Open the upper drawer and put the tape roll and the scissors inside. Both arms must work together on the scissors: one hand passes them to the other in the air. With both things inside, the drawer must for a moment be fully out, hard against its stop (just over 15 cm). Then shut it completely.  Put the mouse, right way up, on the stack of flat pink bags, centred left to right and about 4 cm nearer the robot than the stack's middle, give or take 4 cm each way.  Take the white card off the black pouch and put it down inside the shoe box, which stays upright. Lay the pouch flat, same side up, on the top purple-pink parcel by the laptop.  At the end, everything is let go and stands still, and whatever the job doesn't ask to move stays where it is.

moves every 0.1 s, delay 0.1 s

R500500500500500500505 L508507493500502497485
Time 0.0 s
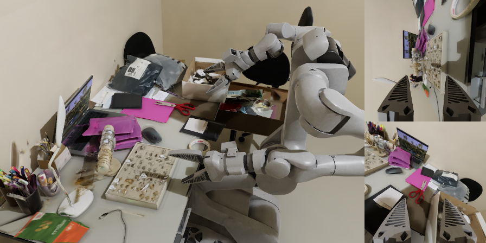C538 R527679556425563521494463593115e653646579 L494690430410536525535593490119e656651397

L516514486501504495485
L526523482501506492469e504467453
L532528478501507490476e502459449
L534534474500508488465
L535536474500509488476
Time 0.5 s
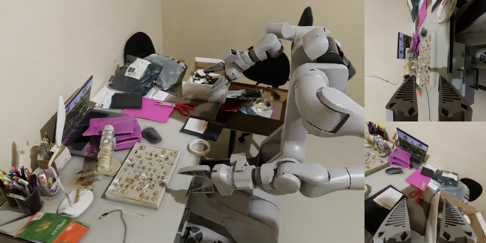C538 R527679556425563521494463593115e653646579 L504698420417545533544589490070e657641383

L528544476500508490473
L520551478500506492485e489510486
L506553483501504495490e486530495
L494552489
L490544494
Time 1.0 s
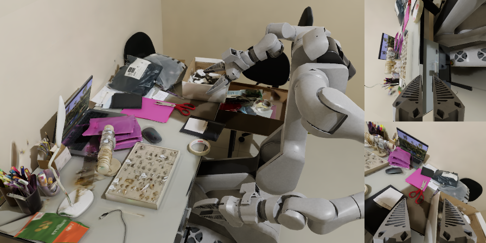C538 R527679556425563521494463593115e653646579 L514723408428556541555582486034e652639372

L490535497
L493518500
L497505501
hold
hold
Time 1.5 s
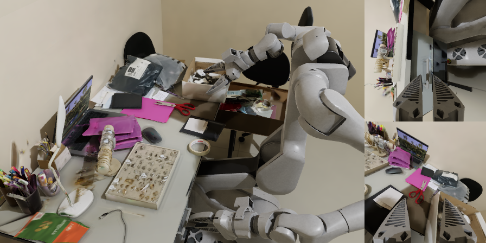C538 R527679556425563521494463593115e653646579 L511734406428555541555582486033e646649371

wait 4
L494506505
L487513509
L483515509
L481515507
L484511505499499500493
L487508503499499500493
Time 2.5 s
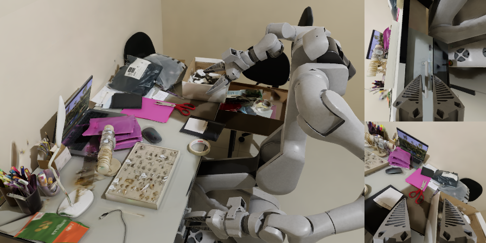C538 R527679556425563521494463593115e653646579 L505741412428555542555582485031e642655371

L493504500500499500492
L497502498500500500495
L499501497500500500492
L500500498500499500494
L500499498500499500493
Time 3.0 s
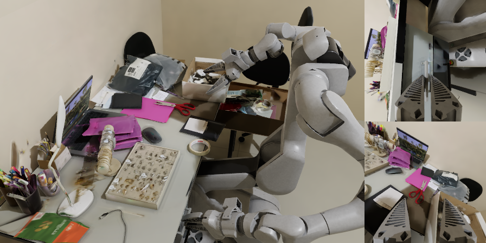C538 R527679556425563521494463593115e653646579 L503743412428556542555582485017e640658371

L500499498500500500495
L501500499500500500494
L501500498500500500495
L500500498500500500495
hold
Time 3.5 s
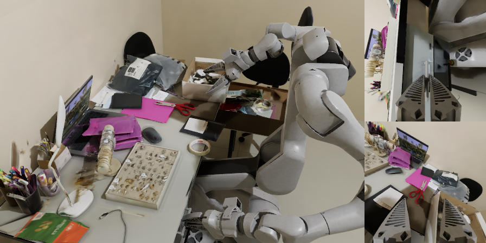C538 R527679556425563521494463593115e653646579 L502742412428555542555582485014e641657372

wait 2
L516500495
L531500490
L543501486
L548501485
L551501485
L551501484
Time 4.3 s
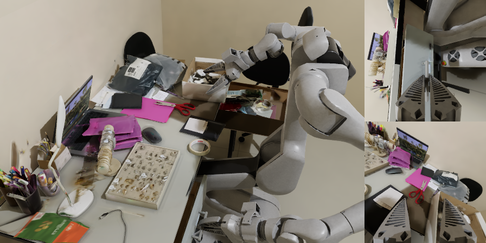C538 R527679556425563521494463593115e653646579 L520742407428555543554583485014e649646374

L545501486
L539501488e516480515
L527500491e512489515
L517500494
L507500497
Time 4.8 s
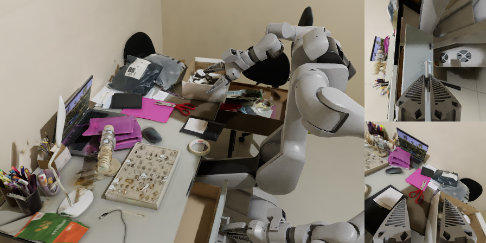C538 R527679556425563521494463593115e653646579 L538742402428555543555582485014e657636378

L502500498
L501500499
L501501499
L500500499500499500521
L500500499500499500521
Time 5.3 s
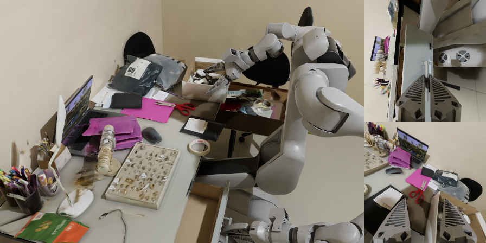C538 R527679556425563521494463593116e653646579 L540742402428555542555582485017e657635379

L500501500499500500513
hold
hold
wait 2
L510489496501500498500
L520477491501500497500
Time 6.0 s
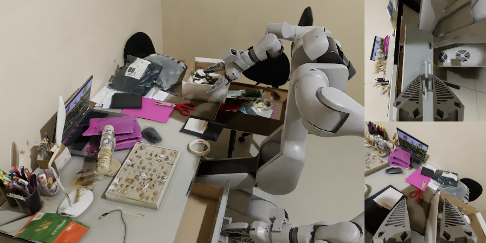C538 R527679556425563521494463593116e653646579 L540741401428556542555582485032e658633379

L518459503503502488515
L511446517506503480515e503453489
L505443532507504477521e494455480
L500445541507504475516
L493458551506504476520
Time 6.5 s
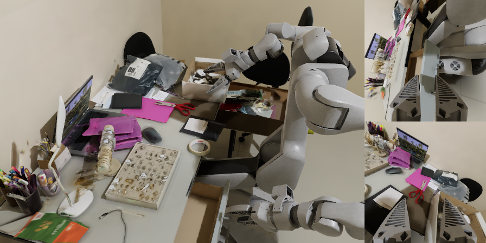C538 R527679556425563521494463593116e653646579 L544719406445569548575566491055e657618373

L487471560506505477514
L481481562506504480517e451551451
L476486563505503483512e430568449
L468482565506502486517
L471484565505504484513e370537452
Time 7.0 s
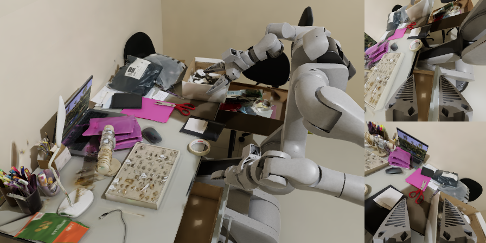C538 R527679556425563521494463593116e653646579 L537707434476578558594534494083e633627351

L471484565505504483517e354519469
L468486562503504483512e354504490
L464491555501503487514e373492509
L459492553501501490510e391483521
L460500542500500497507e420487522
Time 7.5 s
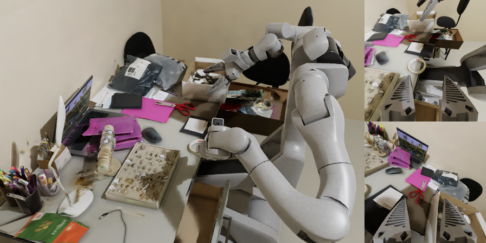C538 R527679556425563521494463593116e653646579 L529703466506575566600501490107e575636342

L460507536500499501500e440498522
L469500520500499504500
L479490507501499504500
L493495501
hold
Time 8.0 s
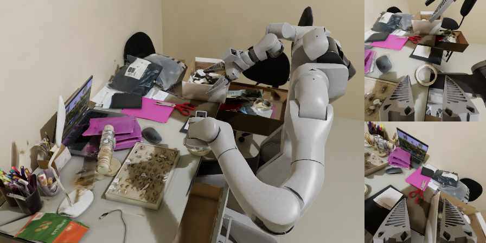C538 R527679556425563521494463593116e653646579 L519706478506575566600500491110e553635348

hold
hold
hold
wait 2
L502510506
L503519513
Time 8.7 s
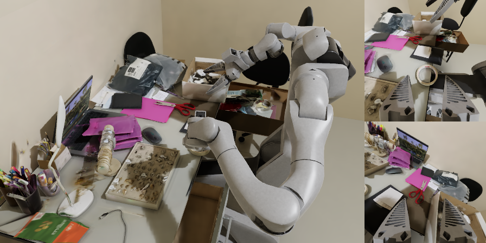C538 R527679556425563521494463593116e653646579 L519706478507575566600499491110e553635349

L497517516
L495514517
L495510514e494519510
L495507511e496516508
L498504506
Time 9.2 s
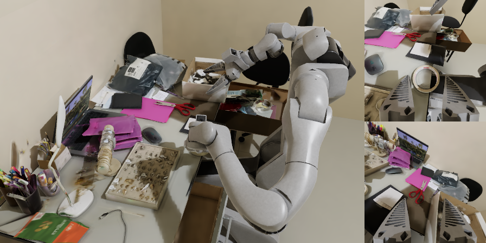C538 R527679556425563521494463593116e653646579 L520715485507575566600499490110e549642353

L498500502
L497500500500500501464
L497500500500500501464
L498500500500500501483
L499500501500500501487
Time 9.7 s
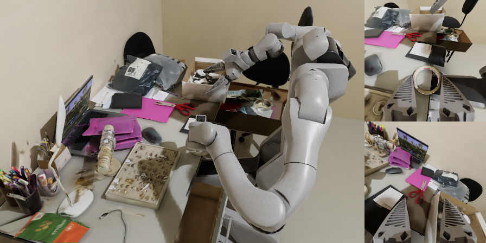C538 R527679556425563521494463593116e653646579 L520716486507574566600499491089e548644354

L499500501500500501487
L499500500500500500487
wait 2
L500491498
L499482496
L500478495
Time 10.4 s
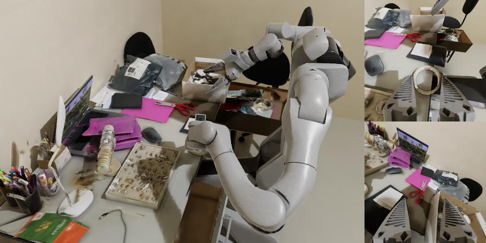C538 R527679556425563521494463593116e653646579 L519713485506574567600500491089e548644353

L501479495
L502488497
L501496498
L502499499
L502499500
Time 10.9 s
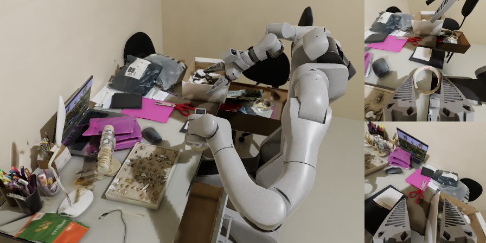C538 R527679556425563521494463593116e653646579 L519707484506574566600500491089e549641352

L502499500
L502499500
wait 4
L499499483499493500490
L499498466499486500490
L508509447497481497490
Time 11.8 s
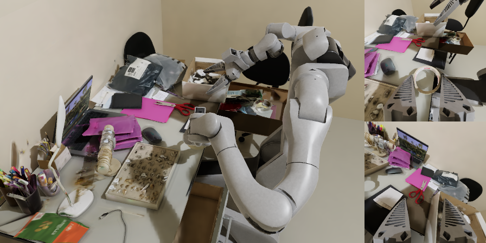C538 R527679556425563521494463593116e653645579 L515703480499574567600503498089e555641350

Re507485502 L515514436496477494490
R497502495503492498500e504483504 L517514432496474493490
R497509487505485494500 L515513432497473494490
R492507487508478493500 L509508433497473495490e583501499
R487505486510473493500 L508506433498473495490e576496505
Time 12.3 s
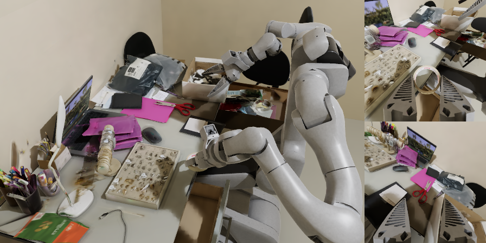C538 R526681552426566512479460589116e653641581 L515703447474577558592501540089e593644343

R488507484511470491500e492479510 L506507433497473496490
R488509480512466490500e493465513 L505508434497473496490
R490513474513462487500e487461514 L500513435498473496490
R493518469514459486500e476465515 L497520434498473496490
R493519469514459486500e465471515 L495526435497472495490
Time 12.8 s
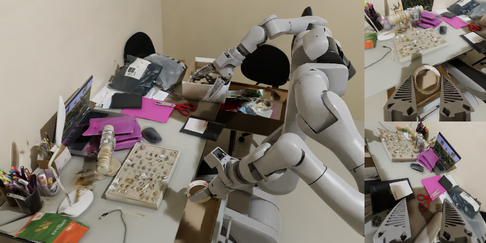C538 R520683546433573492440452564116e647635585 L515706414455581537563500578089e622641347

R494519471514460486500e457477514 L494530436497473495490e513491504
R494515476513464489500 L494540453497481497490e508488500
R496511480511468495500 L496547478499490498490
R494501489507481497500 L499528491500496499490
R486490495510480499500e456515511 L491523496501498502490e495487493
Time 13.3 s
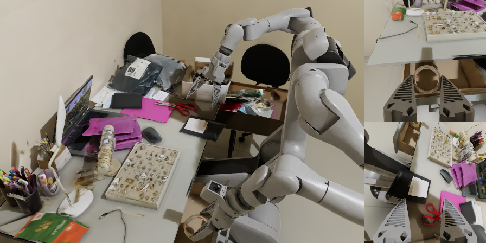C538 R521694534459588474409460510116e631629589 L512723393451585519536500593088e628638349

R482490495514472499500e441517512 L484533502502499504490e491493492
R483492491517462498496e426527509 L477535503502498506490
R482494488521453497500e416508511 L470529506503498509490
R482494485524445496495e404486512 L467524507503498510490
R481495484527437495506e393464510 L468523506503498509490
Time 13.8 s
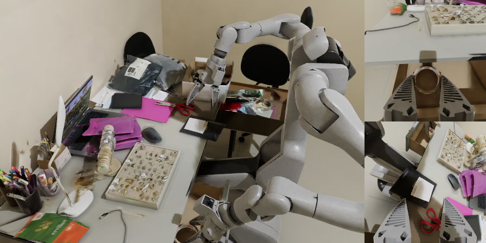C538 R521699531468591472407465491114e621636591 L502739396442579521533500594088e624640348

R483496485531430494505e383440507 L473517504502498506490
R486498487535423494500e373424501 L478511503
R490501492540418493505e366409494 L486505501
R494504500544413493500e361396485 L494501499
R497506511546415494500e366390479 L499501498499500500520
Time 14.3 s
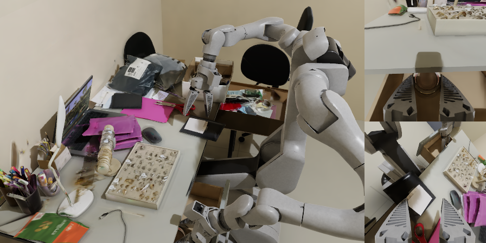C538 R516701518480591464415466460108e603637591 L493745398437574522531499595088e619648349

R500508524548418496500e375388473 L500502498499500500520
R501507540546431498500e398395474 L500502498499500500515
R499504554542446500500e424408477 L500502498
R493497558534463501500e451427482 L500501498
R486488542520481503500e476455489
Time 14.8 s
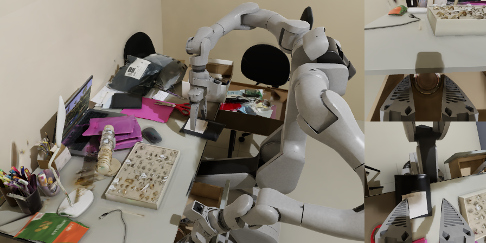C538 R519706515503599488459490409108e575620587 L492745398437574521531500595106e619648349

R485487513506494504500
R495497502
R498500502
R499501502
R499501502
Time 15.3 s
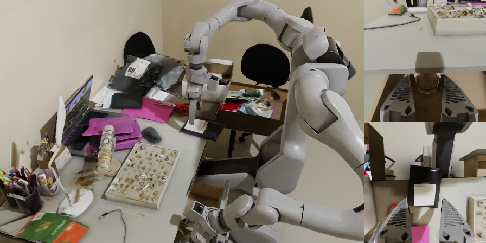C538 R516702522501600499469499405108e570610584 L492745398437574521531500595106e619648349

hold
hold
hold
hold
R501511500 L504487499
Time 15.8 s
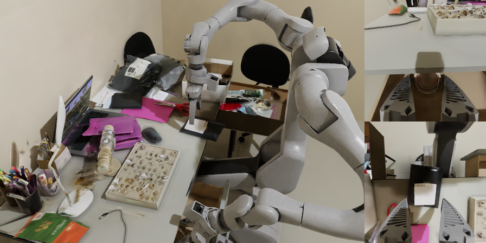C538 R516703522500600499470500405108e570610584 L492745398437574521531500595106e619647349

R503522499500501500500 L508473498500501499500
R505527498 L525464498500503496500
R505526498e498496499 L540462497499505494500
R503520498e497488498 L547460499498508493493
R495508499 L548458501498510493493
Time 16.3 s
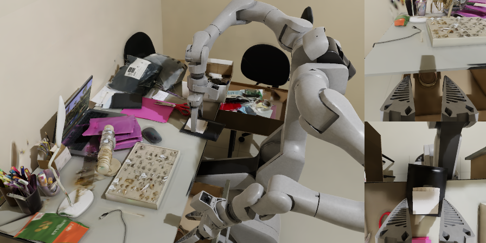C538 R518714522501600499469500405108e570612584 L501728394440577522536501593105e626636348

R496504500 L534460509499513496468e521470505
R499502500 L521464516501515498473e513483505
R499501500500501500490e497481497 L509469515501512500473
Re496476496 L506474513501510501485
R496495500500500501460 L505487510501506500493
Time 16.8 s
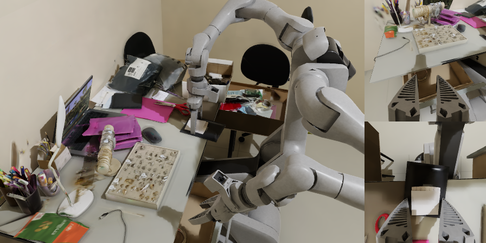C538 R517716522501600500469500405101e568608583 L512709398449579533555501584058e634623348

R498497499500501501462 L502496506e503510503
R501500500500501500460 L502498505e503515504
R502500500500500500479e497481496 L500498504
R502500500500500499476e497478495 L501499503
R498496500500500500484 L502500503
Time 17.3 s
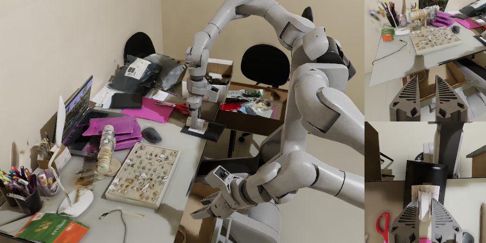C538 R517715522500600500469500405035e568603582 L513707399450579535557500582054e634624349

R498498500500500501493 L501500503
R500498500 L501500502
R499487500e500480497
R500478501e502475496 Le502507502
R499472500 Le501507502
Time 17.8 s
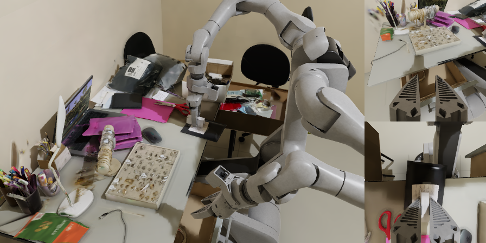C538 R516712522500600499468499405025e568599582 L513707400450579535558500582054e635624349

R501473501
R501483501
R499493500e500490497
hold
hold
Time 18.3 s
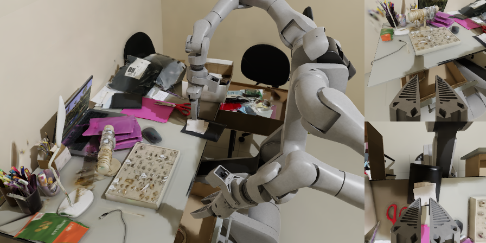C538 R516703522499600500469499405025e569593581 L513707400450579535558500582054e635626349

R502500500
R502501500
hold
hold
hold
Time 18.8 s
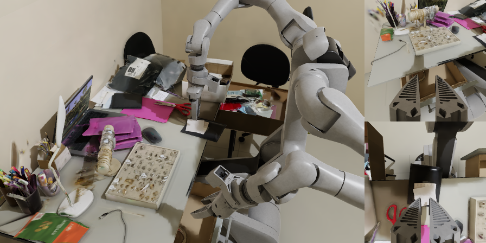C538 R516704522499600500469500405025e569592581 L513707400450579535558500582054e635626350

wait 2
R500500500500498500514
R500501500500495500514
R499501500500493500535
R498501501500492500530e496493495
R498502500500491500540e495492494
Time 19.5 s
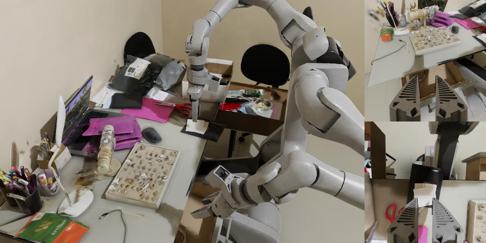C538 R517704522501600499475499403052e568591580 L513707400450579535558500582054e635626350

R496500502501491501531
R497501501501492501533
R498501501501493501523
R498501500501496500513
R498500500500498500506
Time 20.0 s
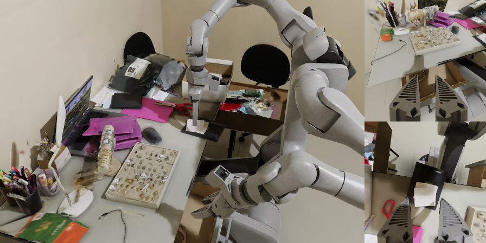C538 R516704522500600499487500401099e567589579 L513707400450579535558500582054e635626350

R498500500500499501505
hold
hold
hold
hold
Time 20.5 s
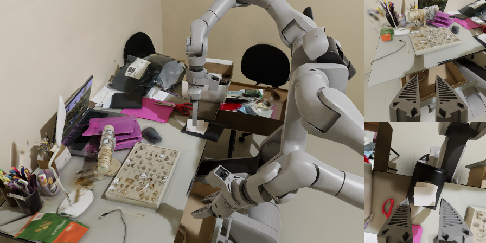C538 R516704522500600500488500401099e566590579 L513707400450579535558500582054e635626350

hold
hold
R500510500
R500521500
R502524499
R504523500
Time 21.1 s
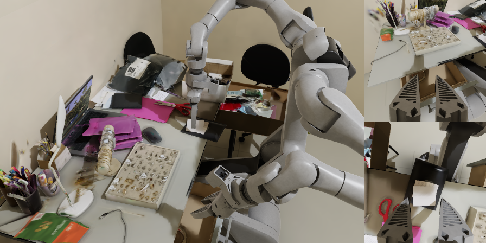C538 R515709522499600499488499401099e566592579 L513707400450579535558500582054e635626350

R503519501
R503515502
R502508502
R501503502
R500502502500501499482
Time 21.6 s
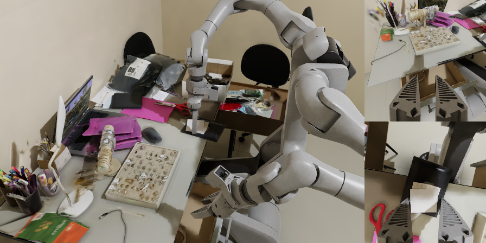C538 R516715521499600499489499401099e564595578 L513707400450579535558500582054e635626350

R500501502500501499482
R502501502500500499489
R503501501
hold
hold
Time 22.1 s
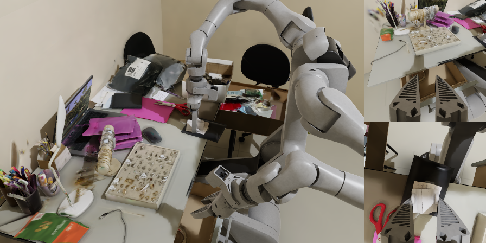C538 R516716522500600499488499401083e564595578 L513707400450579535558500582054e635626350

R501500500500500500478
R501500499500500500478
R500499500500500500468
R500499500500500500478
R500499500500500500475
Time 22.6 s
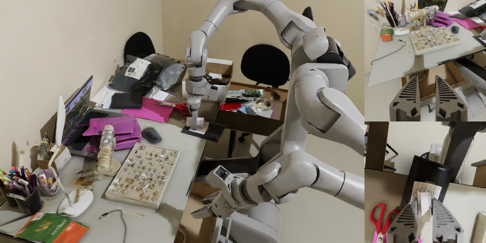C538 R516716522500600499488499401044e564595578 L513707400450579535558500582054e635626350

R501499500500500500485
R501499500500500500493
R500498500
R500487500
R500477500
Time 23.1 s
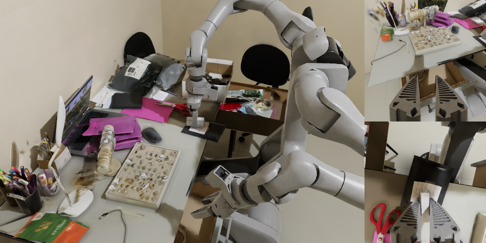C538 R516715522500600499488499401026e564595578 L513707400450579535558500582054e635626350

R498472500
R497470499
R497481500
R497492500
R499498499
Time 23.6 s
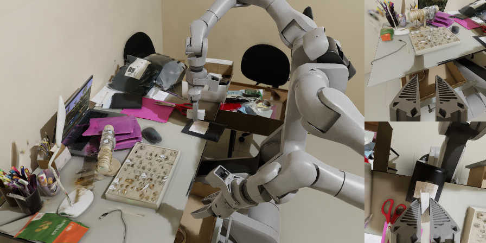C538 R516705522500600499488499401026e566590579 L513707400450579535558500582054e635626350

R499498499
R499498499
R499498499
hold
hold
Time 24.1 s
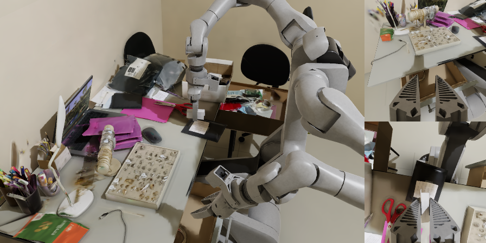C538 R516704522500600499488499401026e568589579 L513707400450579535558500582054e635626350

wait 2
R503489510500504500500
R506477521500507500500
R508466534500509500500
R510459540500511500500
R509460546500513501500
R509463550500513502500e544487512
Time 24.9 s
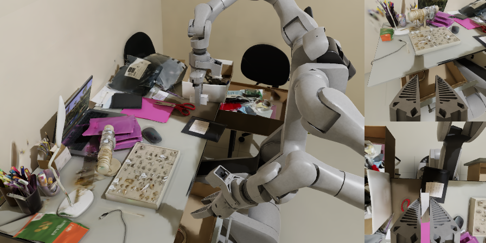C538 R520690536501600500474500404026e580585585 L513707400450579535558500582054e635626350

R510472555500513501500e542492511
R505475559500512502500
R507486561500512501500
R508494561500512501500
R509498562500512501500
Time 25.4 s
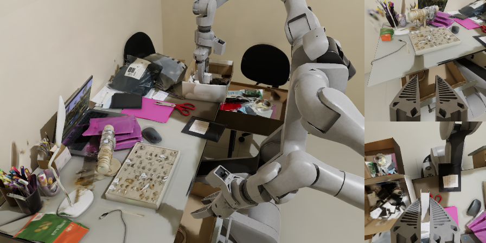C538 R526679564501600500453500411026e599586591 L513707400450579535558500582054e635626350

R509499564500512501500e520506503
R510502565500511501500e514502501
R507501566501510501500
R507524551501508500500
R508547538501506500500
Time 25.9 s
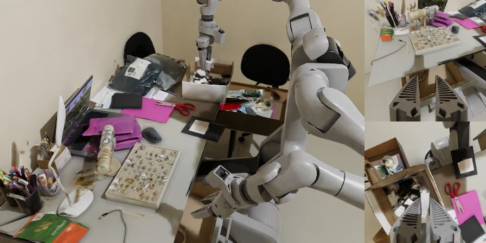C538 R530681595499600499438499422026e607591593 L513707400450579535558500582054e635626350

R507554519500503499500
R506554509e498519502
R505545504
R504535503
R502519502
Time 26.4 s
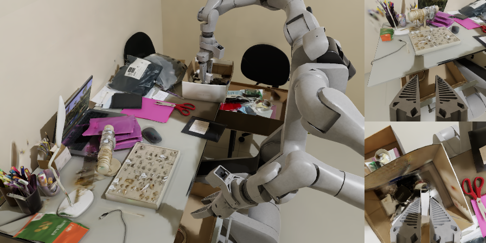C538 R532703603500600500435499424026e606601594 L513707400450579535558500582054e635626350

R503508502
R500502502500500500534
R500502503500500500534
R501502503501500500521
R501502503501500500507
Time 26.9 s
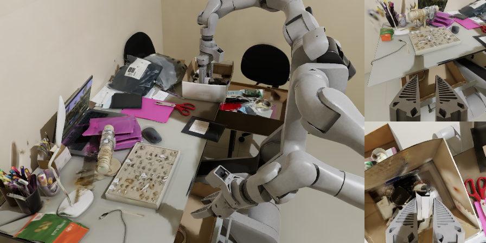C538 R532706602500600499434499425054e606602594 L513707400450579535558500582054e635626350

R501501502501500500505
R501501502500500500505
R501500501500500500505
R501500501500500500540
R501501500500500500540
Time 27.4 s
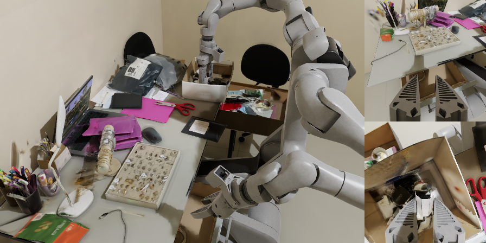C538 R532707603499600499434499424064e606602594 L513707400450579535558500582054e635626350

R501501500500500500529
R500500500500500500514
R500500500500500500508
R500500500500500500505
R500500500500500500505
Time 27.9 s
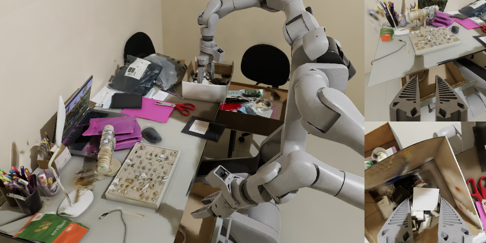C538 R532707603499600499434499425097e606602594 L513707400450579535558500582054e635626350

R500500500500500500505
R500500500500500500505
R500500500500500500505
R500500500500500500505
R500500500500500500505
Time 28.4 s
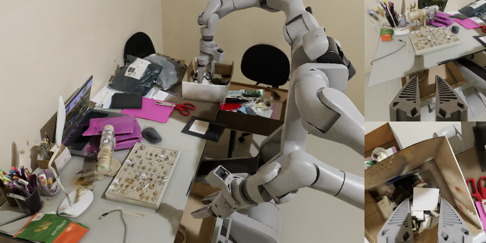C538 R532707603499600499434499425097e606602594 L513707400450579535558500582054e635626350

R500500500500500500505
R500500500500500500505
R500500500500500500505
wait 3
R500485500
R499470499
R492458495500500501475
R488453495500500501475
R478458484501497502468
R471465473503494504483
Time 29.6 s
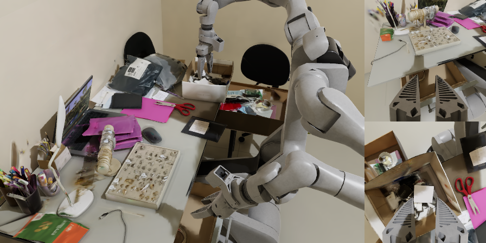C538 R530691601499600500435499424067e605596594 L513707400450579535558500582054e635626350

R463480460504490507492
R460493453504488508500
R461501452504488507500
R462504452504488507500
R463508453504487507500
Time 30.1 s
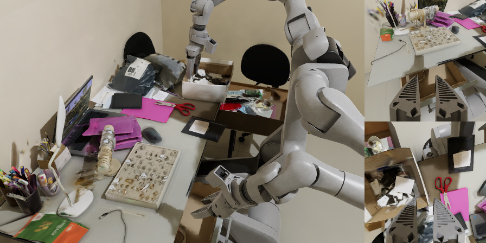C538 R511684581487599506450498414055e598588591 L513707400450579535558500582054e635626350

R463510452504488507500
R468526461503491505500
R473541471503493503500
R485544483501496501500
R492540491e484521500
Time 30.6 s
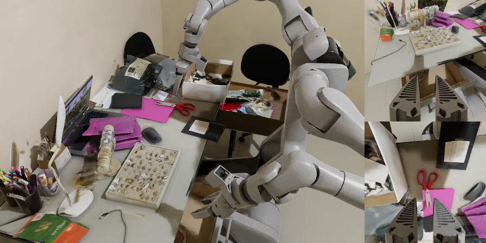C538 R494695563475597509465499406055e586588588 L513707400450579535558500582054e635626350

R496523496e492515501
R500510498
R498501499
R498499499
R498499499
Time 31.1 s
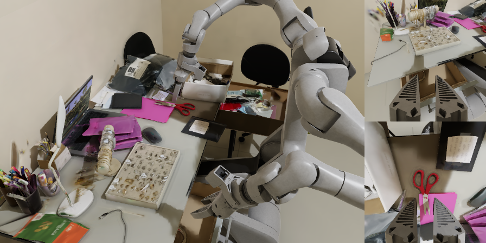C538 R493703561476597508466499406055e582593588 L513707400450579535558500582054e635626350

R498499499
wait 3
R499511500
R499523501
R501527500
R502526500
R503521501
R504516501
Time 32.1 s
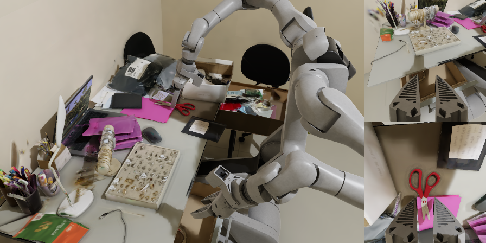C538 R492712561475596508466498406055e580596588 L513707400450579535558500582054e635626350

R503509501
R503505501
R502503502501500499463
R502502502501500499463
R503502501500500499483
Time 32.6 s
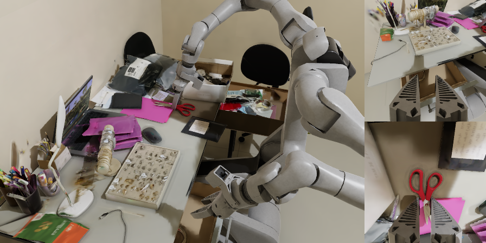C538 R492715561475596508466499406034e580598588 L513707400450579535558500582054e635626350

R503502501500500499487e502504502
R503501501500500500487
R503502501500500500487
R501501500
hold
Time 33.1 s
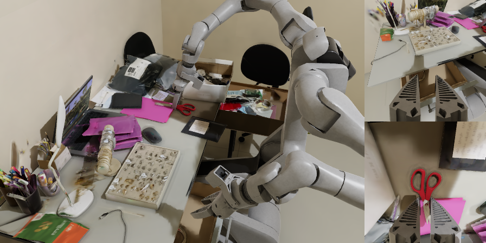C538 R492715561475596508466499406032e580598589 L513707400450579535558500582054e635626350

R501490499
R501480500
R500474498
R499472497
R499482497
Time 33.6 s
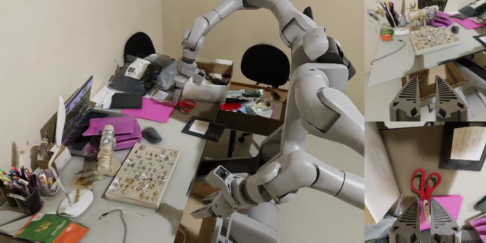C538 R493709562476597509465500406032e581596589 L513707400450579535558500582054e635626350

R498492497
R500497496
R500497496
R500497496
R499497497
R500498498
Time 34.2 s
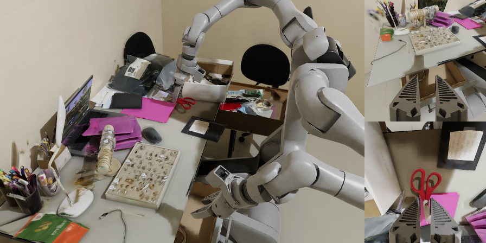C538 R492706562475597508466499406032e582595588 L513707400450579535558500582054e635626350

hold
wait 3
R502495487501491498490
R504489475502482497490
R504483464504473496490
R505480458505467495490
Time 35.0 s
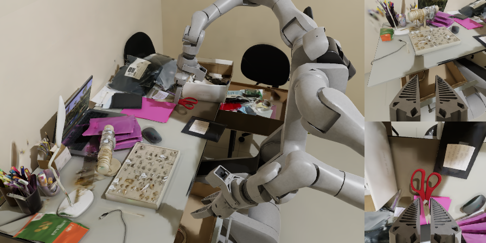C538 R494702553477597505483501402032e579592586 L513707400450579535558500582054e635626350

R506482455505465495490
R508485455506465494490e469494479
R509491454506465494490e466500476 L501493514502504501500
R512501455505466493490 L502487527503508502500
R512504455505466493490 L502479541505513503500
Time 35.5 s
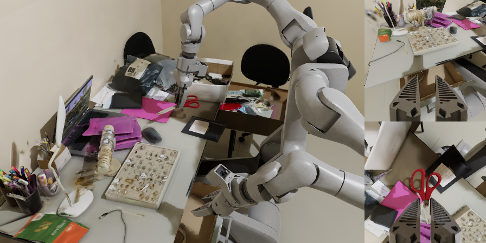C538 R497693529484599501544508411032e564587575 L514705403451578538560499580054e634626349

R511505454505465493490 L503475551506516504500
R512506454505466492490 L501476556506518505500
R514508454506466492490e469508460 L500477558506519504500e467511486
R515508453505466492490e477495458 L498481561507519504496e457514484
R513503448505463493490 L494485560507518505500
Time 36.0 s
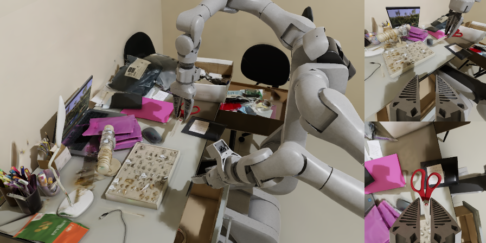C538 R500693505494600502588507452032e548591558 L515695430461571559581496558054e623628344

R511500445505461494490e488472449 L492488559506518505500
R512501444506460493490e492467445 L490490558506518504500
R507498454505467496490 L490492548505515504500
R502498466503475498490 L490492538504511505500
R501500484502487498490 L493495521502506503500
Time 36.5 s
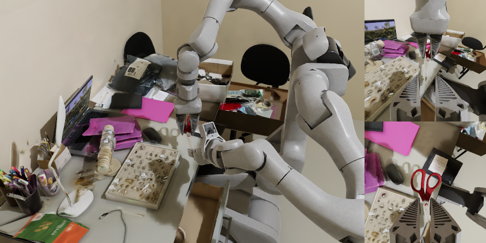C538 R505693481501600508599498510032e543581537 L513691457477562575595496532051e598631338

R499501496501496500490e501495491 L495496506
R497501502e501496497 L498498501
R498500501
hold
R500502501
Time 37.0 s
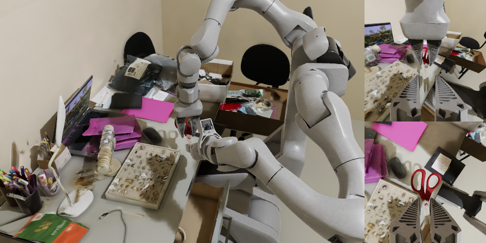C538 R505693478501600509598497518032e543579533 L512690461479561576596497529051e591631338

R500502501
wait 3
L496506509
L493513518499501501500
L493514521498502502500
L492512520498501502500
L494510516
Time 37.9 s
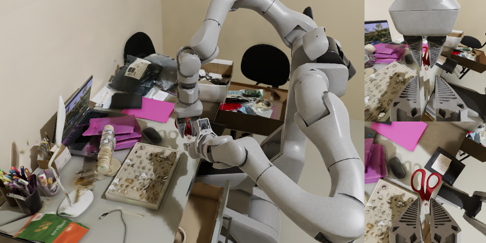C538 R505693478501600509598497518032e543579533 L510696468479562576596498528051e583630339

L495507512
L497503506
L498500501
L500500500500500500460
L500500500500501500460
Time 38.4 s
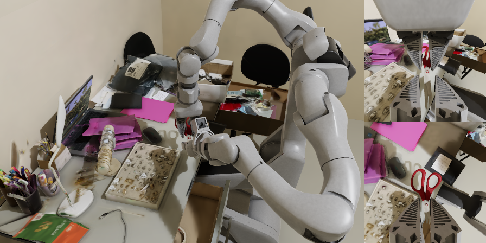C538 R505693478501600509598497518032e543579533 L508698472478562576596499528040e576629340

L500500500500501500479
L500500500500500500488
L501500500500500500488
L500501500500500500488
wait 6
R500499500500500500525
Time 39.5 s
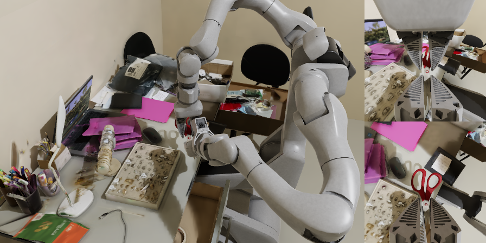C538 R505693478501600509598497518032e543579533 L508698472479562576596499528022e576629340

R500499500500500500525
R500500500500500500519
R500500500500500500507
R500500500500500500505
R500500500500500500505
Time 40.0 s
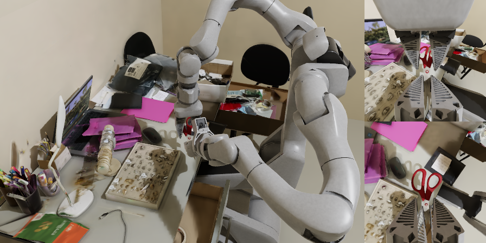C538 R505693478501600509598497518051e544579533 L508698472479562576596499528022e577629340

R500500500500500500505
R500500500500500500505
R500500500500500500505
R499483499500500500505
R499466497500500500505
R491464499499511502506 L504500483497502500490
R486469503498522504506e509482495 L508501467495503499490
R485484508497530504507e505490496 L515507451493504497490
R481494513498533505507 L519508440492506496490
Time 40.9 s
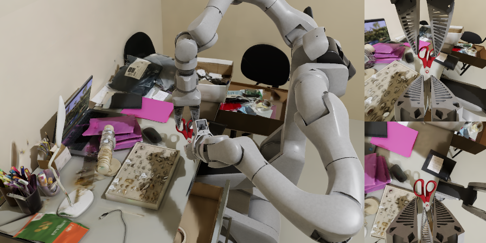C538 R503681478501600506600499497053e546573532 L509697463481565573597501524022e582628339

R483500515498535504508 L521511436491506495490
R486501512498535504507 L520512437491506495490
R486502514498534503508e503495498 L521515438490506495490
R484501513497535504507e511477494 L521517438489507496490
R475496511497537507508 L522519439489508496490
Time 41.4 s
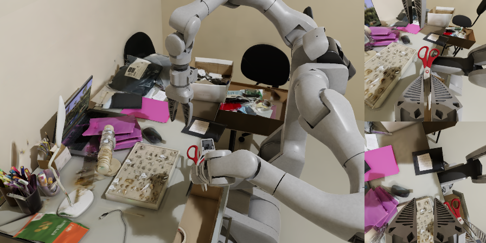C538 R498682485499600503581502441058e545575532 L518702430494578562599499512022e597621337

R473494511497539508507e516470490 L522521440489508496490
R472494513498541508507e516472489 L518519450491506497490
R472494514498541508507e515476490 L515515460493505497490e504484500
R473495515498540507508 L509508478496503498490e500486500
R476497515498538506507 L506504493
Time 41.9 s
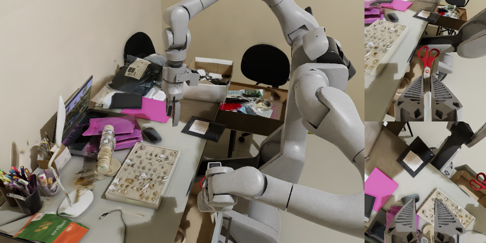C538 R489682490492600501530503405062e551565530 L527711405504587549600495501022e601615337

R483498511499529505507 L502501499
R488499509500522504506e502499510
R494500505500512502505e499504513
R499501500499504500505
R502501498499500499505
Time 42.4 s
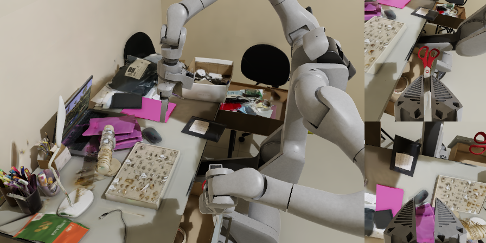C538 R482681495486599504489503401065e554561530 L528711404505588548600494500022e601613337

R502501497499500499505
R501500497499500500505
R501500497499500500505
R500500498500500500505
R500499498500500500505
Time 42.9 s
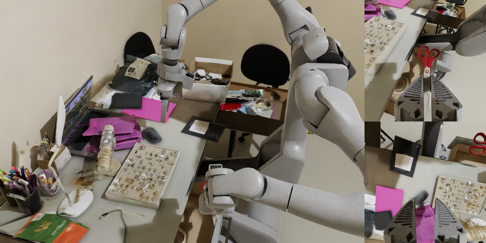C538 R483682495487599504489502401065e554561531 L528711404505588548600494500022e601613337

R500499499500500500505
R500500500500500500505
R500500500500500500505
L494511501
L489522501500498500490
L488527501499498499490
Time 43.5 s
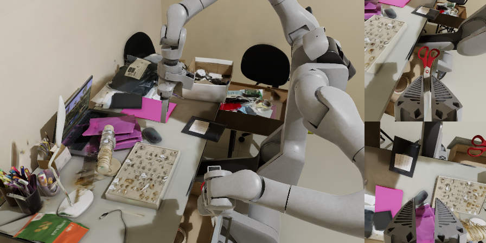C538 R483682495487599503489502401065e554561530 L526714404504588548600494501022e599614336

L486527500499498499490
L485527502
L485528503500498501490
L486528508500497502490e487512502
L488529511500497503490
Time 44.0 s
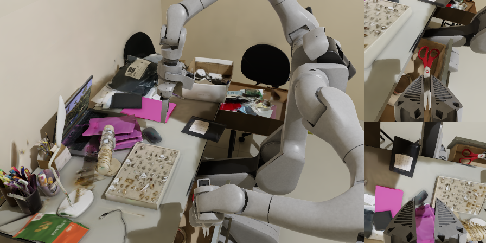C538 R483682495487599503489502401065e554561530 L520730405503588547600494505022e589617337

L485528512500496505490
L487529512499496505490
L491523510499497503490
L492517507500498502490e495512502
L495509503e500510501
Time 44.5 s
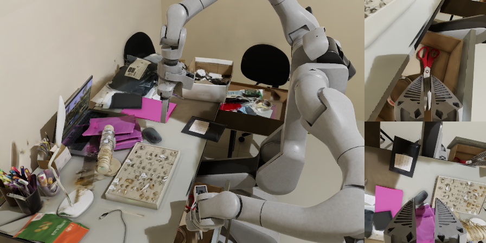C538 R483682495487599503489502401065e554561530 L515744411495588547599500511022e584622338

L494501501
L498500500500499501515
L500501499499499500515
L501500500499500499512
hold
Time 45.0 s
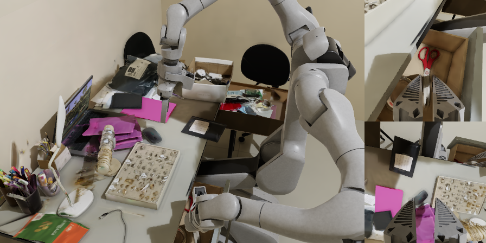C538 R483682495487599503489502401065e554561530 L513745411493588547599502512033e584624338

hold
hold
hold
hold
hold
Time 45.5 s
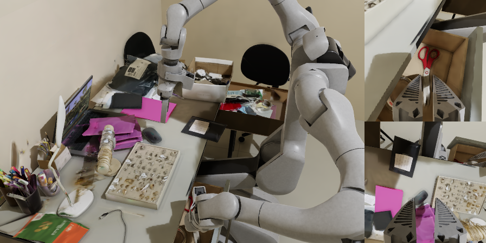C538 R483682495487599503489502401065e554561530 L513745411493588546599501512034e585623338

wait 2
L504485495
L508470490
L516459486500500504500
L521451485499501507500e564494500
L531454486497503515500e589495511
L533456488496504523500
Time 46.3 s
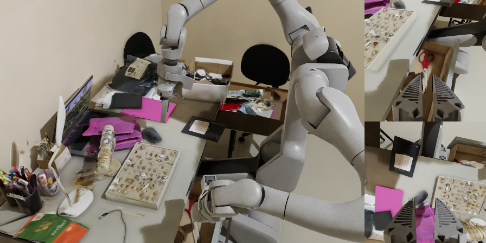C538 R483682494487599503489502401065e554561530 L518724406486588545599512509034e605620339

L542478489496505526500
L545500487495506528500e611495575
L549507488496506528500e596504593
L546507488496506531500e576512602
L543528492496506530500e550536596
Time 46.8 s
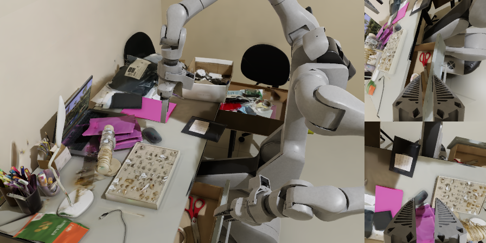C538 R483682494487599503489502401065e554561530 L534718399451577540583556495034e651619364

L539547500497506529500e527559586
L528552510500505522500e508562562
L518551516503504517500e496555540
L509531514504502510500e495534521
L502511509503500504500e497514509
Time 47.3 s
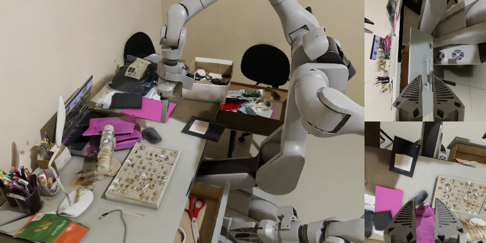C538 R483682494487599503489502401065e554561530 L545736397430558541557581484034e661637392

L500501503
L501500502
L502501502
L502501502
L501500502
L501500501
hold
L494506505
L486512509
L484512507500500500491e495503485
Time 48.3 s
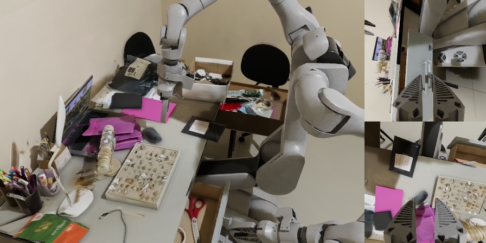C538 R483682494487599503489502401065e554561530 L544739400428556542555582485034e660641393

L487509504500500500491e496497479
L496505498499500500490
L499502497499499500495
L500501497499499500492e500491490
L501501498500500500495e500490486
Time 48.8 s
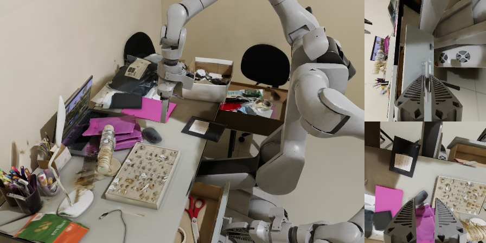C538 R483682494487599503489502401066e554561530 L540742403428555542555582486020e658642389

L502500496499500500493
L501500498500500500495
L500500499500500500494
L501501498499500500495e499492490
L502501498499500499493e499491489
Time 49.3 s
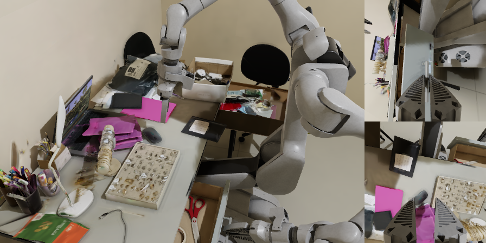C538 R483682494487599503489502401066e554561530 L540742402428555542555582486014e659640386

L503501498
L503501498
L503501498
L502500498
L502500499
L502501499
L502501498
L502500498
L502500498
L502501498
L502501498
R495508503499509499505 L487500503
R490516506498517498505 L471500508
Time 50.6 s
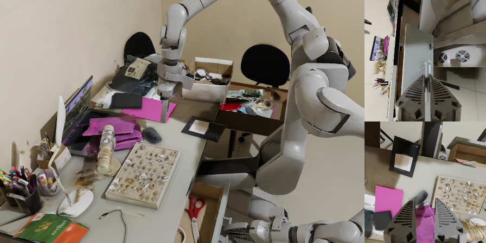C538 R482682494487599503487501401066e553563531 L539742402429556542555582485014e658640384

R484527513498525496507 L455501512
R482533514497531495507e477541517 L448500514
R481536515497533495507e477547519 L447500514e476529483
R482537513495534495506 L447500514e473530483
R485531511496528496507 L453500512
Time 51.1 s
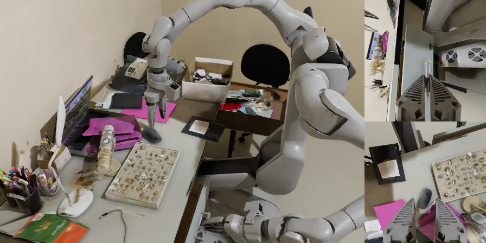C538 R474695499495600502441499419068e545577535 L518742409429556542556582486014e650651380

R488526511498523496506 L458500511
R494516508499512498505 L470500508
R499508504500504499505 L480500505
R501503502500501499505e499505503 L491500501
R500502502500500500505 L496500500
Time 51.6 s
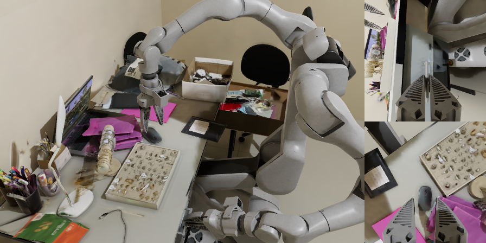C538 R470702501500600499423499437070e541588537 L503742413429556542556582484014e641661377

R500502503501500500505
R500501503501500500505
R500501502500500500505
R500501502500500500505
R500500502500500500505
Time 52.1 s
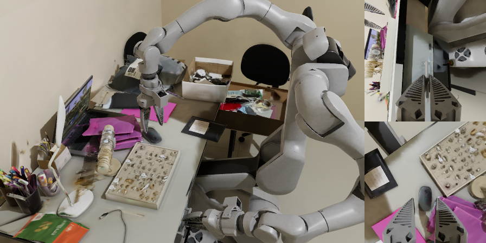C538 R470702502500600499422499437070e541589537 L503742413429556542555582484014e641661377

R500501501500500500505
R500501500500500500505
R500500500500500500505
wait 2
R501512500500502500500 L500500499501499500521
R501524500500504500500 L500500499501499500521
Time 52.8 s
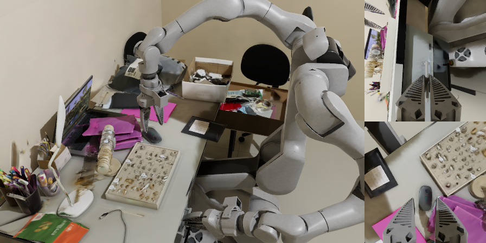C538 R470703502499600499422499437070e541589537 L503742413429556542556582485016e641661377

R502530501500504500500 L500500500500500501514
R503529500500503500500
R503522500 L510495496
R502516500e497515502 L518488491
R500508501e498512503 L521479487500500500510
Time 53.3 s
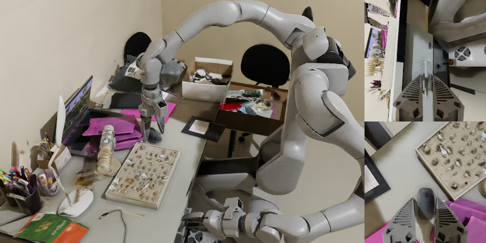C538 R470715502499600499419499441070e539594537 L504741411428556541555582485032e642659376

R501503500 L523476485501501500510
R501500500500501499475 L522475483500501500521
R500500499500500499475 L520474484500501500517
R499500498500500500486 L517475486500501500521
R500499497500500500492 L515479487500501500515
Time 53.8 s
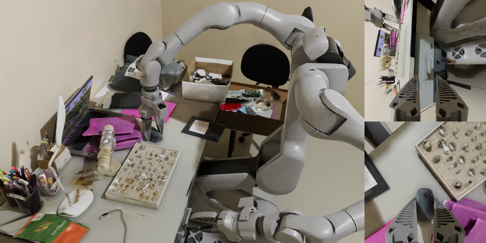C538 R470717503500600500419500442055e539597538 L514729401428556541555582486058e650647374

R503491500500500500492 L509487494500501500508
R507482502500500500492 L504495500
R505476504 L501497502
R505475504 L500498502
R503484501 L500498502
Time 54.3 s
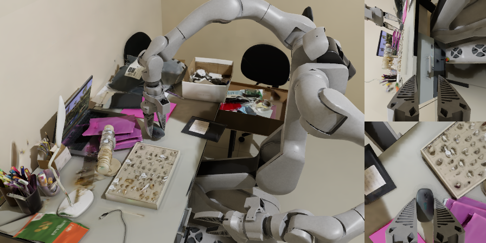C538 R473711505500600501419501441055e541591539 L517725399428556541556582486068e652641373

R499492498 L500498502
R499497497e500503504 L499498501
R500498497e500503504
R501501502
hold
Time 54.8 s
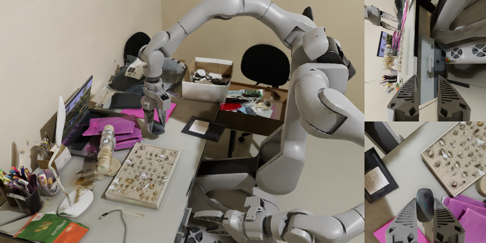C538 R473707504499600500419499441055e542589541 L517725399428556542555582486068e652641373

hold
hold
hold
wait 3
R498499513
R498499528
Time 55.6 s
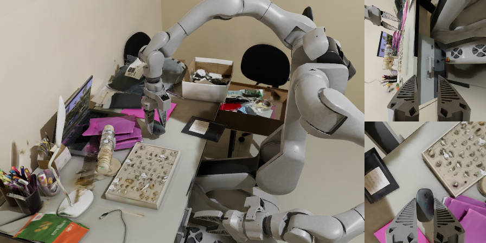C538 R473708505500600500419500442055e542589542 L517725399428556542555582486068e652641373

R498499545
R497498554
R496498558
R496499558
R497499558e510517528
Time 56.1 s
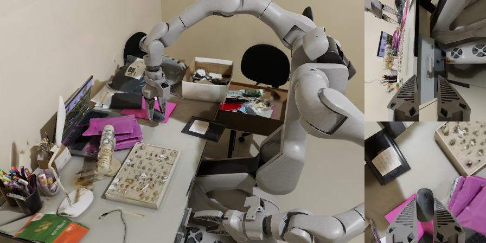C538 R472707529499600500419500441055e545591553 L517724399428556542555582486068e652641373

R498499558e509521526
R500510543
R500520529
R501522514
R502519507
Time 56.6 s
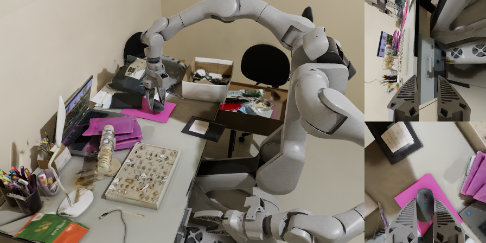C538 R470710550499600500419499442055e548600561 L517724399428556542555582486068e652641373

R502511502
R501504502
R500501502500500500526
R500501502500500500526
R501501501500499500518
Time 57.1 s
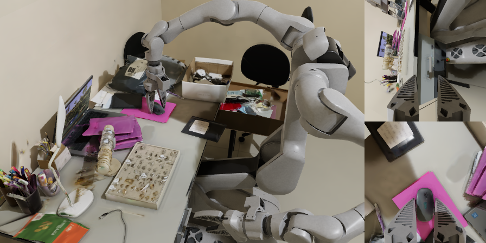C538 R470714551499600500419499442067e548602562 L517724399428556542555582486068e652641373

R501501501500499500507
R501500501500500500505
R500500501500500500505
R500500500500500500505
R500500500500500500505
R500500500500500500505
R500500500500500500505
R500500500500500500505
R500483499
R500466499
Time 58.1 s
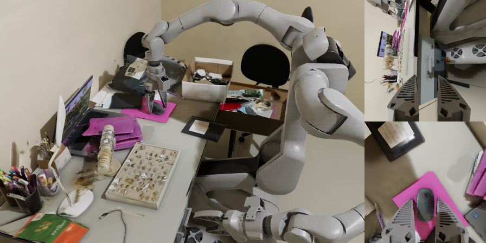C538 R471713552500600500419500442075e548602562 L517724399428556542555582486068e652641373

R501464483491512499500
R503471466483523498500
R506482464480528496496
R506487463479530496500
R507489463479530496493
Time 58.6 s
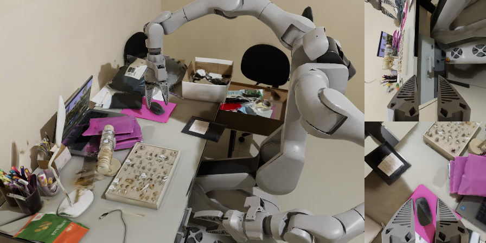C538 R473701539500597477405493471075e553597567 L517724399428556542555582486068e652641373

R506488462479530496494
R505487461478530496493
R506487462479530496494
R507487462479530496493
R507486461478529496495e537512527
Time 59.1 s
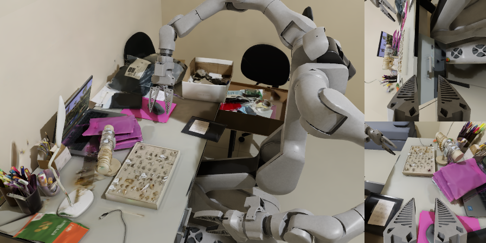C538 R475696519485582445404500527065e566595579 L517724399428556542555582486068e652641373

R508487462478529496492e539520527
R509489463478530495494
R510490462478529495493
R509488461478529495495
R509488461477529496492
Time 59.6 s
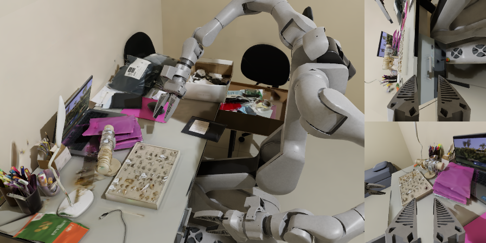C538 R477690500456561434432525569055e585604590 L517724399428556542555582486068e652641373

R510489461477528496494e531541508
R520494472475527498494e540549505
R530501483473526500500
R542507502471523504500
R551511516469521508500
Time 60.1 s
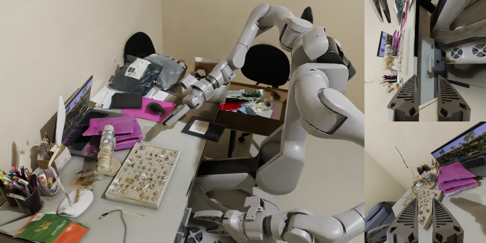C538 R486686487425533442467557575047e603624593 L517724399428556542555582486068e652641373

R556517526469521509500
R562521528469521510500
R569523528467521510500e522577471
R574521528466521512500e559585455
R581527533467521507500e586568449
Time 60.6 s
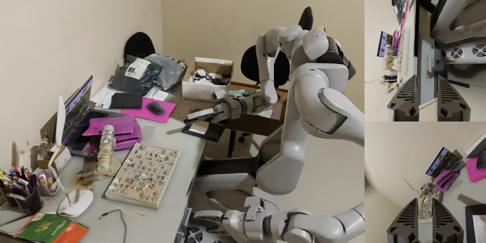C538 R507688498408493461473583549047e616647587 L517724399428556542555582486068e652641373

R593530539466522504500e602549446
R604529543468517496500e605509464
R612525546470513489500e599472482
R613522546474506482500e581437503
R607518542477500479500e553414517
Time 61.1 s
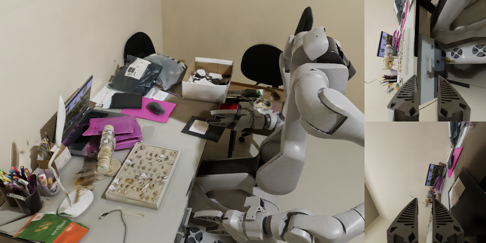C538 R535694511403481484478596518047e643658576 L517724399428556542555582486068e652641373

R575534530485498482500e526441513
R538549520494498487500
R514549513498499493500
R507546508499500496500
R500525504
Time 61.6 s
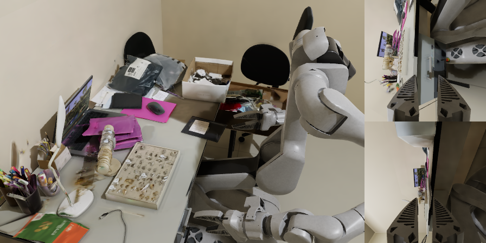C538 R560712524401500484500600501047e656641579 L517724399428556542555582486068e652641373

R499508502e506504495
Re505500497
R504503498
R501501498
R500500499
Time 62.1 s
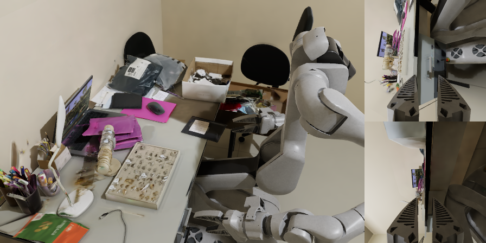C538 R560717525401501484501600500047e658645577 L517724399428556542555582486068e652641373

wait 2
R487499498
R475499496
R469497496
R469497497
R475496498e502506496
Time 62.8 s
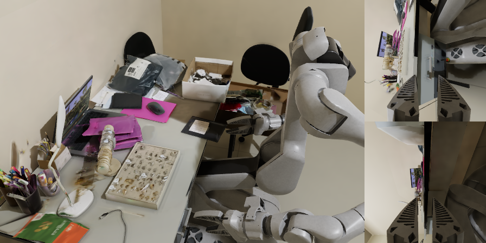C538 R552718523401502484502600500047e657647576 L517724399428556542555582486068e652641373

R480496498e505505495
R497503496
R500501498
R500499499499500500460
R500498499499500500460
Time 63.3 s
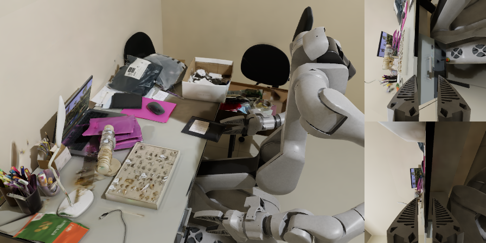C538 R545717522401501484501600500037e657649575 L517724399428556542555582486068e652641373

R499498500500500500475
hold
hold
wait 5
R498490500
R495480500
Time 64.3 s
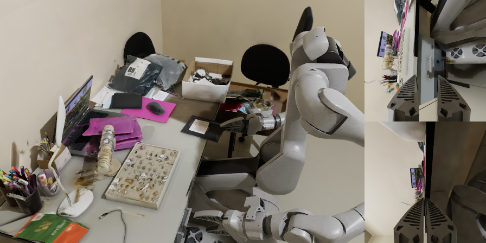C538 R545716522401501484501600500004e657648576 L517724399428556542555582486068e652641373

R494476500
R494476500
R497486500
R500496500e504497499
Re505500498
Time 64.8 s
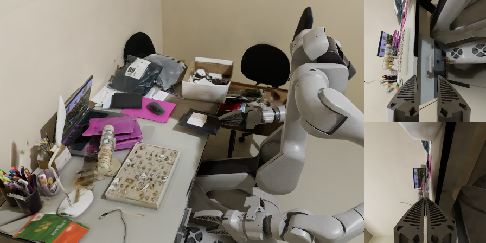C538 R542706522401500484500600500004e655642579 L517724399428556542555582486068e652641373

R505505497
R502504499
R502502499
hold
hold
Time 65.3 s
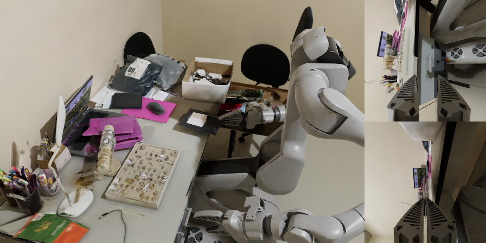C538 R542707522401501484501600500004e656642579 L517724399428556542555582486068e652641373

hold
R484493501
R469486503499499499496
R451474505
R442471506498499500496
R437469504498499500496
R436470503498498500496
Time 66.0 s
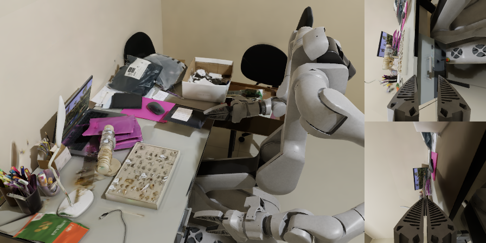C538 R522698523402502483503600498004e649642582 L517724399428556542555582486068e652641373

R435473500497498500496
R433477498497498500496e489532492
R432482494497498500496e489548482
R441500490496498497496
R434492489496498499496
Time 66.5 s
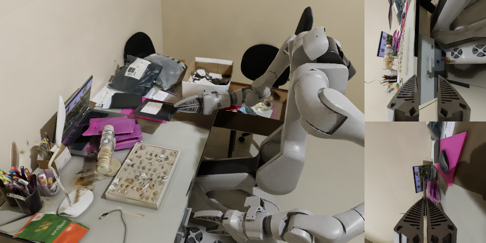C538 R489690522402505479506600494004e640655580 L517724399428556542555582486068e652641373

R429485489497498501496
R431490487497498501496e453546471
R434492487497498502496e451539469
R450503485
R463511483
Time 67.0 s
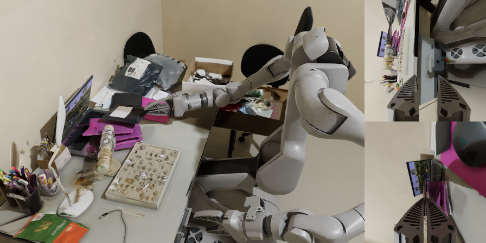C538 R457690516403505475508599489004e621676567 L517724399428556542555582486068e652641373

R479514489
R489511495
R496506498
hold
R500498499
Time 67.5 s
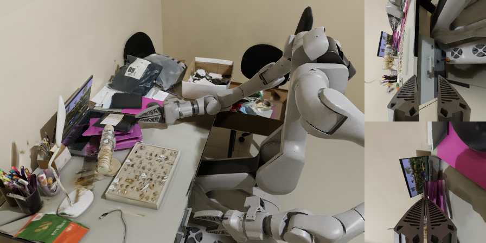C538 R449696512403504475507599489004e613681561 L517724399428556542555582486068e652641373

hold
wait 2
R500502500500500500516
R500504500500500500517
R500506500500500500524
R500507500500500500516
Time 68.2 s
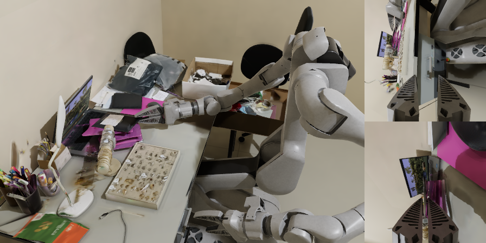C538 R449697512403504475507599489017e613681561 L517724399428556542555582486068e652641373

R500505500500500499509
R500502500500500499505
R514501504500500500505
R529500508500500500505
R538499514500500499510
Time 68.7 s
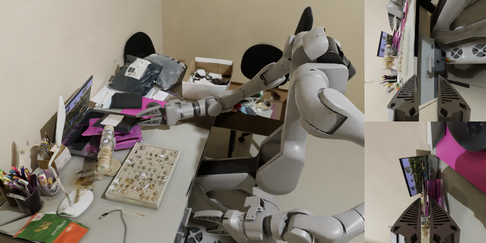C538 R453697512403503474506599489025e616680562 L517724399428556542555582486068e652641373

R540498516500499499510
R542485523500496498528
R544473528500494498526e537450539
R540474524501493499529e531449534
R537488515500493497520
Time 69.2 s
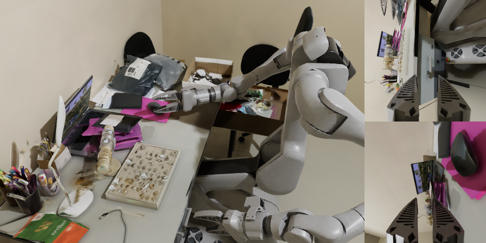C538 R471685524405502469505599490054e631665576 L517724399428556542555582486068e652641373

R522498506500496497511
R509506499501498497505
R502503499499500499505
R501501500499500499505e503503497
R500501500499500499505
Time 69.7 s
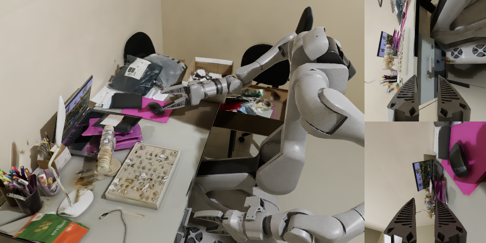C538 R478683527406504465508599490065e636653583 L517724399428556542555582486068e652641373

R501503500500500499505
R500501501500500500505
R500501501500500500505
R500501500500500500505
R500500500500500500505
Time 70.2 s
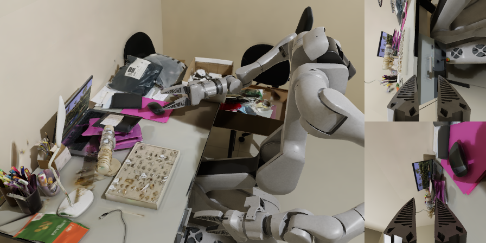C538 R478683527407504465508599489065e636654582 L517724399428556542555582486068e652641373

R500500500500500500505
R500499500500500500505
R500499500500500500505
R500499500500500500505
R500499500500500500505
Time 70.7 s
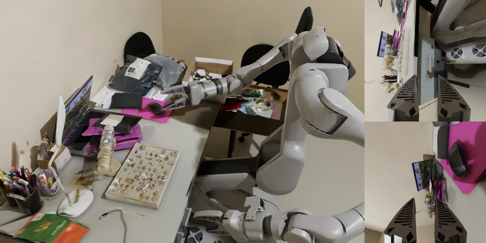C538 R478683527406504465508599489065e637654582 L517724399428556542555582486068e652641373

R500500500500500500505
R500500500500500500505
R500500500500500500505
R500500500500500500505
R500500500500500500505
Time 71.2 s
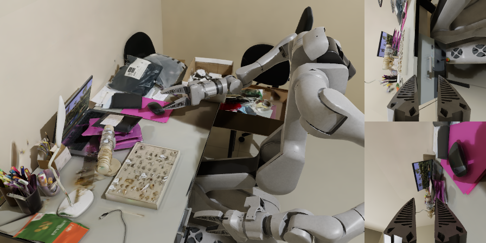C538 R478683527406504465508599489065e637654582 L517724399428556542555582486068e652641373

R500500500500500500505
R500500500500500500505
R500500500500500500505
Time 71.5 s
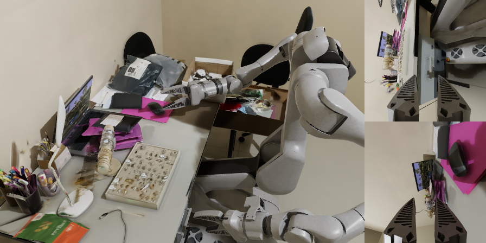C538 R478683527406504465508599489065e637654582 L517724399428556542555582486068e652641373

done
